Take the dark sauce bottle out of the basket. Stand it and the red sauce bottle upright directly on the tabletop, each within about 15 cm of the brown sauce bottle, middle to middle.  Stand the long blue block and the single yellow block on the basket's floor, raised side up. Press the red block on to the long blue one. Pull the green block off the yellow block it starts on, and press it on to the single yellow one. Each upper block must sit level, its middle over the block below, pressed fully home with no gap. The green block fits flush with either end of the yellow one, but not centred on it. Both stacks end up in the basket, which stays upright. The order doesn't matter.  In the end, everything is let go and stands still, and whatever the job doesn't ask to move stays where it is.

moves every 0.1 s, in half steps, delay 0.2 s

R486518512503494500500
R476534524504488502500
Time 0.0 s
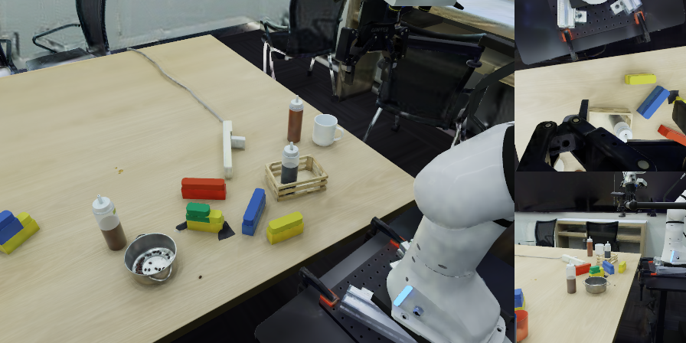C541 R554587415498597478408489461087e607514323

R450568546511478504500
R433594564514468504500
R418618577515462502500
R414630584516458500500
R412634588516456497500
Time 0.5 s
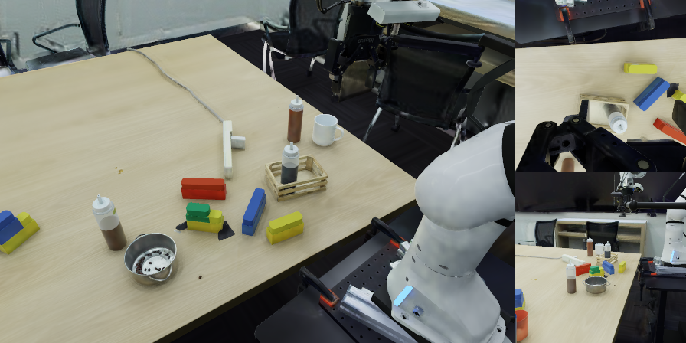C541 R548596422496599484413489453087e605512328

R412636590516454497500
R418630588514456495500
R424624583516460494500
R437608571513466494500
R446590563512470495500
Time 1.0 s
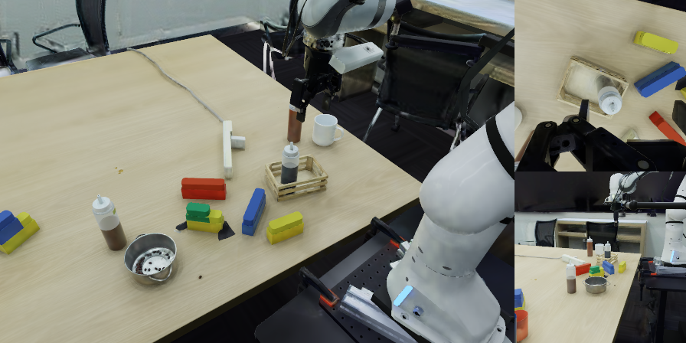C541 R531620436497600494428494431087e593506347

R461566547509478495500
R473548536507484496500
R484524524505490496500
R490508516503492497500
R493498514502494499500
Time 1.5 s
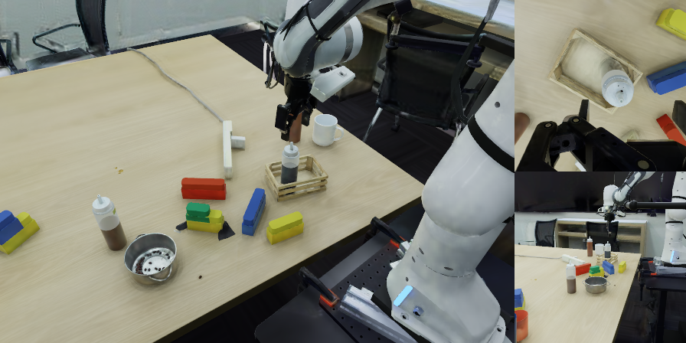C541 R523636444499600499437499422087e580506361

R495494512503494500500
R495496510
R495496510
R497496508
R498498507
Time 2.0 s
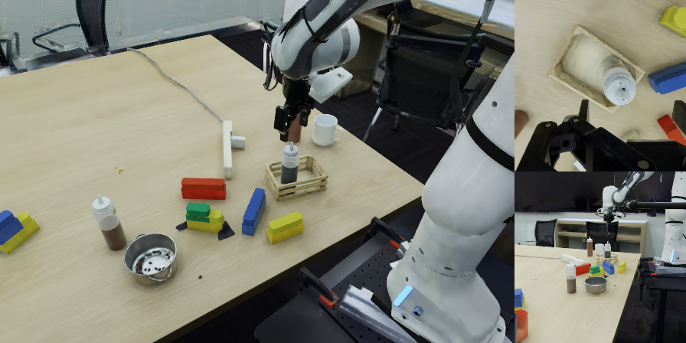C541 R523637445500600499438499421087e579506363

R498500504
hold
hold
hold
hold
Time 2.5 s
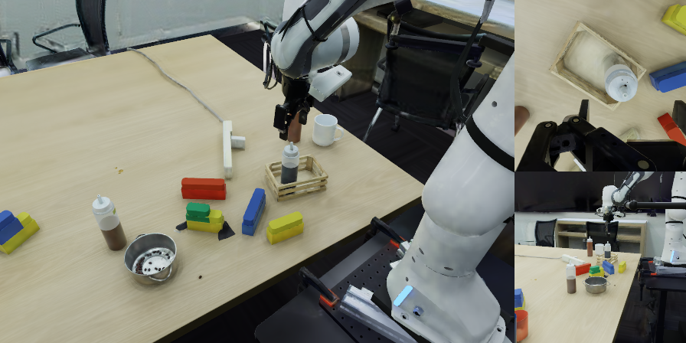C541 R522636446500600500440500420087e579506363

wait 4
R500524503
R498550507
R498582507
R500606503
R503604497
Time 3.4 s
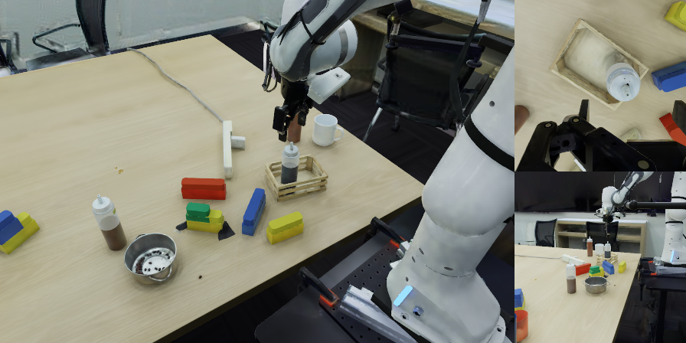C541 R522639447500600501440500420087e577507365

R502594493
R498568489
R497548484497504503500
R494524484497504505500
R495508486497504505500
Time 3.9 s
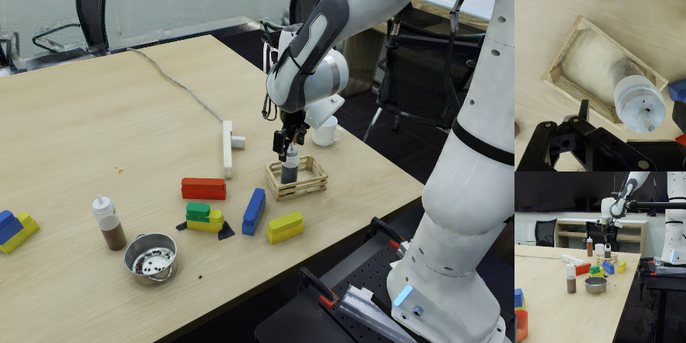C541 R523657448502600501441502419087e568511375

R494498487497506505500
R495496488497504505500
R495496488497504505500
R495496488497504505500
R498496489498504504500
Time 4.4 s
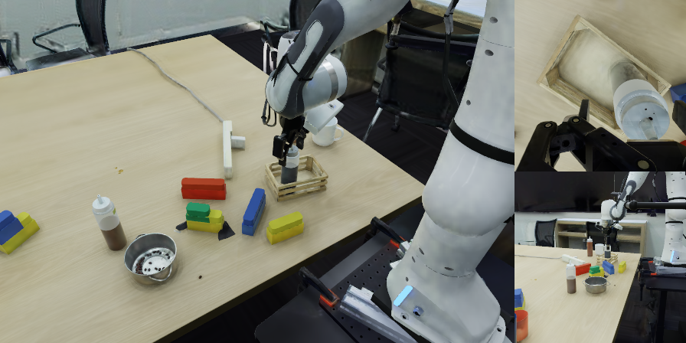C541 R523659448503600501441502419087e566512377

R499496490
R501496492
R502496493
R502494493
R502494496
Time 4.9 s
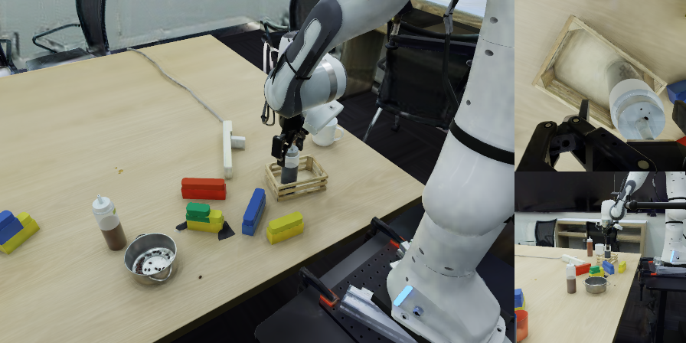C541 R522659447501600500439500420087e566512377

R502492496
R500492497
R502494499
R502496499
hold
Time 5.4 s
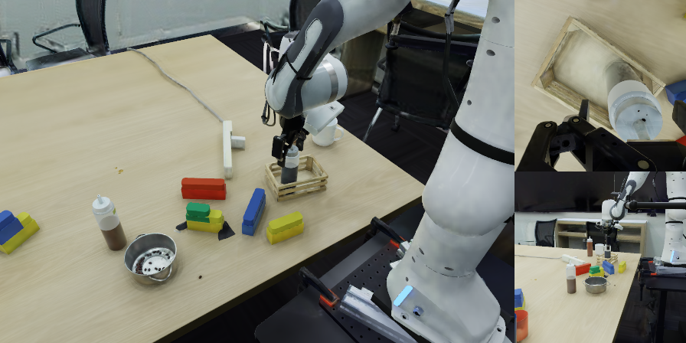C541 R522659446501600500439500420087e566511376

hold
hold
hold
R501502502500500500460
R501502502500500500460
R501502502500500500460
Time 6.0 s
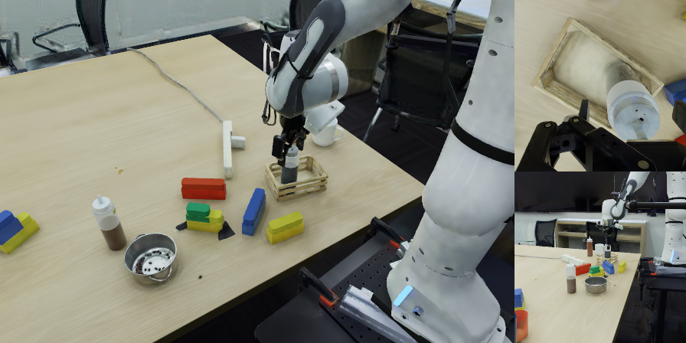C541 R522658446500600500439500420087e567511375

R501502502500500500460
R500502503500500500460
R500502503500500500460
R500502503500500500460
R500502503500500500460
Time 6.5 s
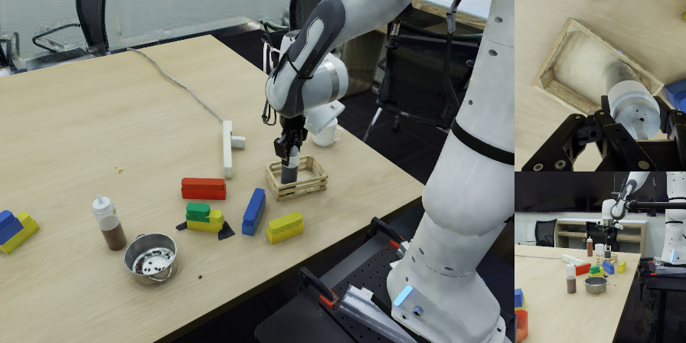C541 R522658446500600500439500420049e567511375

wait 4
R498478504
R497454508
R495424512
R495396515
R496386514
R502386511
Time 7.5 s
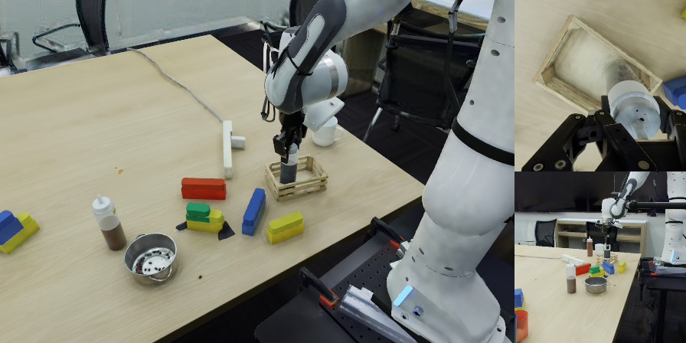C541 R521655447500600500440500420049e568510374

R492382507
R481378503
R442390500503496495490
R405406498503496495490
R366448492503496492490
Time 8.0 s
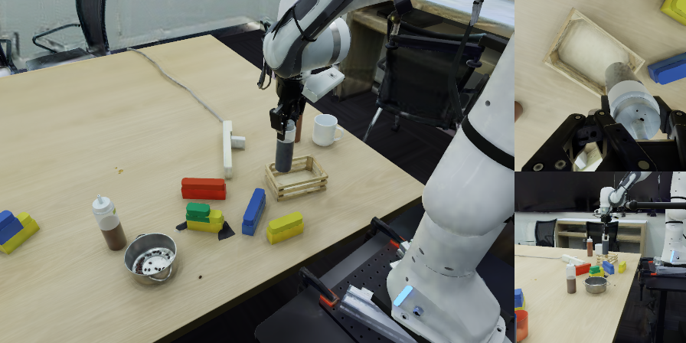C541 R517636448497600498440497420049e575507366

R342484492503496492490
R328518491502496490490
R322544494502496490490
R322556488499496490490
R323558480501498492490
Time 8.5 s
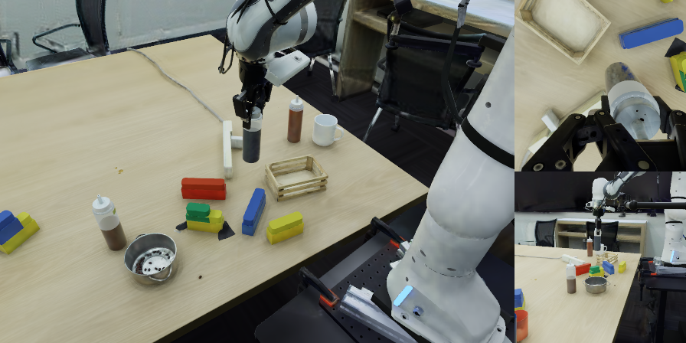C541 R493627443496600500446498416049e570508366

R327556466501498492490
R330550452502498493490
R337546438505498493490
R345544429505496493490
R359546427506496492490
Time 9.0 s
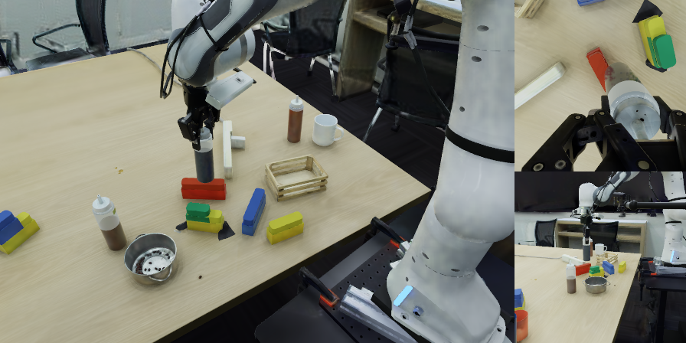C541 R461637433497600498450496413049e552516374

R367548430506498492490
R389550446506500492490
R405550458506500492490
R433548481508502493490
R455544497508502493490
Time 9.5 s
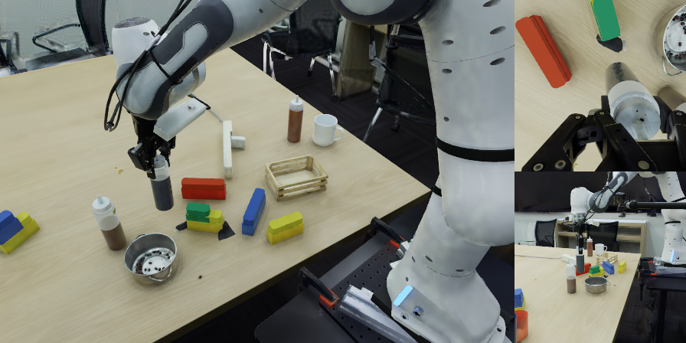C541 R437645415497600497455496411049e538525375

R474530510508504493490
R483516517509504495490
R487506519509506495490
R490500516509506495490
R492500515509506495490
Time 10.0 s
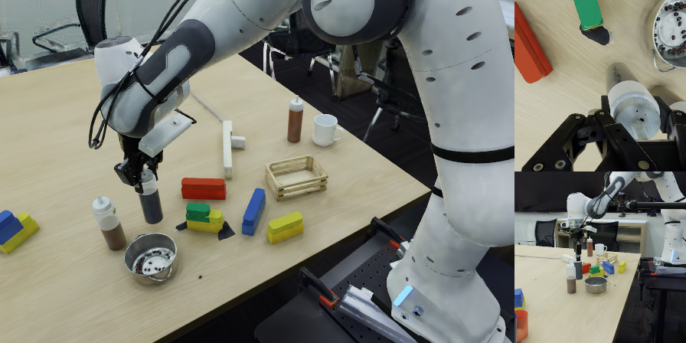C541 R431651412498600496456496410049e531530376

R493502514509506495490
R494504511506504495490
R495506507505504496490
R495504504
hold
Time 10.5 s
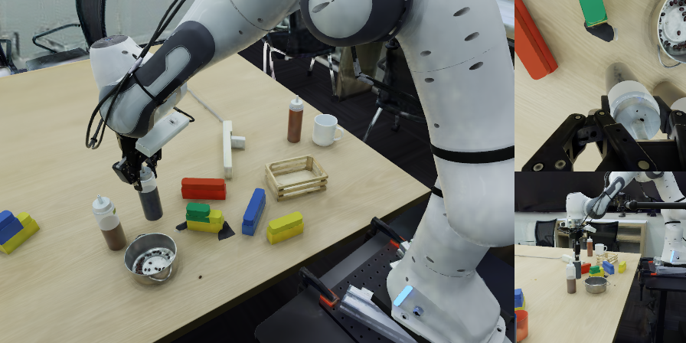C541 R430651413500600499455499411049e531531376

hold
hold
R504498499
R504498499
R504498499
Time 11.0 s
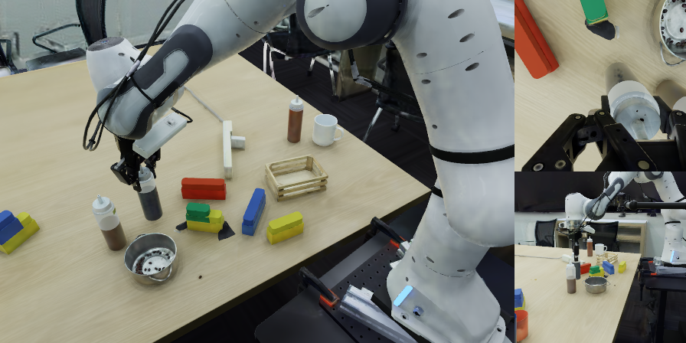C541 R429651414500600500454500411049e530532376

R504498499
R504498499
R504498499
R504498499
R503512497
R500528497
R500536497
R499542498
R496540501
R493536504
R495530504
R498526504
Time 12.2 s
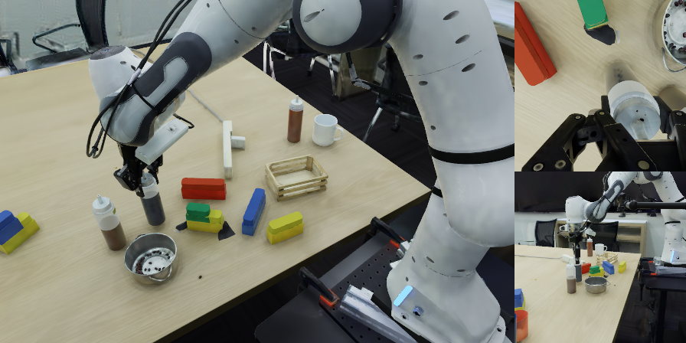C541 R430656413502600499454500411049e529533377

R498520504
R497514505
R497512505
R495510507
R495510507
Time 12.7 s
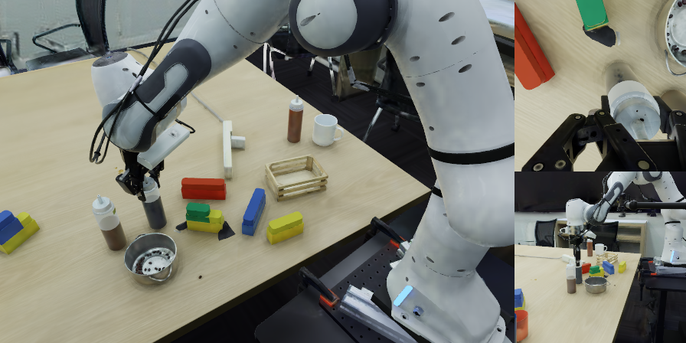C541 R431659413502600499454500411049e528534377

R495510507
R497508505
R498506504
R500506503
R500506503
R501506502
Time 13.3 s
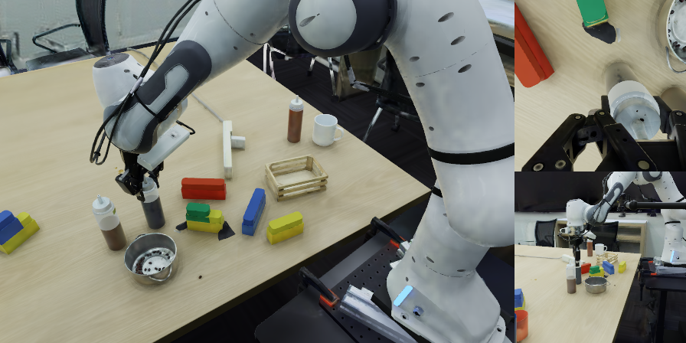C541 R430659413500600500454500411049e528535377

R501506502
R501506502
R501506502
R501506502
R501506502
R501506502
R501506502
R501504502500500500518
R501504502500500500518
R501504502500500500518
R500504500500500500515
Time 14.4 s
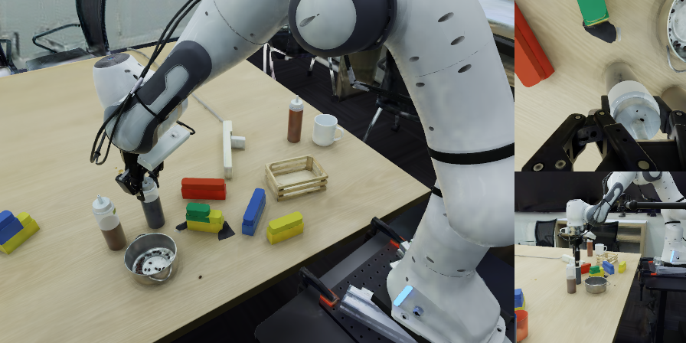C541 R430659413500600500454500411050e528535377

R496470495
R495438494
R499398493
R503360492
R519344489499496498500
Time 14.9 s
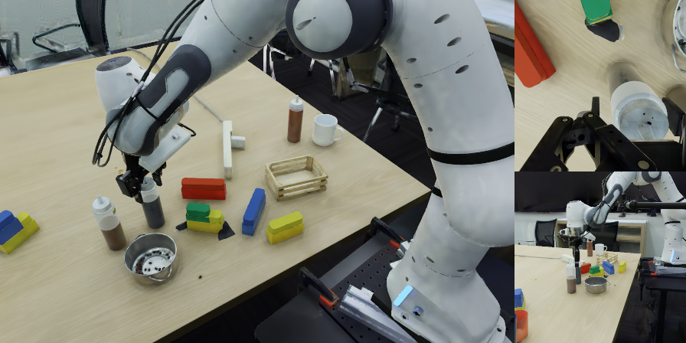C541 R430660414500600501453500412067e528535377

R531344484497492497500
R557386480496484498500
R580428476496476498500
R608490472496468498500
R631534470494462500500
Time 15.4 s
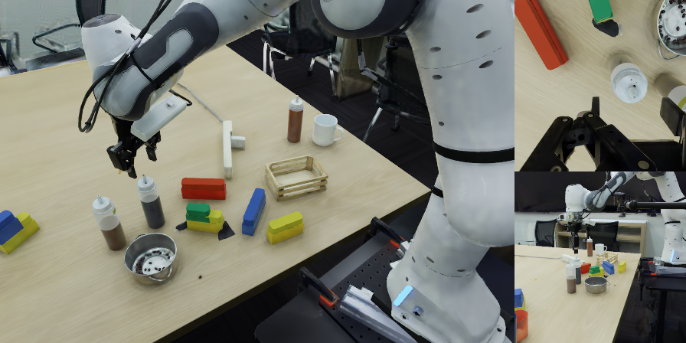C541 R431640415500600502455502410067e534527374

R634560471496460501500
R634570471496460501500
R614562472496466501500
R592550475497472503500
R562528480497478503500
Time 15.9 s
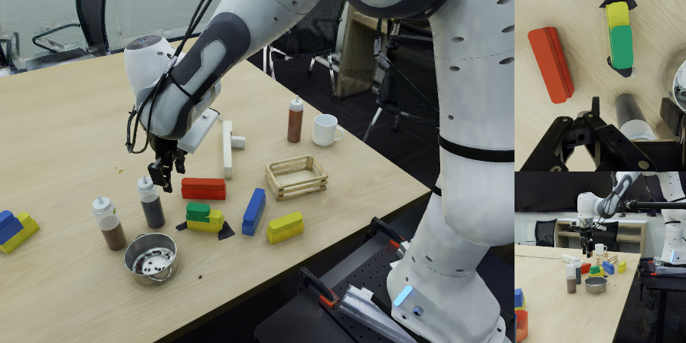C541 R450652413501600501474502403067e541522374

R542514484497484503500
R524494487498488501500
R512482492500492503500
R506478495500492503500
R506476495500494503500
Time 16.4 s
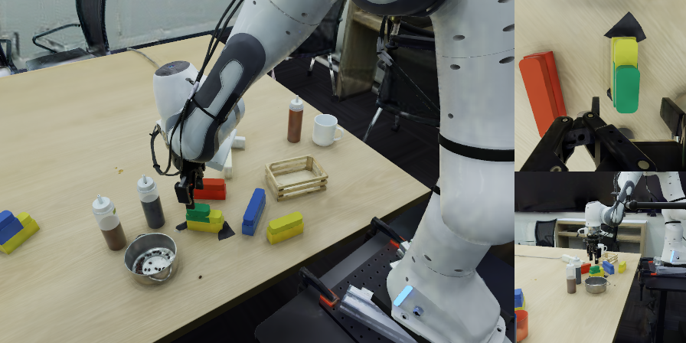C541 R460662411502600500482501402067e542521374

R506476495498494501500
R506476495497494503500
R507476496498494501500
R510478496
R510484496
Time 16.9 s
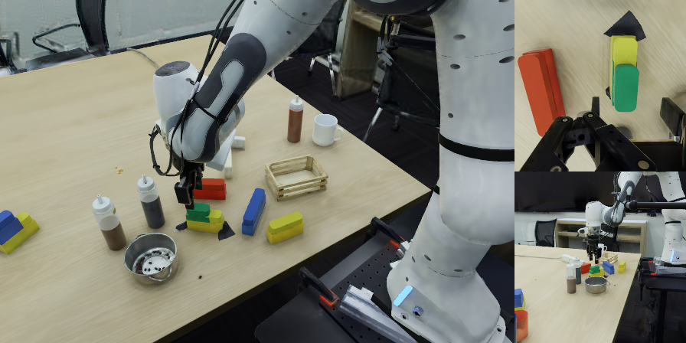C541 R459661411501600501484501401067e543521374

R509492495
R505498496
R500504497
R499504498
R497504500
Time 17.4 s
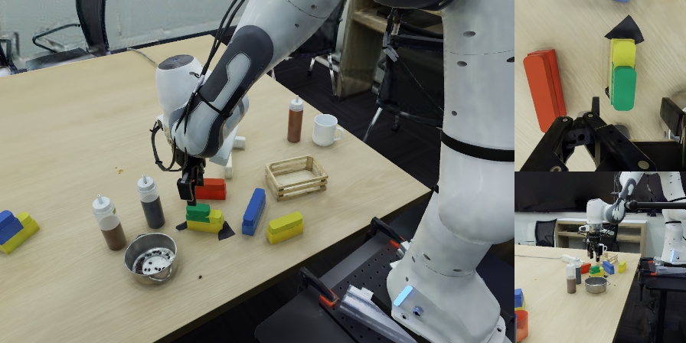C541 R461658410500600501486501401067e545519374

R494504500
R494504500
R494504500
R494504500
R494504500
R494504500
R492526499498502501485
R487550501498502501485
R487566501498502501485
R484576503
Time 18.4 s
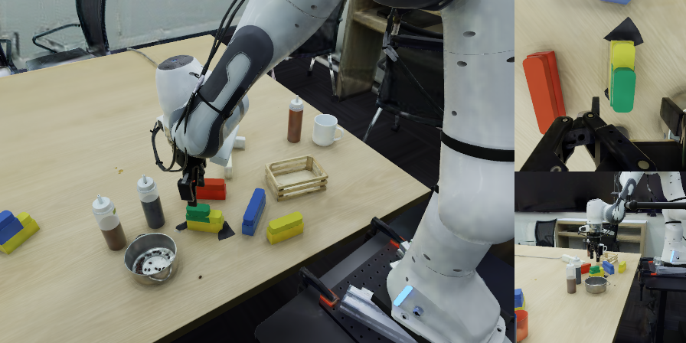C541 R461659410501600500486500401060e545520374

R487570506
R490558506
R491536511
R491520511
R491508514
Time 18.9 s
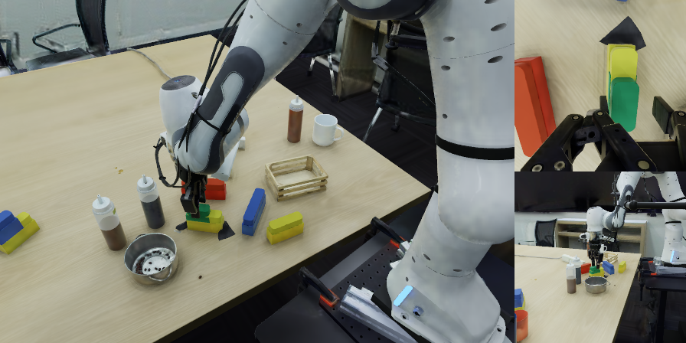C541 R461670409501600498486498401052e540524377

R491504514
R492504512
R494506511
R495506510
R497506505
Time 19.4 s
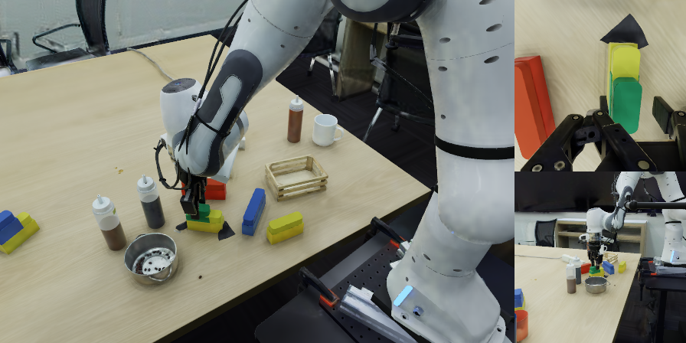C541 R461671409501600498485499401052e539525378

R497506503
R497504500
hold
hold
hold
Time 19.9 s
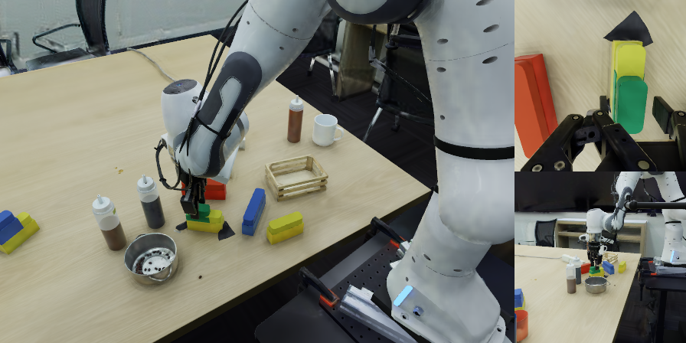C541 R460672410500600499485499401052e538525378

hold
hold
hold
R500500500500500500460
R502500499500500500460
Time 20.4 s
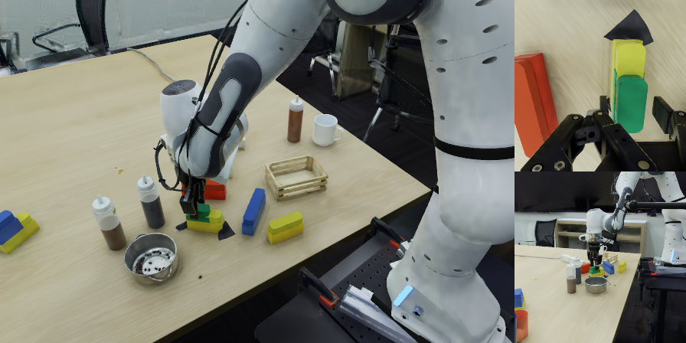C541 R460672410500600500485500401052e538525378

R502500499500500500460
R502500499500500500464
R502500499500500500476
R502500499500500500476
R502500499500500500476
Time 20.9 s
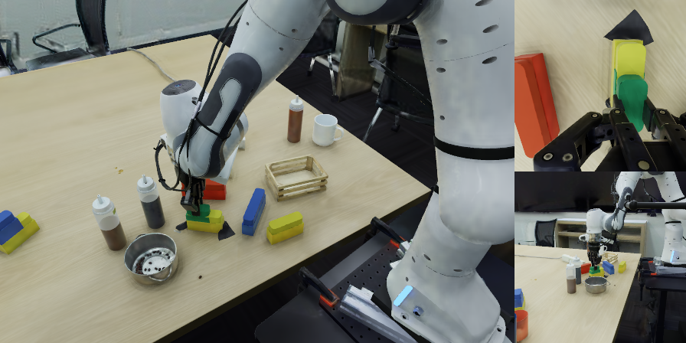C541 R460672410500600500485500401024e538525378

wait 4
R502480499
R502460499
R506434498500498500490
R511408498
R543396492500486500490
R575392485500476500490
R628416473497460500490
R670440466496450498490
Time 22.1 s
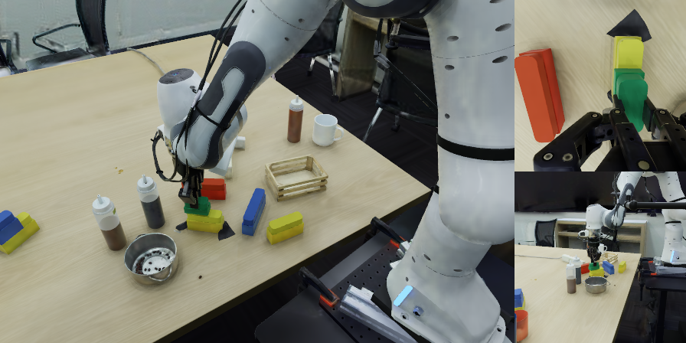C541 R460664411500600501487501401024e543522375

R695468459496444498490
R699486457496442501490
R687498456495446504490
R673504458497448505490
R645506466498456504490
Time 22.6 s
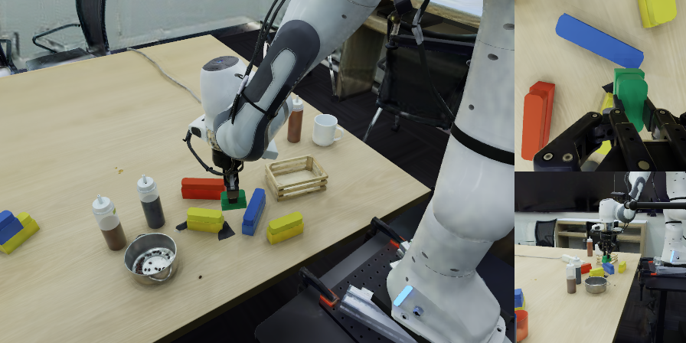C541 R487659408502600501518501402024e559512368

R622510473498462504490
R586510483500474506490
R559512491500482506490
R534502497500490506490
R521496500498496504490
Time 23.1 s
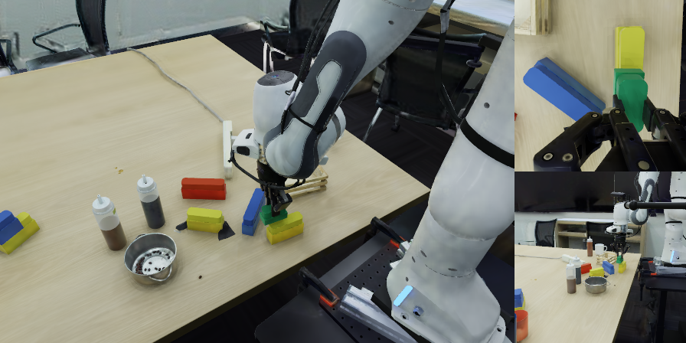C541 R510664402502600500542500409024e568508363

R513490502
R510488505
R510488505
R510488505
R510488505
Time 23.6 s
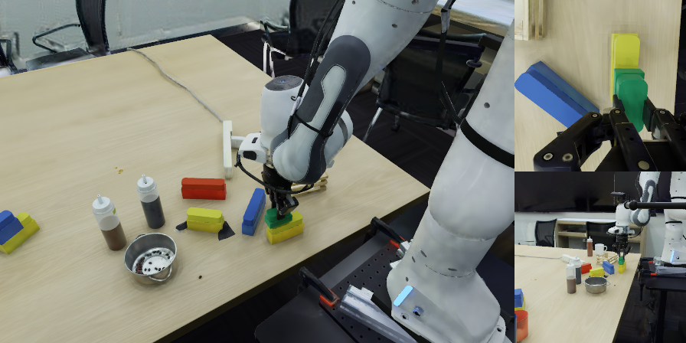C541 R512665401501600500544500410024e568508363

R508488501
R506490498
R503494495
R500496494
R499500496
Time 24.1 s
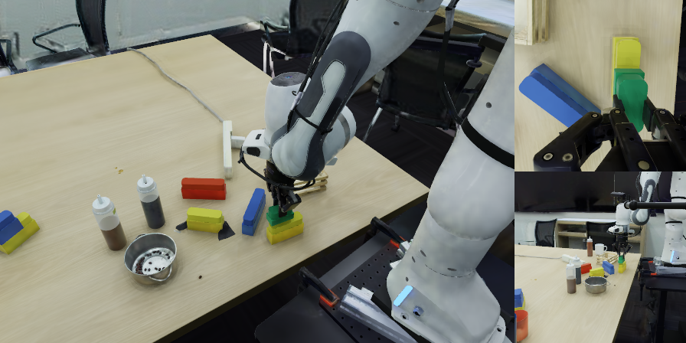C541 R513664402500600500544500410024e569507362

hold
hold
hold
hold
R500508500
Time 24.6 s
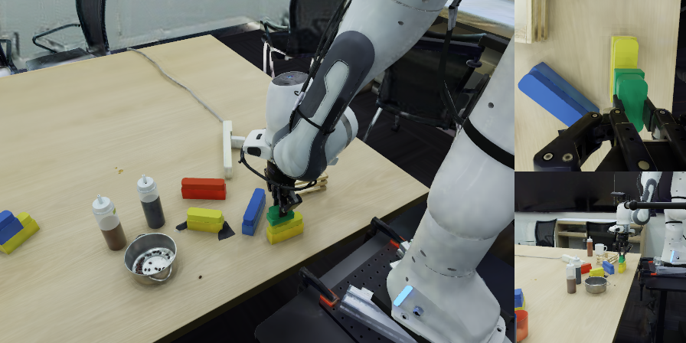C541 R513663402500600500544500410024e570507361

R498514501
R498518501
R498522501
R497522500
R497522500
R496520501
R494520502
R494520502
R494520502
R494518502
R494514502
R493508504
R494502505
R494498505
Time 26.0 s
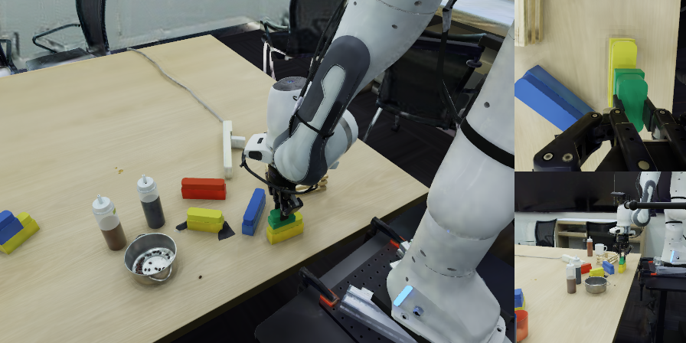C541 R514666401500600500544500410024e568508363

R498496504
R501496502
R503496500
R503498500
R503498500
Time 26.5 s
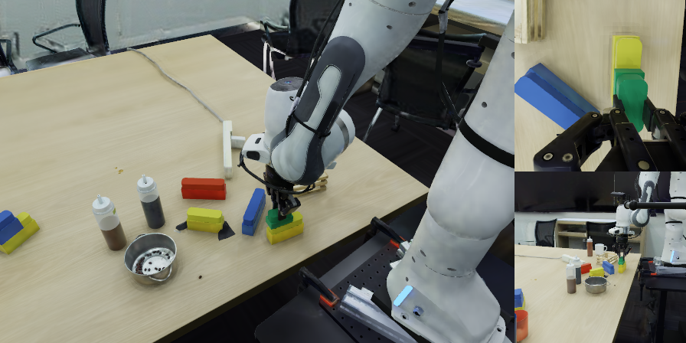C541 R513666402500600500544500410024e567508364

R503498500
R503498500
R503498500
R502498499
R503498497
R502502499
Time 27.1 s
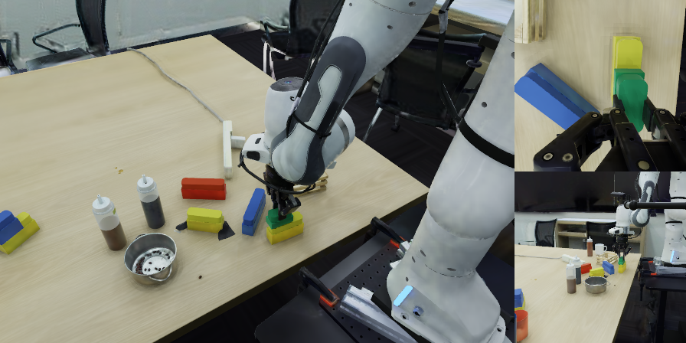C541 R513666402500600500545500411024e567508364

R502508499
R502514499
R502522499
R502530499
R500538500
R503542500
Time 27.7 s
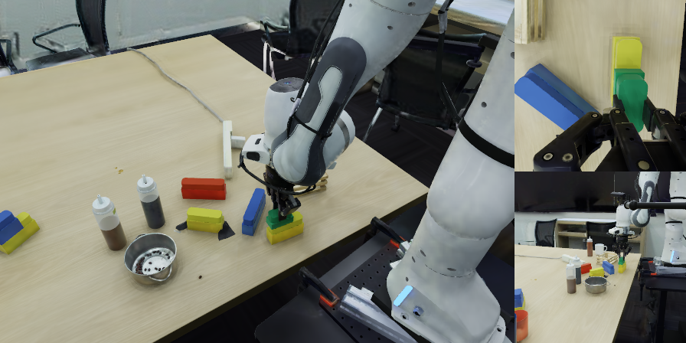C541 R513667402500600500545500411024e566508364

R504542502
R504534502
R503526503
R501518502
R498512504
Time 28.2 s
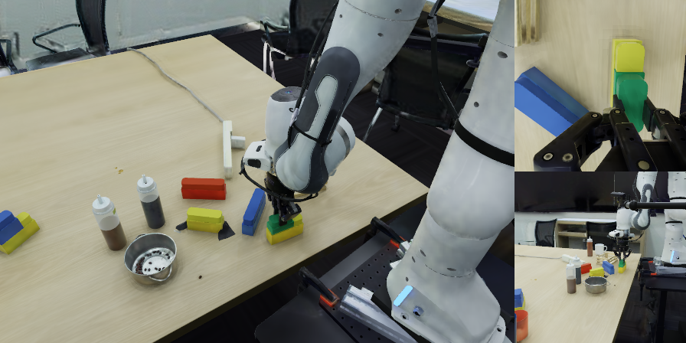C541 R514671402500600500545500411024e563510368

R497510505
R497510505
R498510504
R498510501
R498510501
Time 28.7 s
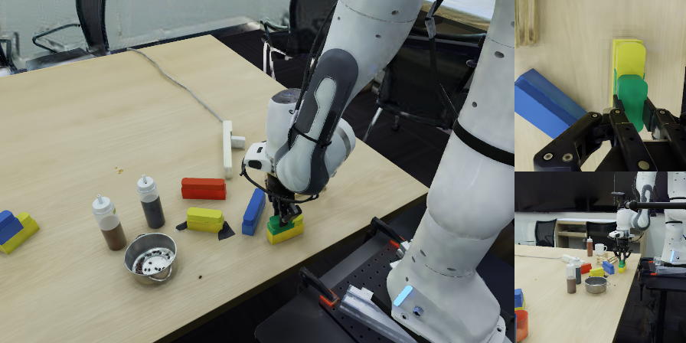C541 R514672402500600500545500410024e562510369

R499510498
R499510498
R500510497
R500510497
R500510497
R500510497
R500486497
R500464497
R502432506
R505400514500502500490
R511374555501504502490
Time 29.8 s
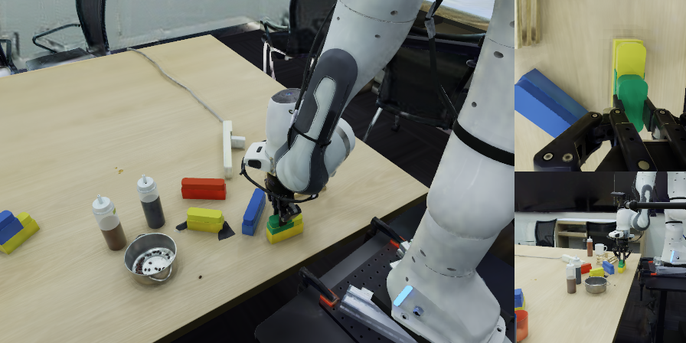C541 R513672402500600500544500410023e563510368

R518360588503506503490
R529372621501508504490
R533392641498508504490
R534420651498508504490
R528440654497506503490
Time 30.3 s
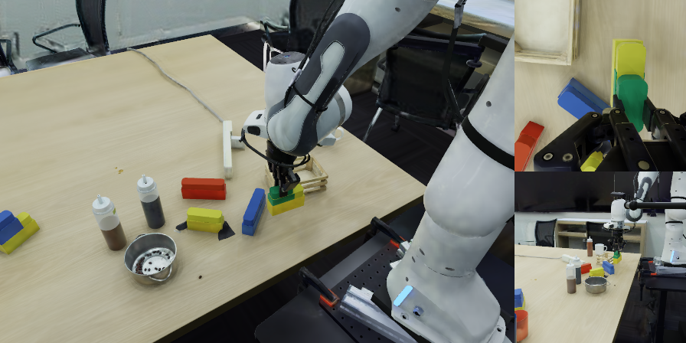C541 R515657417501600501539501408023e572507363

R521462646496504501490
R513482640496504501490
R505508615
R499526594494500500490
R492532555493498501490
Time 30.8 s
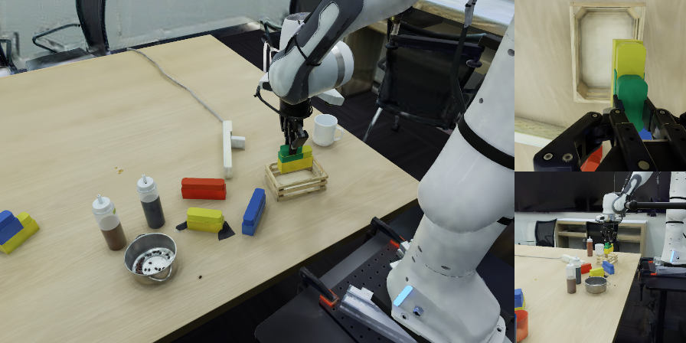C541 R522649447500600503532503405023e572509370

R485528529494496502490
R479510510495496504490
R477492498498496507490
R479478494498496507490
R479470492499496508490
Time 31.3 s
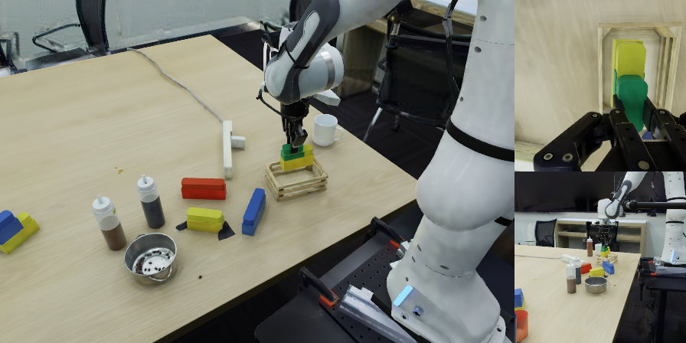C541 R524658458503600501530500405023e565514382

R481470490499496508490
R481470490498496507490
R482470489498496507490
R485474486498498507490
R491478484
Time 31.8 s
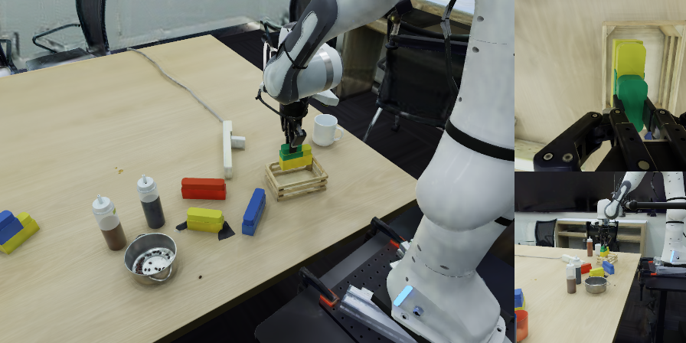C541 R523658459502600501531500405023e565514382

R500486484
R507494486
R508500491
R506504495
R504504499
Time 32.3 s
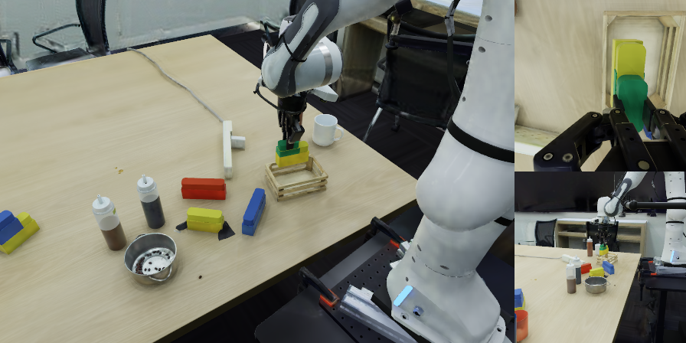C541 R521654457499600500532501405023e566513380

R501504502
R501502504
R500502506
R500502506
R498502504
R498502504
R498502504
R498502504
R498502504
R497508508
R495514512502498499490
R495524512
R496536511
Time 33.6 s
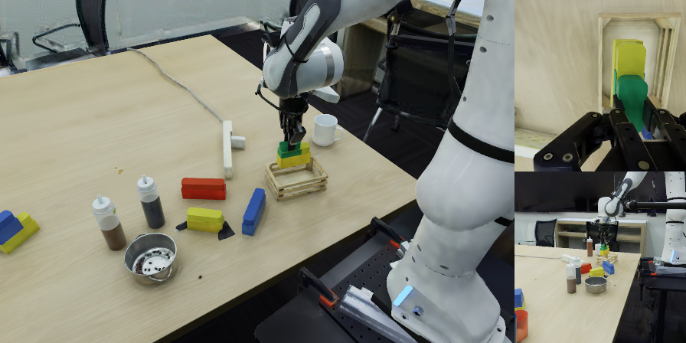C541 R522654457499600500532500405023e567513380

R496552511
R495564510
R495570510
R495574510
R495564510
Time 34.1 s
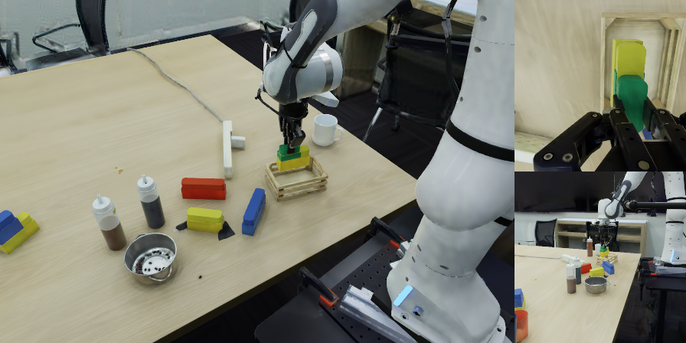C541 R522659457500600501532501405023e565514382

R494556511
R491546511
R491540511
R491534511
R492530509
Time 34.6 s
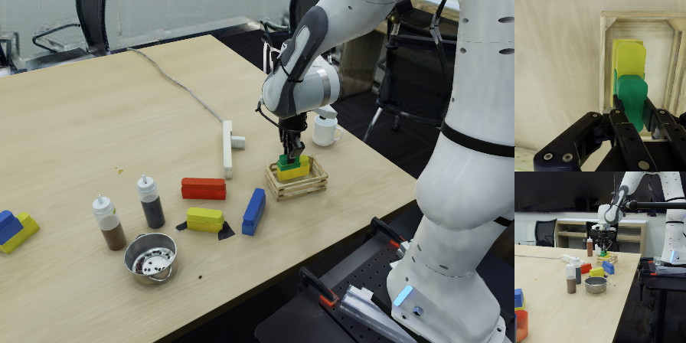C541 R522667457500600501532501405023e561517387

R494524508
R494520508
R492518507
R492516507
R492516507
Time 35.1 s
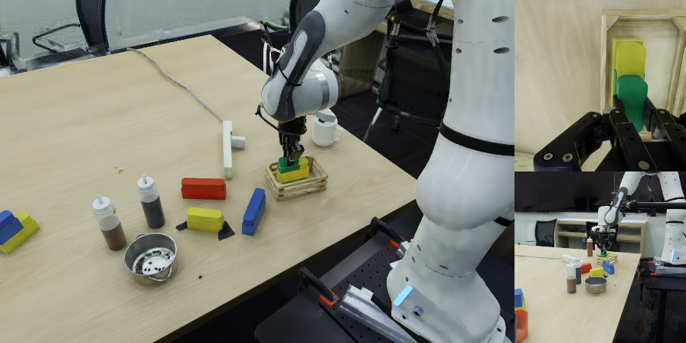C541 R522670458500600501532501405023e560519389

R494516508
R497512505
R498508504
R500504500
R500504497
R502504496
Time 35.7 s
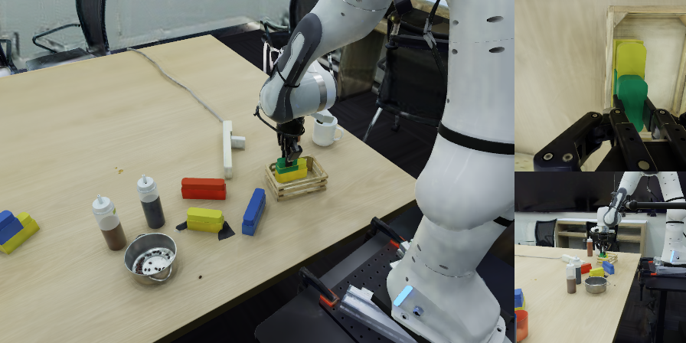C541 R521671459500600501533501405023e559520391

R502504496
R502504496
R502504496
R502504496
R502504496
R502504496
R502504496
R502504496499500498540
R502504496499500498540
R500502497499500498540
R500500500500500500540
R498468504501500502540
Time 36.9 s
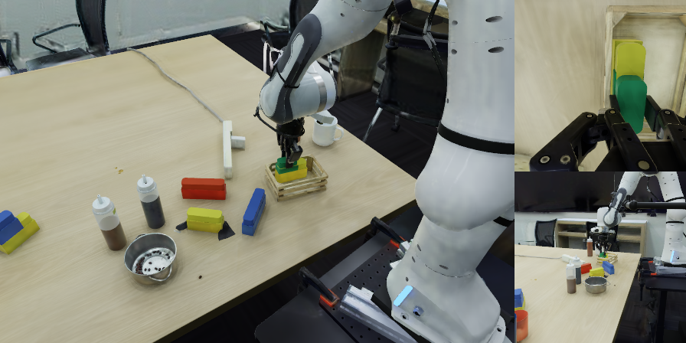C541 R521672458500600500533500405038e559520391

R498444507501500502530
R500406524501508502517
R506374537501514502500
R517354571501532502500
R527348598503546500500
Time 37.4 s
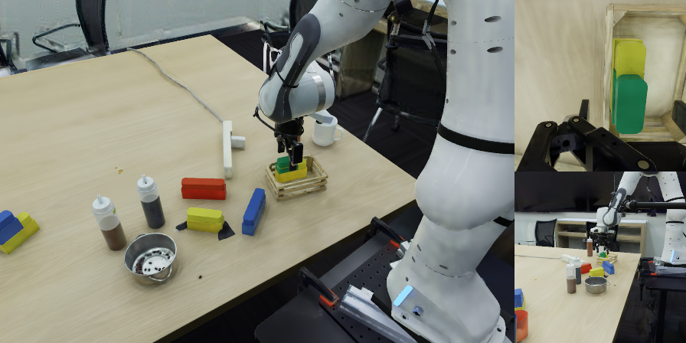C541 R521670459500600499532499405087e559520391

R534362621502558499500
R536382636502564499500
R534402645499568498500
R532418652499570498500
R525438651499566498500
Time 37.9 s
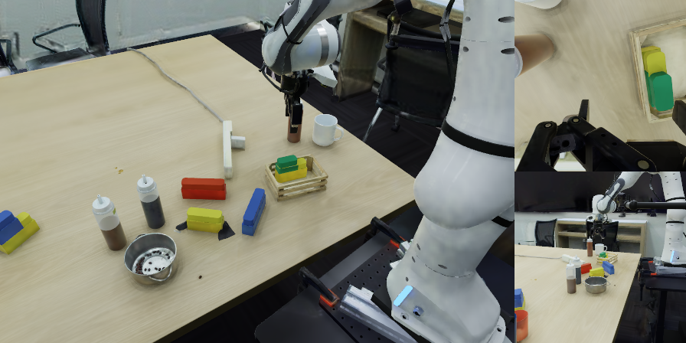C541 R525649478500600500505500400087e564517388

R523452648499564498500
R518466630499556498500
R515474614499550498500
R510486587500536497500
R507492563500528497500
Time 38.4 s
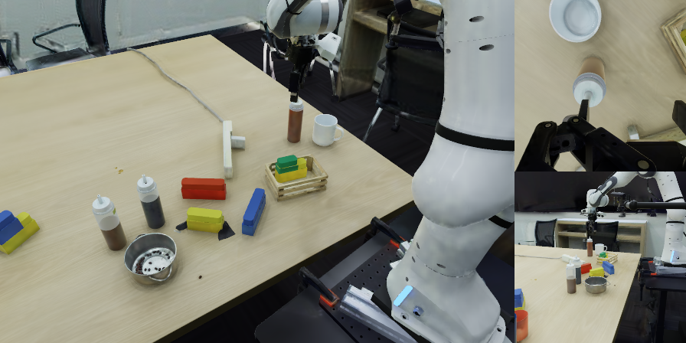C541 R530639502499600500468500405087e563523397

R505490539500518497500
R504484523499514498500
R505476514499510498500
R505472512500508500500
R506470510502508499500
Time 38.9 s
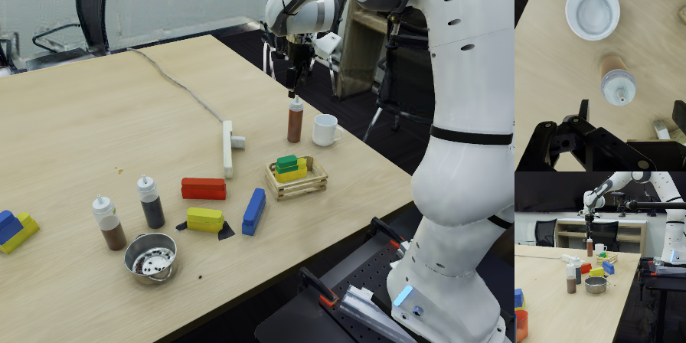C541 R530642511500600500458500409087e561529404

R507472508502508499500
R505476506500506497500
R504482502
R502488499
R500494497
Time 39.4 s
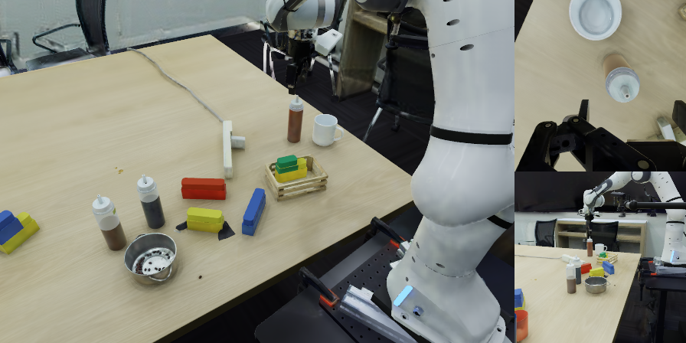C541 R531640512500600500455500411087e561530404

R500498494
R500498494
R502500496
R503500495
R505500496
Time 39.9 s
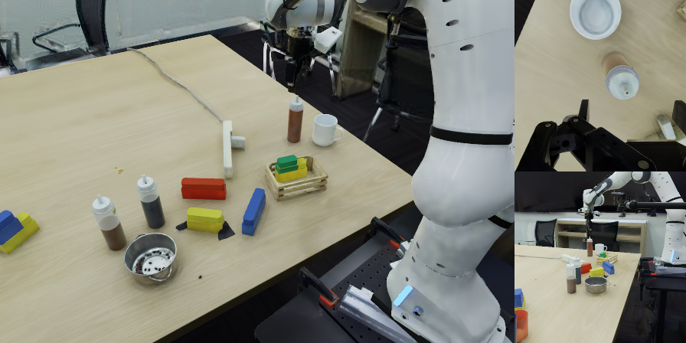C541 R531639513500600500454500411087e560530404

R505500496
R505500496
R505500496
R505500496
R503498497
R502496499
R503496500
hold
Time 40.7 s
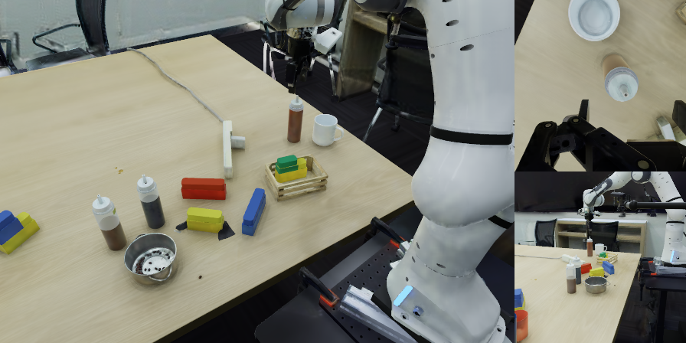C541 R531639512500600499454500411087e560529404

hold
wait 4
R500526506
R499550508
R499580508
R498606513
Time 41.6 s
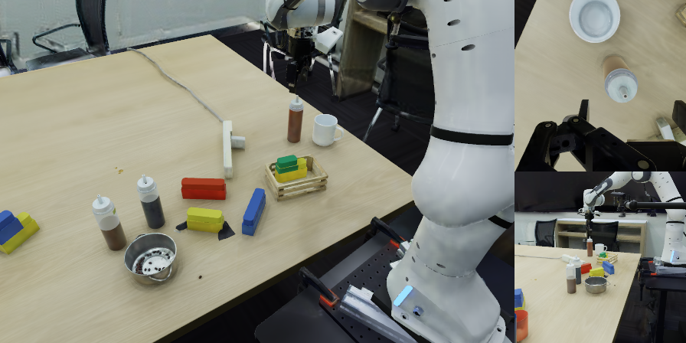C541 R532639512501600500454500411087e560529404

R493610514
R492602515
R491582514
R488562511
R488540511501502507500
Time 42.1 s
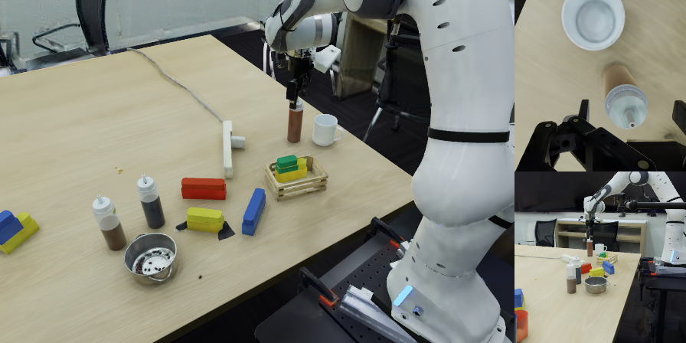C541 R533654511503600500455501411087e558533407

R489524512499502508500
R491516511499502508500
R491514511498502507500
R491514511498502507500
R489514509498502507500
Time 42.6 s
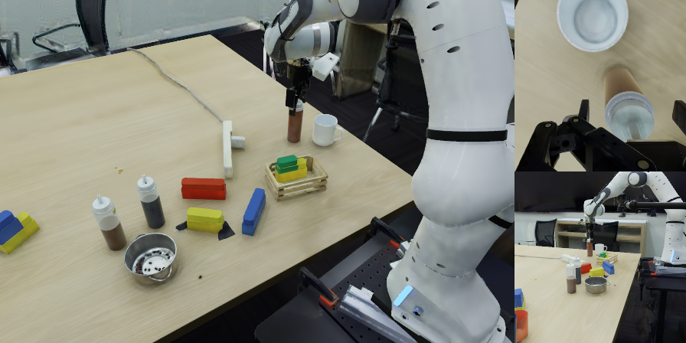C541 R532658511503600501455502411087e557536409

R491514511498502507500
R492512512
R494508511
R495506510
R495502507
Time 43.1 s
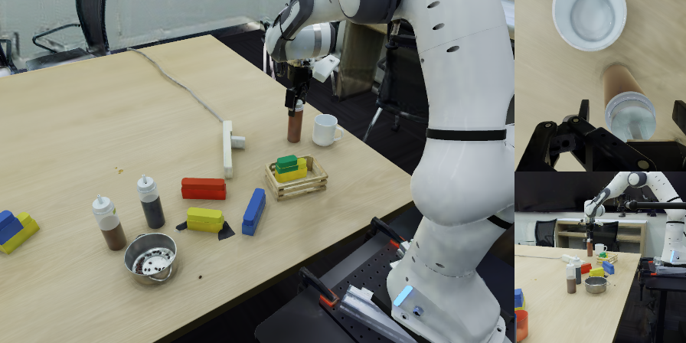C541 R532659511501600500453500412087e558536410

hold
hold
R502496496
R500496494
R502498493
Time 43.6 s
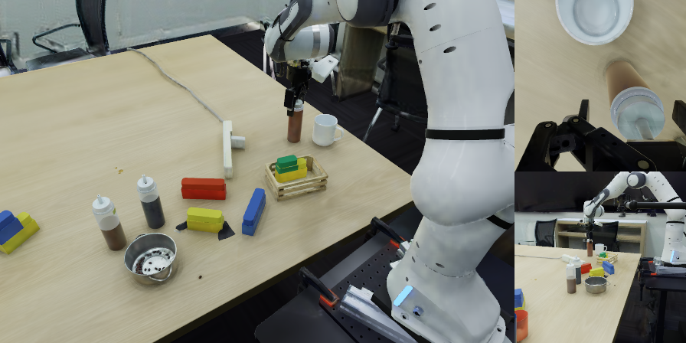C541 R531660513500600500454500411087e558538411

R502498493
R502498493
R502498493
R502498493
R500498494500500500460
R502496496500500500460
R502496496500500500460
R502496496500500500460
R502496496500500500460
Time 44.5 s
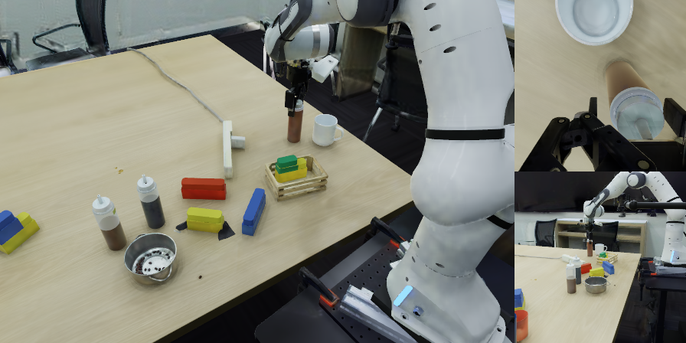C541 R531660513500600500454500411063e558538411

R502496496500500500460
R502496496500500500460
R502496496500500500460
R502498496
R502498496
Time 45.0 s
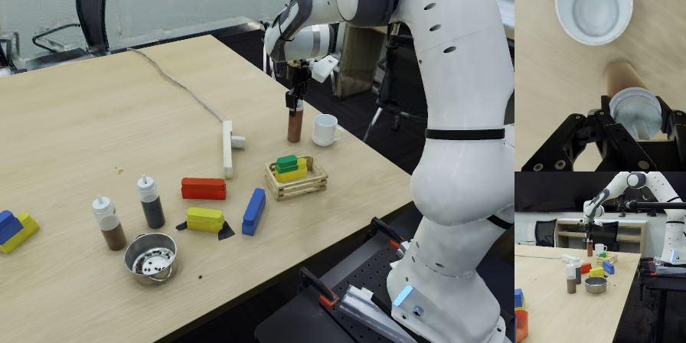C541 R531660513500600500454500411049e558538411

hold
hold
R498472501
R498448504
R486406496
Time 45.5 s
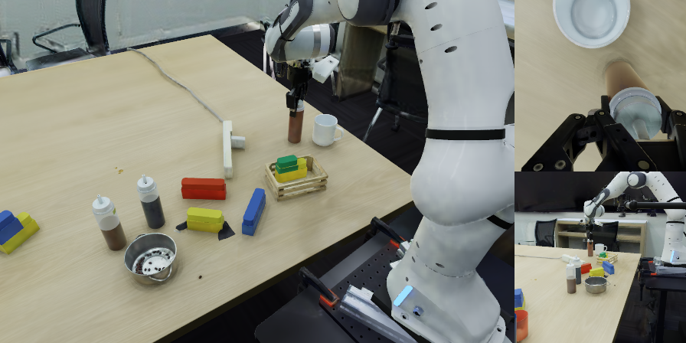C541 R531660512500600499454499411049e558537410

R475374490
R439370473502502499490
R409378457502504496490
R378414439503508495490
R360448431503510492490
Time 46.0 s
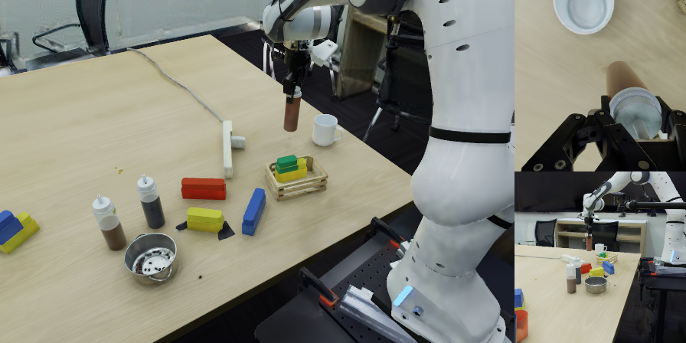C541 R526644509497600499455498411049e559531405

R355480428502510490490
R355498428504510489490
R359506430504510489490
R361506433505512490490
R363508434505512490490
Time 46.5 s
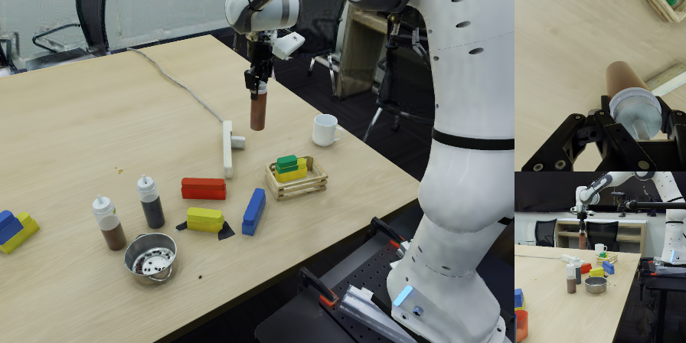C541 R497635493496600498453496412049e553527396

R361510435506512492490
R360512434508510491490
R357514434508510491490
R356516432508510491490
R357516428509512492490
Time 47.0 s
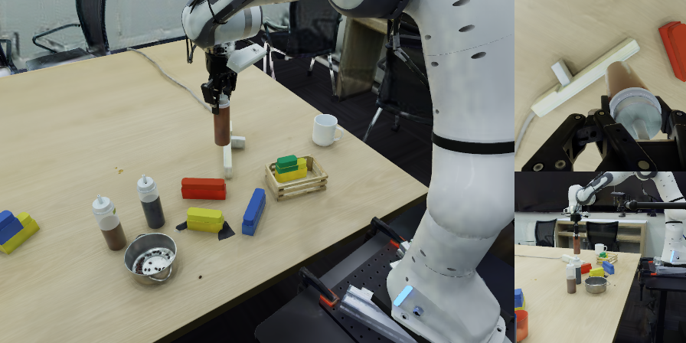C541 R470636474497600497449495414049e545527390

R359518424508512493490
R364518420508512493490
R367516415508510493490
R369516410509510492490
R369520408509512492490
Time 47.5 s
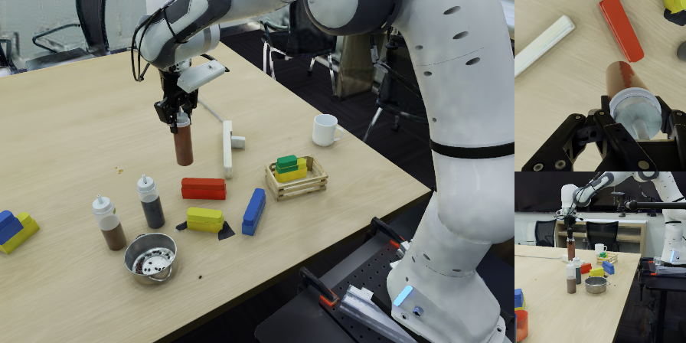C541 R445638452497600496446495416049e536531384

R369522405510512494490
R373532412510512494490
R379540420509512495490
R396552442509510495490
R412562463510510496490
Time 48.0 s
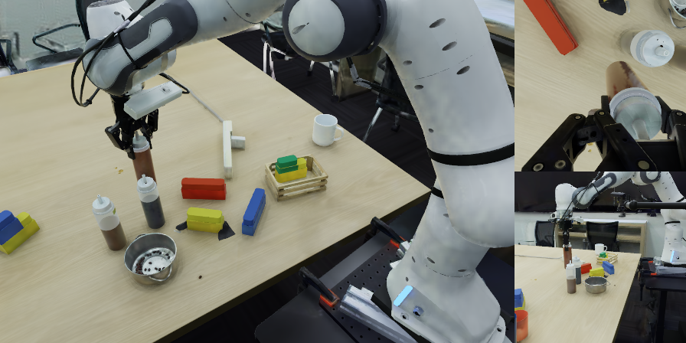C541 R423640427499600496443496418049e527536378

R437562492510508496490
R455558510510508496490
R467540523511508498490
R474524528510508499490
R475512530510506499490
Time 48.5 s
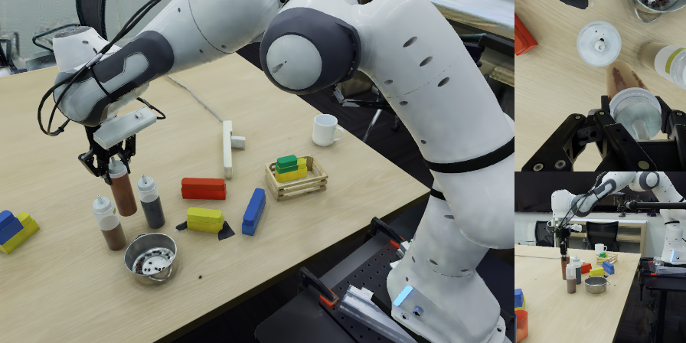C541 R413649415500600496442497419049e519545375

R477506528511506501490
R478506527510506499490
R481508527510506499490
R482508521508506501490
R482506516506504500490
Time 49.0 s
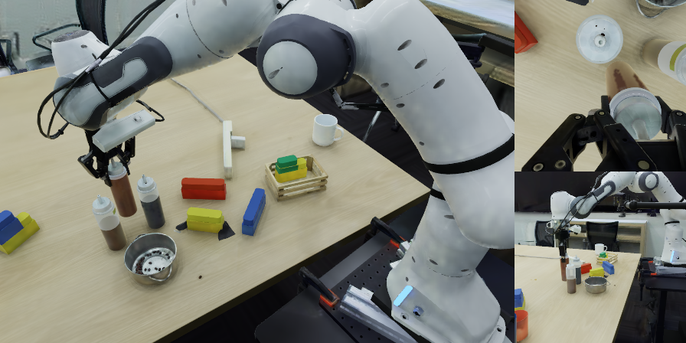C541 R412650417501600497441498419049e518547376

R485498510
R490492506
R497490503
R503490500
R506494498
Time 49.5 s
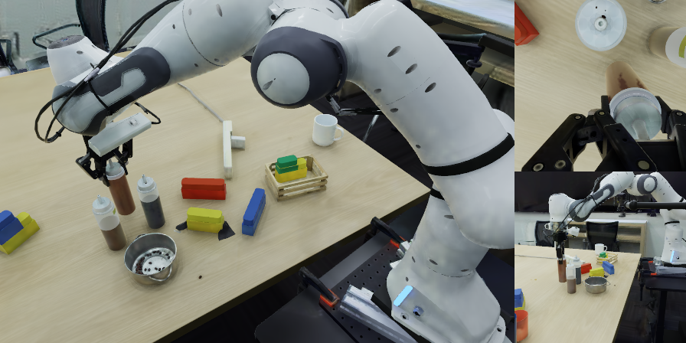C541 R409652419500600501439501421049e516550376

R507498496
R506498495
R505498496
R506498498
R504498499
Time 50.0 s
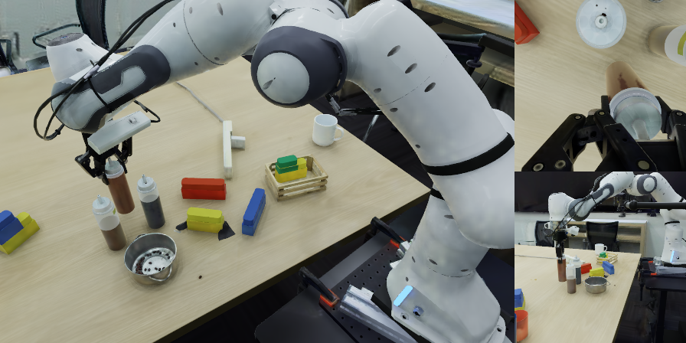C541 R409651419500600500439501421049e516550377

R504498499
R504498499
R504498499
R504498499
R504498499
R504498499
R504498499
R504498499
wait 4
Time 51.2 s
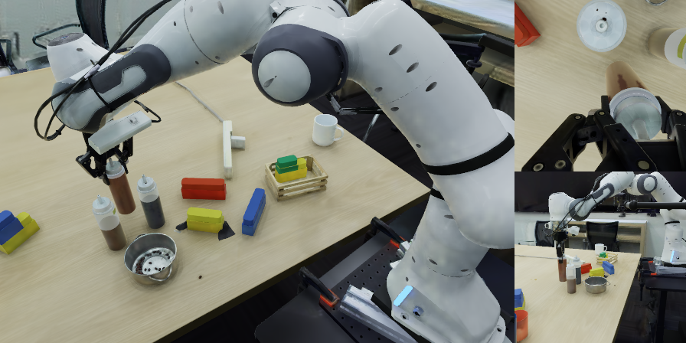C541 R410651419501600500439501421049e517550377

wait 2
R493516504
R488532508
R488542508
R485550508
R485550508
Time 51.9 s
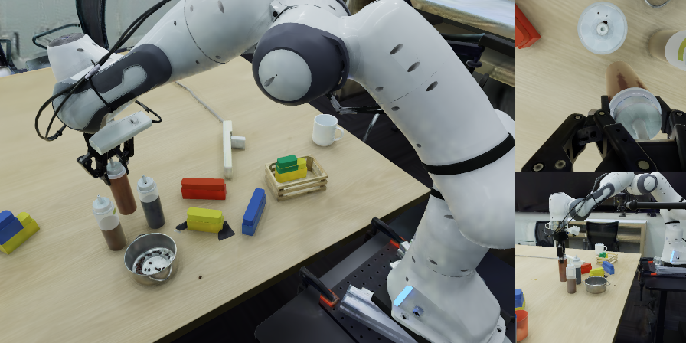C541 R410652419501600500439501421049e517550377

R484544509
R487538506
R488532505
R488526505
R488522505
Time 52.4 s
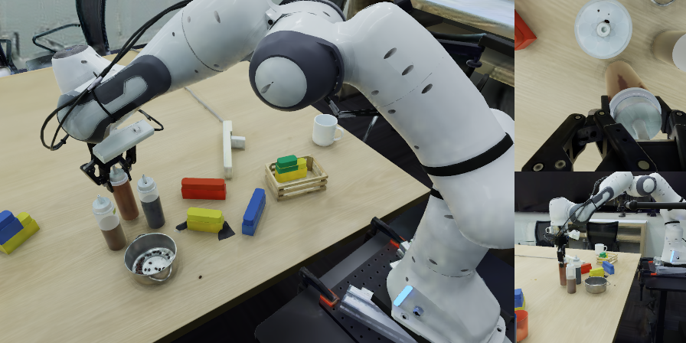C541 R410657419502600500439501421049e516552377

R488518505
R487516506
R488514505
R488510505
R490504504
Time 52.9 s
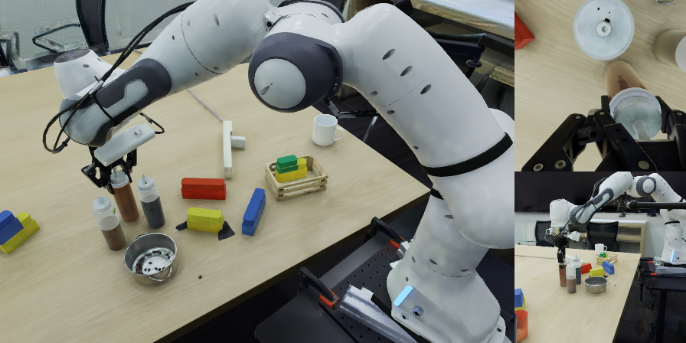C541 R410659419501600500439501421049e515553377

R493506504
R494504502
R498504501
R500504500
R503504500
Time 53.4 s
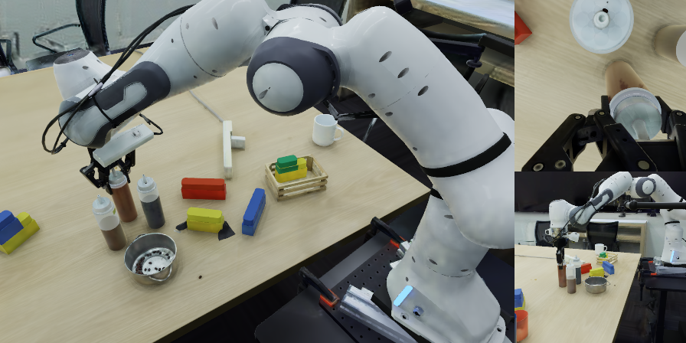C541 R409660419500600501439501421049e515554377

R504504499
R504504499
R504504499
R504504499
R504504499
R504504499
R504504499499500498518
R504504499499500498518
R504504499499500498518
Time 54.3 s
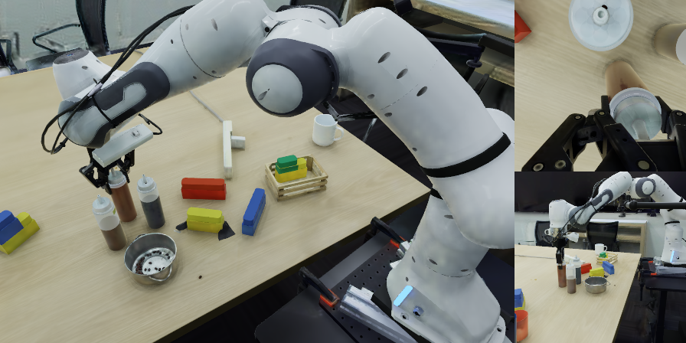C541 R408660420500600501439501420049e514555377

R503502500499500498514
R498472501
R498450501
R498406501
R500368500
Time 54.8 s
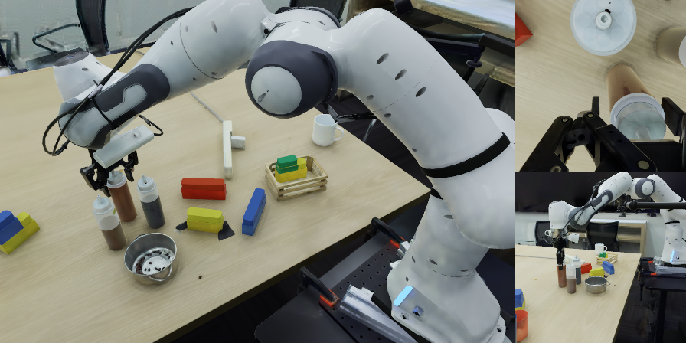C541 R409661419502600500440501420067e514555378

R521348506500494503500
R542344508500488503500
R584372523501476502500
R620404531500466500500
R655448540499458498500
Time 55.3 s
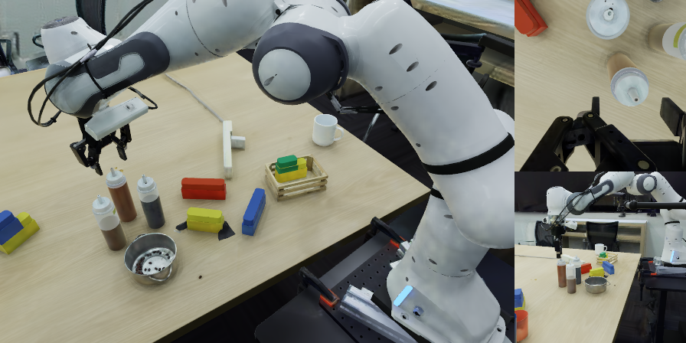C541 R409642422500600500443501418067e518548378

R673476543500452500500
R677506539500450503500
R678524533500448503500
R667548524500452503500
R656566520501454504500
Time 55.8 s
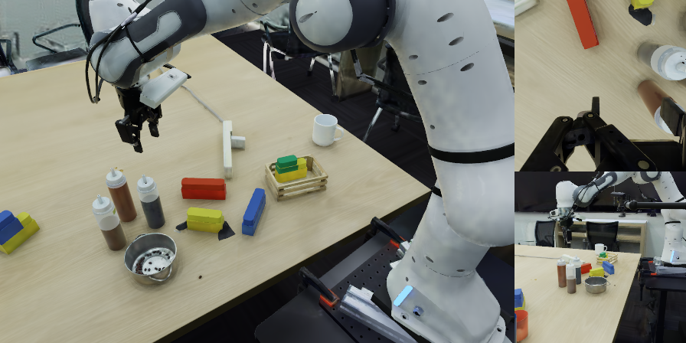C541 R432637435502600499467500405067e531533380

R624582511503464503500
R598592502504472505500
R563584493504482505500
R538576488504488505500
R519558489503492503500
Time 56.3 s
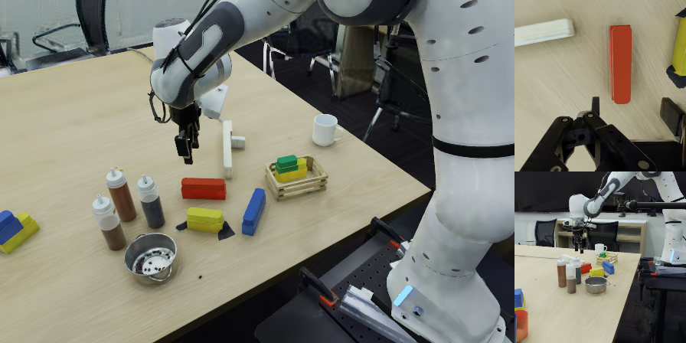C541 R456654442502600499492499400067e539527384

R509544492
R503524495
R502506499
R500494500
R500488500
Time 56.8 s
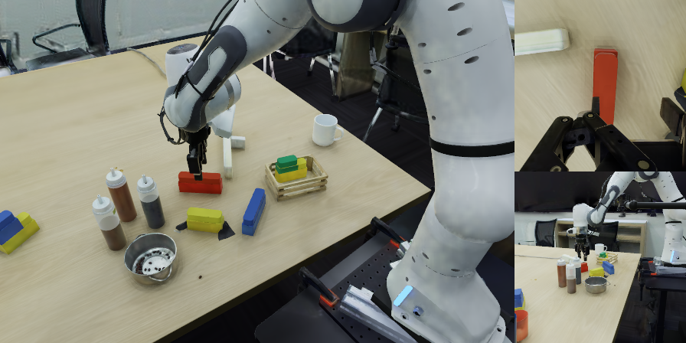C541 R460665440502600499496499400067e537530386

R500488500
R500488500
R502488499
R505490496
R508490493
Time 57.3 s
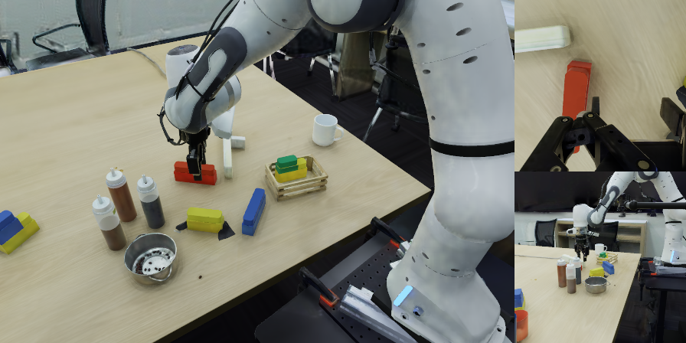C541 R459665441501600500497500400067e537530386

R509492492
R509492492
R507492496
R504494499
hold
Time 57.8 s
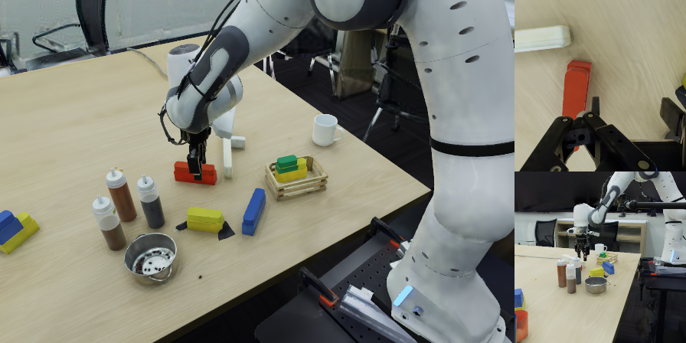C541 R459665440500600500497500400067e538530386

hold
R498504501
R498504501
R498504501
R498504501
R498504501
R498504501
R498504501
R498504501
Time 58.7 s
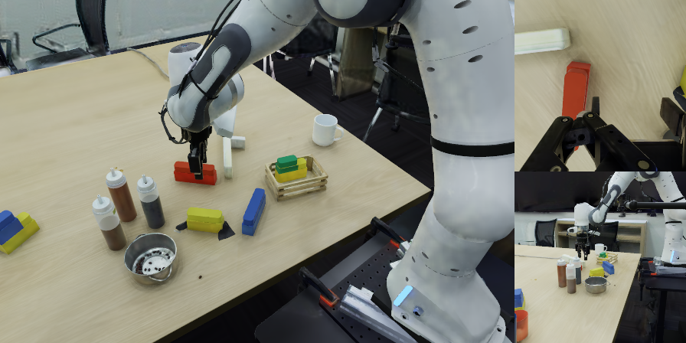C541 R460664440500600500497500400067e539529385

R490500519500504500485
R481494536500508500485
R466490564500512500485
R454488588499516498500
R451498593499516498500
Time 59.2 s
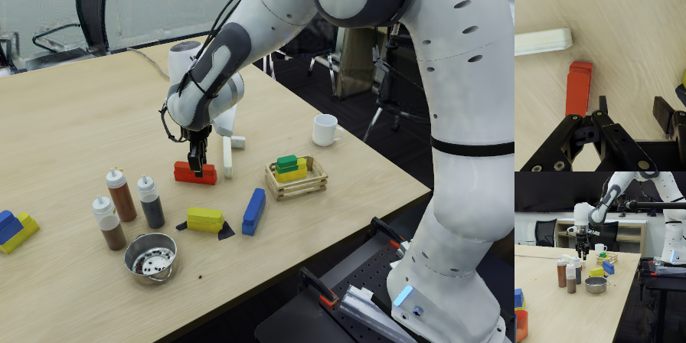C541 R459663442500600501494501400052e539529386

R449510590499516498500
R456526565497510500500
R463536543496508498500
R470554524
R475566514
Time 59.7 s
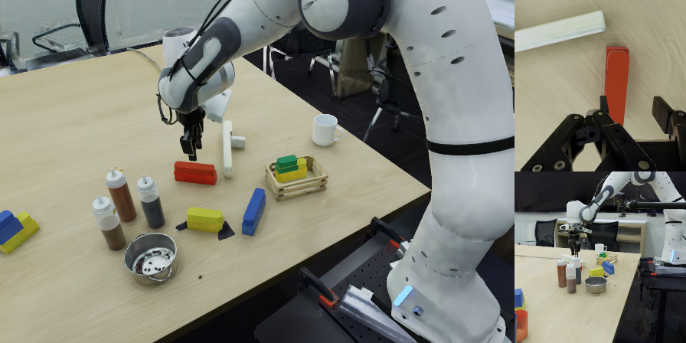C541 R454661456500600502485502401051e536535391

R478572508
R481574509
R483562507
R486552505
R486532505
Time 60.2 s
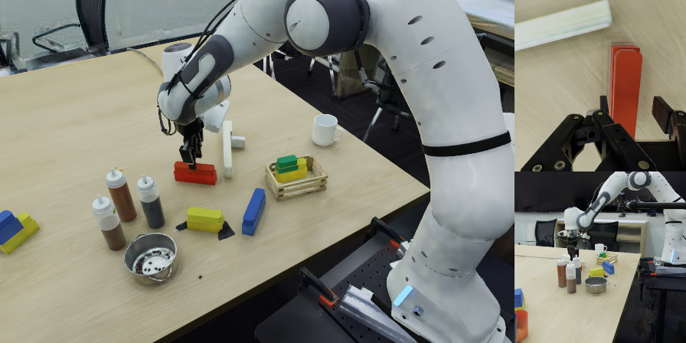C541 R453672457501600500484500401051e532542395

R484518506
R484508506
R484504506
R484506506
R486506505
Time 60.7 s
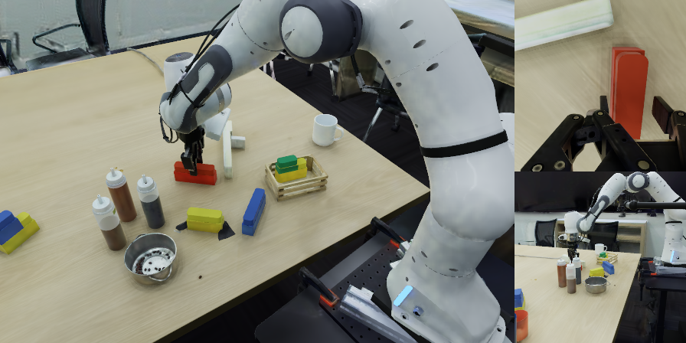C541 R453676457501600500484500401051e530545396

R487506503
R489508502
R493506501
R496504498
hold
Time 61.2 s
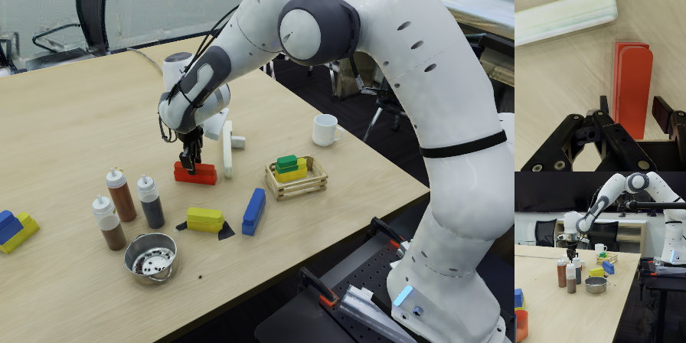C541 R451677458501600500484500401051e530546396

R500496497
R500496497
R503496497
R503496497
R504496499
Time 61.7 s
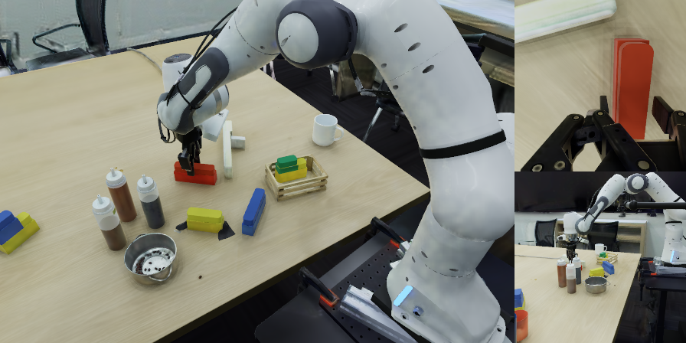C541 R450677458500600500483500401051e529547396

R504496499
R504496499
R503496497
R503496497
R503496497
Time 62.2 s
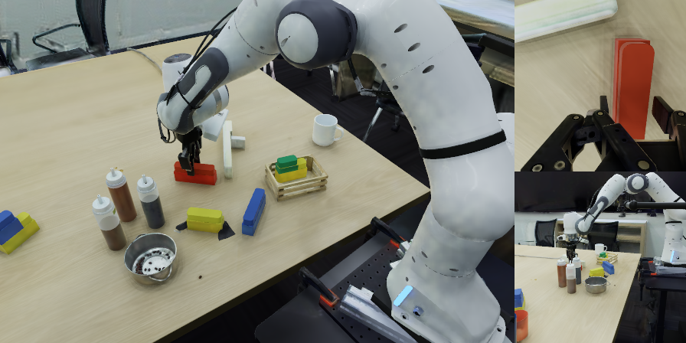C541 R450677458500600500484500401051e529547396

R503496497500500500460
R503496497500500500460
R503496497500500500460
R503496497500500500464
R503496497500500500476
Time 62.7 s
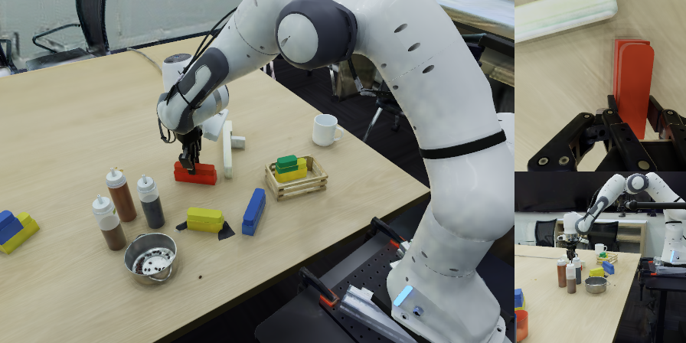C541 R451677458500600500484500401030e529547396

R503496497500500500476
R503498497500500500476
R503498497
R503500497
hold
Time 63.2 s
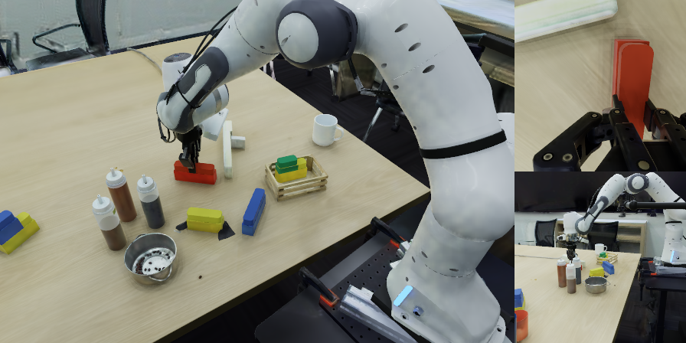C541 R450677458500600500484500401024e529547396

hold
R502478499
R500454500
R500426484500492500490
R504404468500484500490
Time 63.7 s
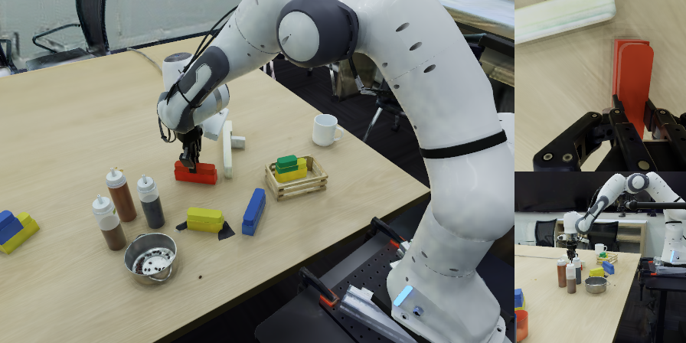C541 R451676458500600500484500401024e530546395

R508406424500464500490
R512416386500448500490
R520444352502432499490
R526466339503422497490
R544480353507416499490
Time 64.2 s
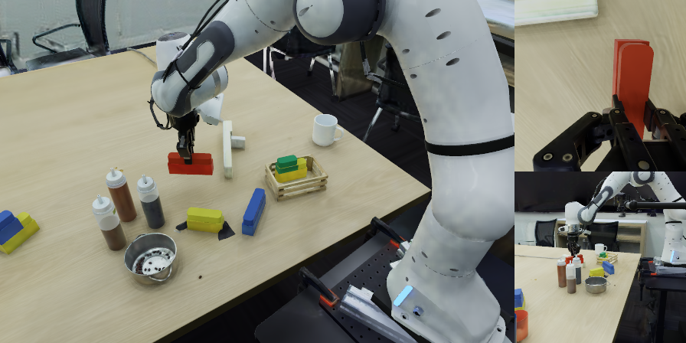C541 R450661448499600498502498400024e535535390

R557488371508414501490
R581488405508414503490
R601486430508412503490
R627482466508412503490
R648480490508412503490
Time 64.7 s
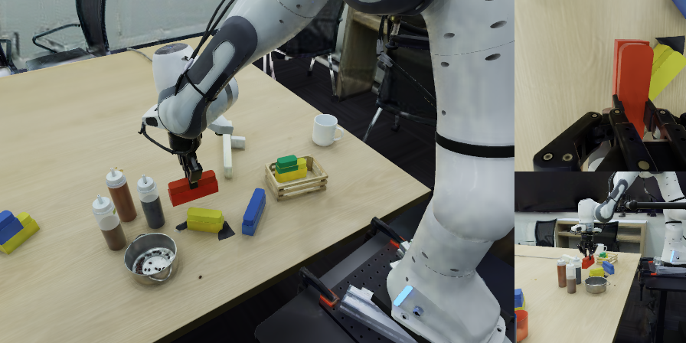C541 R458658420501600497552497414024e544522380

R651480509508418503490
R648482514507424505490
R624490514507438505490
R599498509505448506490
R558506505505464506490
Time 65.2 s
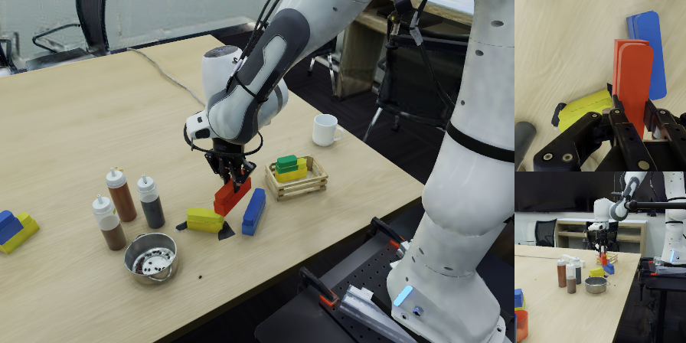C541 R486658417502600498588497453024e558513374

R528512505504476507490
R502506506502486506490
R488500508502492506490
R482494510502496506490
R478492511502498506490
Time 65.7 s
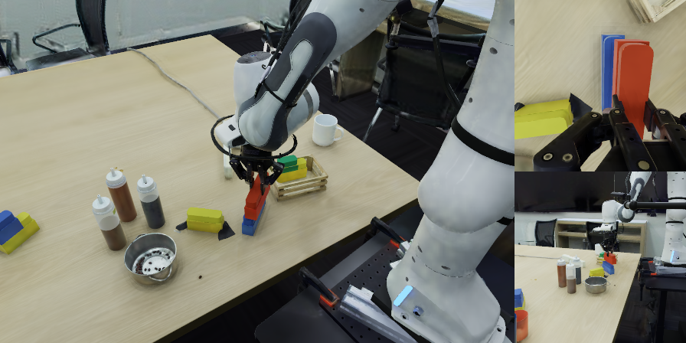C541 R499660417502600499596497471024e563511371

R478492511502500506490
R478492511502500506490
R482494510
R487496509
R490496506
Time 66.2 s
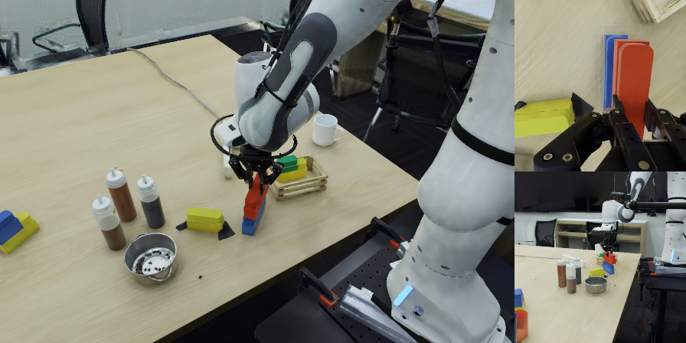C541 R498660417501600499596499472024e563511371

R493498504
R496500501
hold
R502504499
R502504499
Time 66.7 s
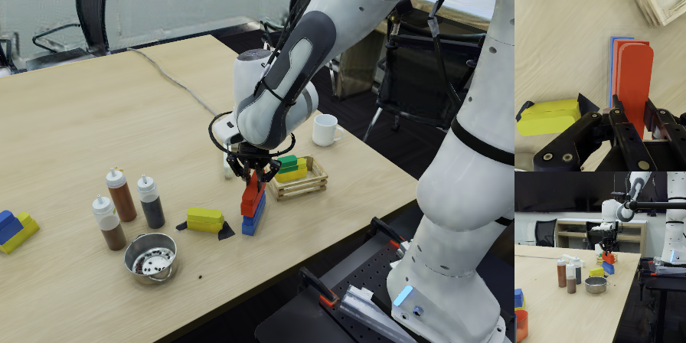C541 R497659418499600500596501472024e563511371

R502504499
R502504499
R502504499
R502504499
R502504499
R502504499
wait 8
R497508503503498500490
R494518502
R494518502
R495514504
R495510504
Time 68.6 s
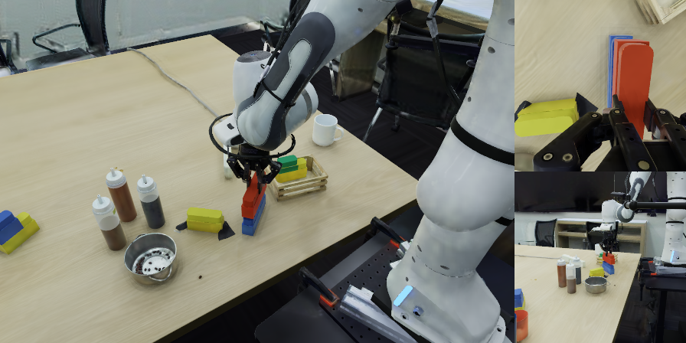C541 R497660417500600499596500472024e563511371

R495504507
R497502505506498500490
R498500507506498500490
R500502506504498499490
hold
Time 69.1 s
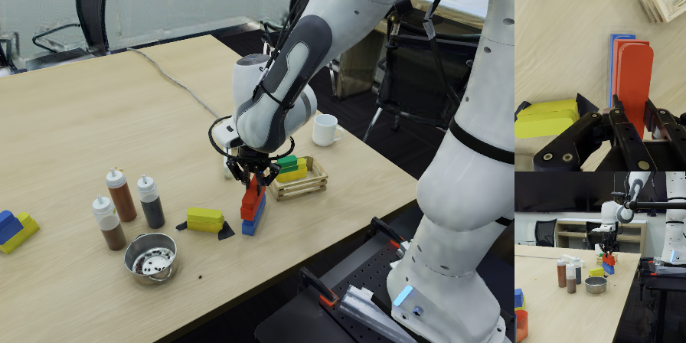C541 R496662417499600499596500472024e562512373

hold
hold
hold
hold
hold
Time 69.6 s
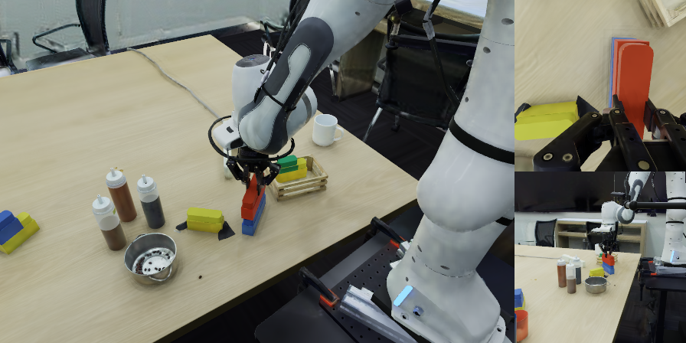C541 R496662418500600501596500473024e562512373

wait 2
R500504500
R500510500
R497516500
R497522500
R497528500
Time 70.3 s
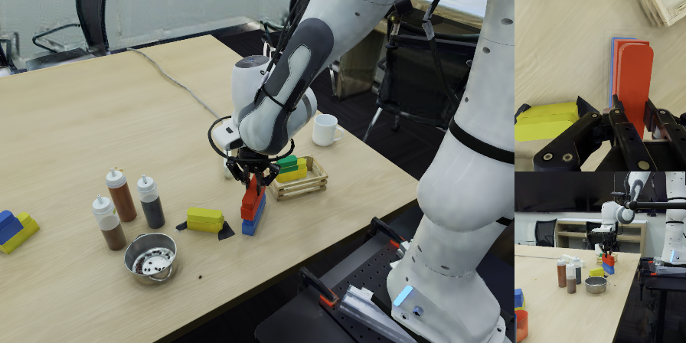C541 R496662418500600501596500473024e561512373

R497530500
R500532500
R503534500
R503528500
R502522499
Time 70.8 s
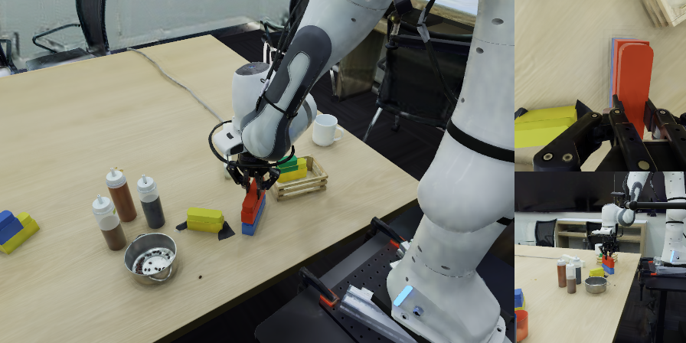C541 R496666418500600501596500473024e560513376

R502516499
R502512499
R502508499
R502508499
R502508499
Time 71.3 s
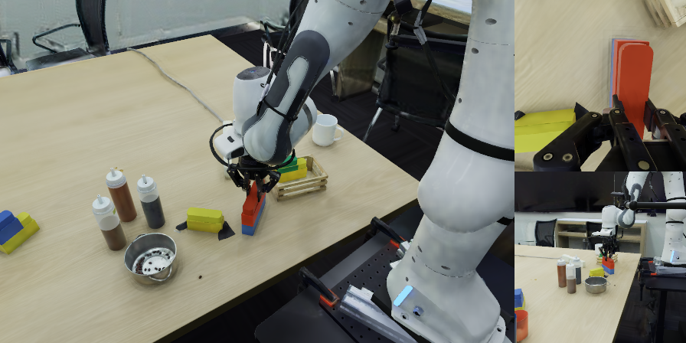C541 R497668418500600501596501473024e559514377

R502508499
R502508499
R502508499
R502508499
R502508499
R502508499
R502508499
R502508499
R502486499
R502464499
R502428499
R503392500
R511344504500508500490
R524310509501512502490
R545308521503524503490
R562320531501534504490
R582368545501552504490
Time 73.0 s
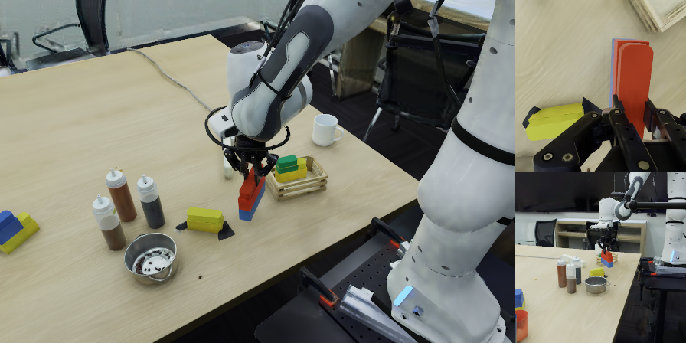C541 R496653421502600501594498467024e565510369

R594410559498566504490
R602462568498578504490
R603496572497584505490
R599516570495582504490
R589528568497578505490
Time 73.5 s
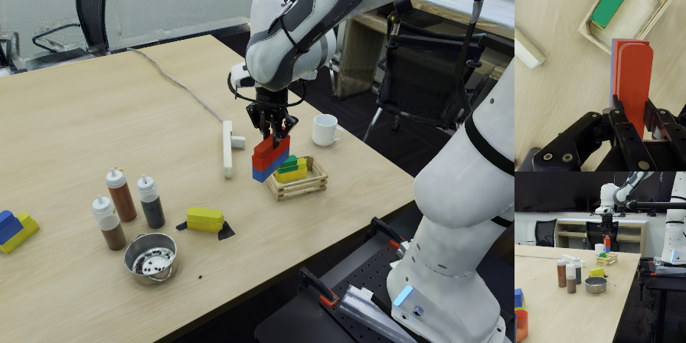C541 R510635435502600503577500436024e576506358

R571536560498566504490
R557540553498556504490
R537536537500538503490
R521528524500526503490
R508520515501514502490
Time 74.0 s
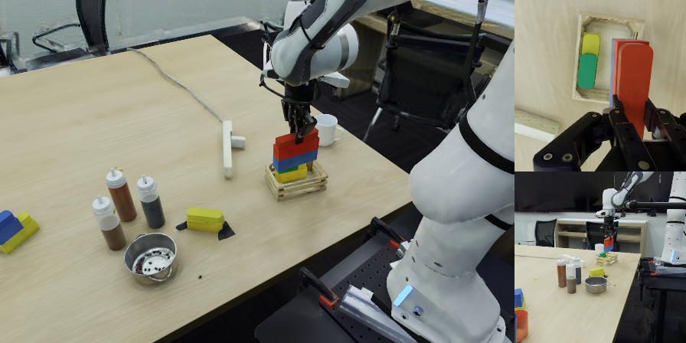C541 R526642447502600500542499409024e576507365

R501516510501506502490
R499514508
R502514509
R504512510
R505510512
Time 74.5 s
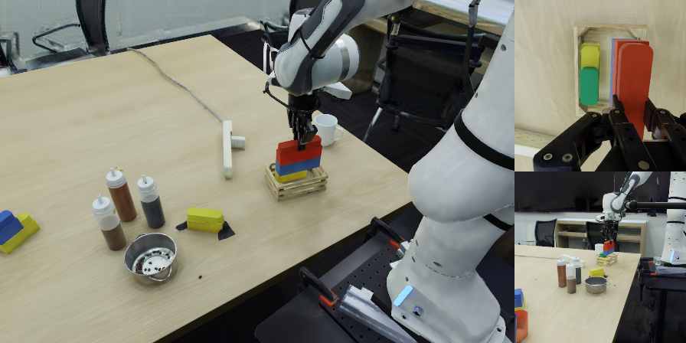C541 R528649449501600500534499406024e574508371

R506502510
R505494509
R502488509
R502484509
R501484507
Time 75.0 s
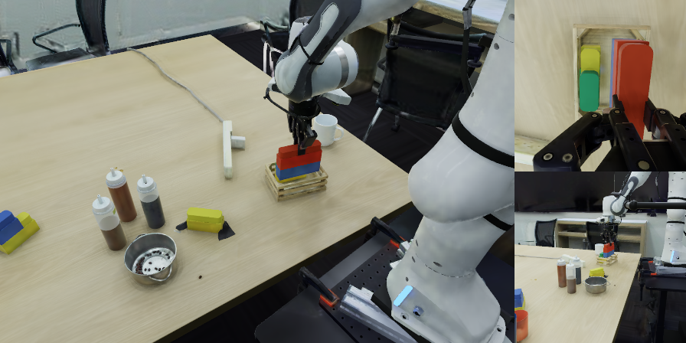C541 R528653449502600499534499406024e572509374

R502486506
R503488500
R502490496
R500490494
R499490493
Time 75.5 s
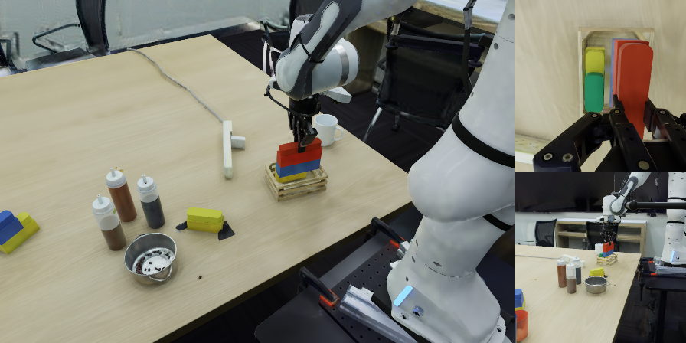C541 R528652451501600500533500406024e573509374

R502490493
R503492495
R505494493
R506498492
R506500492
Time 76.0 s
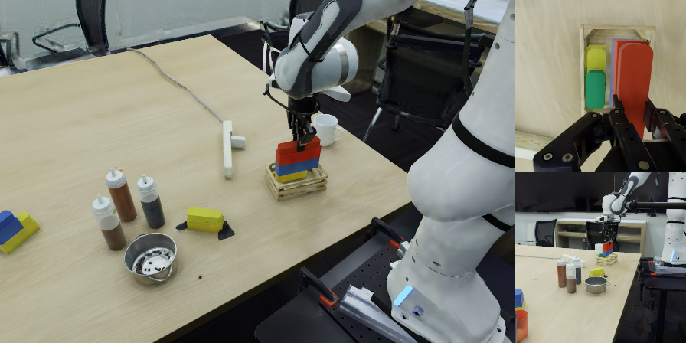C541 R528651451501600501534501406024e573509373

R505502493
R503502497
hold
hold
hold
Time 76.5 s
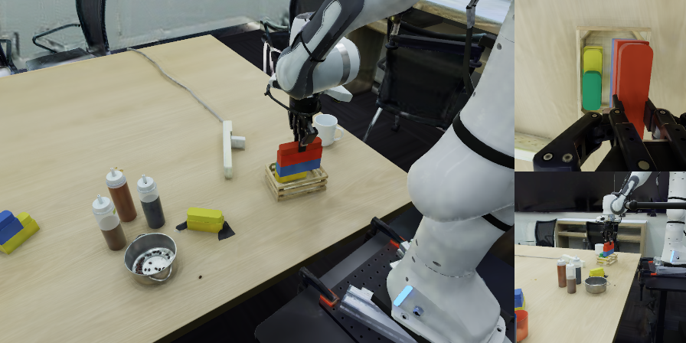C541 R528651450501600500534500406024e573509372

hold
R495508504
R494514505502500499490
R494524505
R492534507
R492544507
R491554508
R491562508
R489564509
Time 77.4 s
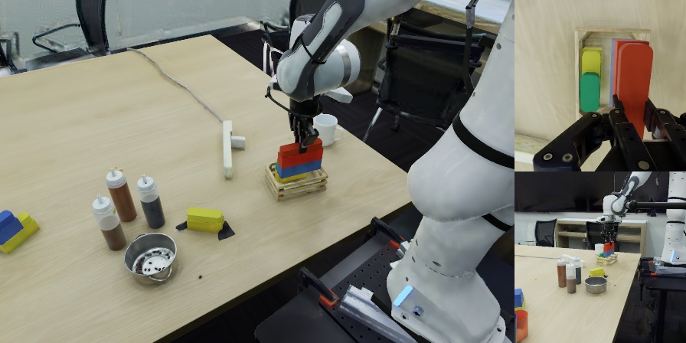C541 R529652449502600501535500406024e573509373

R491566511
R491564511
R492560512
R494556511502506499490
R494550511502506499490
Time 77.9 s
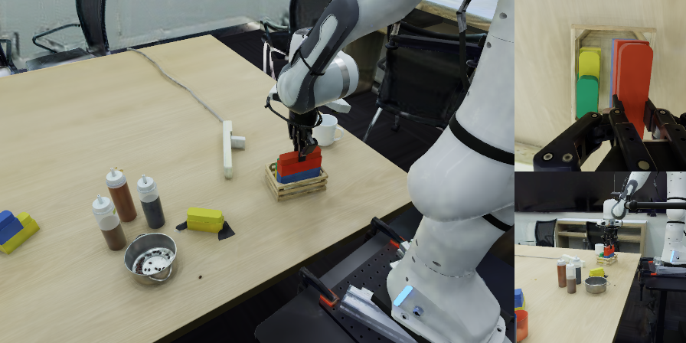C541 R529659449502600501536500407024e571511378

R494546511502506499490
R492542512
R491538511
R489534512
R489530512
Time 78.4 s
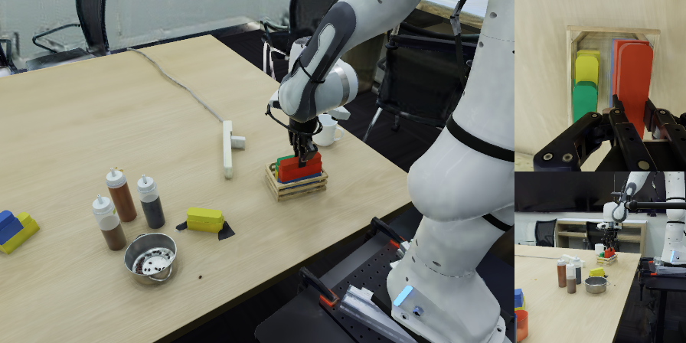C541 R529663449502600500536500407024e570513382

R489528512
R489526512
R489524512
R488524511
R489518509
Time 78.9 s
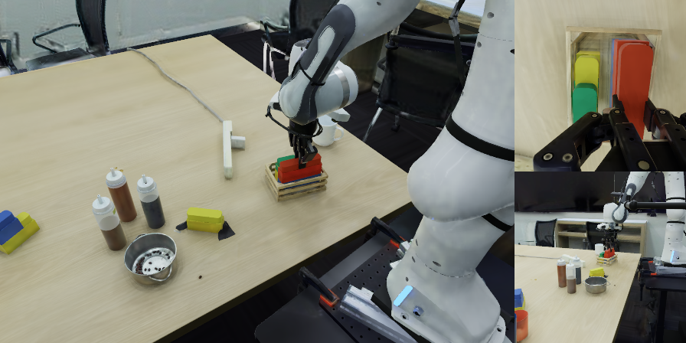C541 R529665449502600501535500406024e569513383

R492510507
R495504504
R500502497
R502502496
R502502496
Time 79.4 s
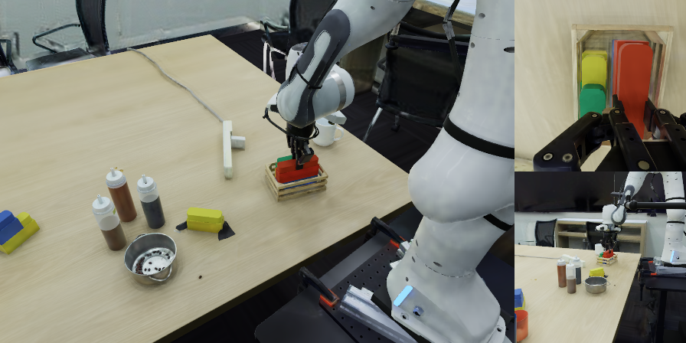C541 R528667451502600502533501406024e567515386

R503502495
R502502496
R502502496
R502502496
R502502496
R502502496
R502502496499500498519
R502502496500500500519
R502502496500500500519
R502500496500500500513
R498470501
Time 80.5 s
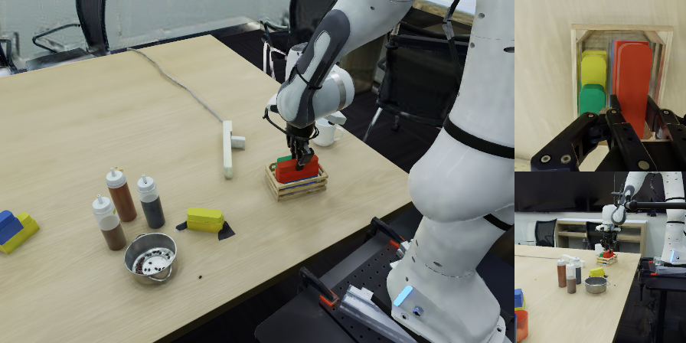C541 R528668450502600501534500406036e567515386

R497442505
R498402507
R500366503
R499350498
R498350494
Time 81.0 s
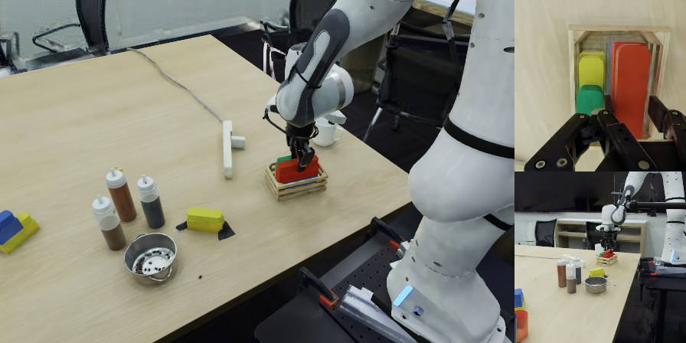C541 R528666451504600500534499406043e568514384

R498378489
R497406487500500506500
R495440486498498507500
R495462486497498508500
R492474485497498508500
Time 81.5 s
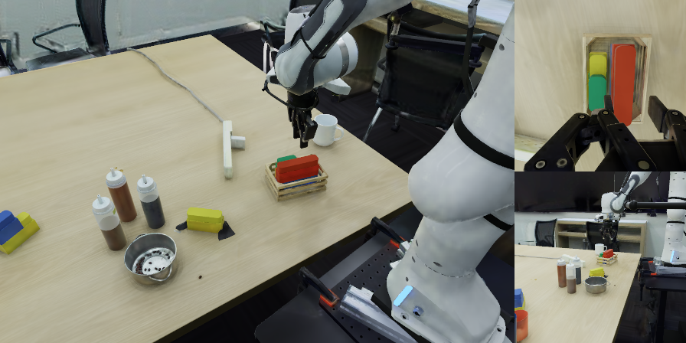C541 R529647452506600503533501405043e573509371

R494476487497496508500
R494476487498496507500
R494476487498496507500
R495476488497498505500
R499480490
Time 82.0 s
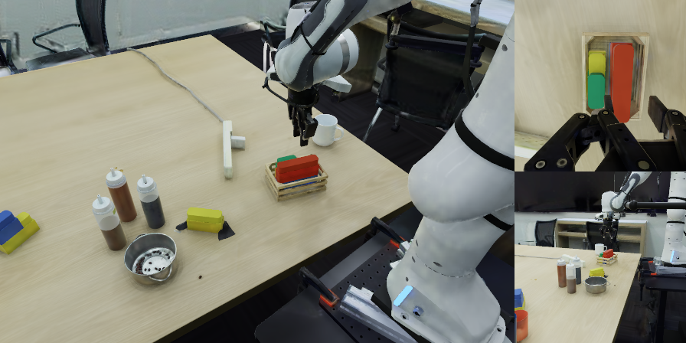C541 R528645452504600502533500406043e574508370

R502486493
R503494497
R504502499
R504506502
R503506503
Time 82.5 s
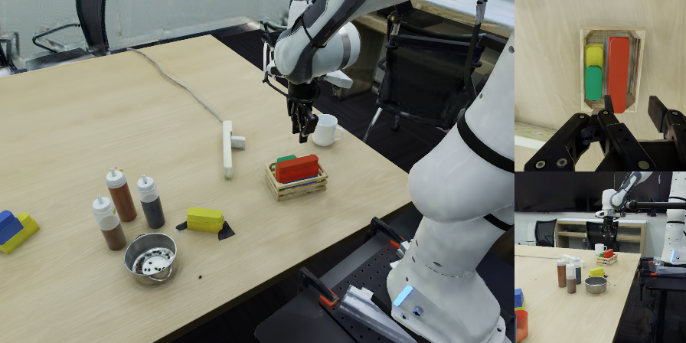C541 R528642450502600501534500406043e575507367

R501504504
R498504504
R495504504
R495504504
R495504504
R497504503
R498504504
R498504504
R498504504
R498504504
R498504504
R498504504
R498504504
R497502503
hold
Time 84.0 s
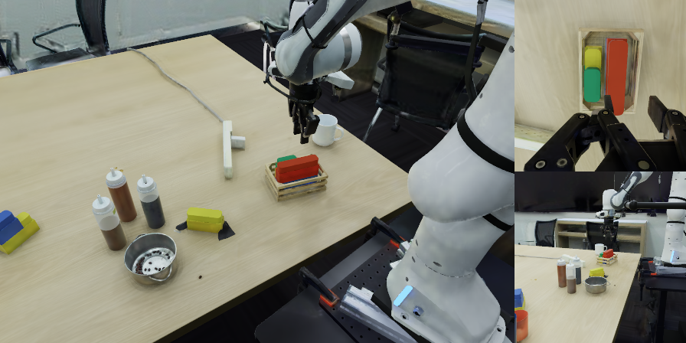C541 R528642450502600501534500406043e575507366

hold
hold
hold
hold
hold
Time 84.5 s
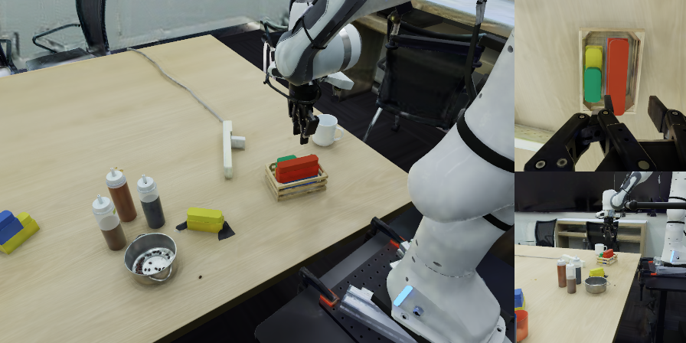C541 R528643450502600501534500406043e575507367

done
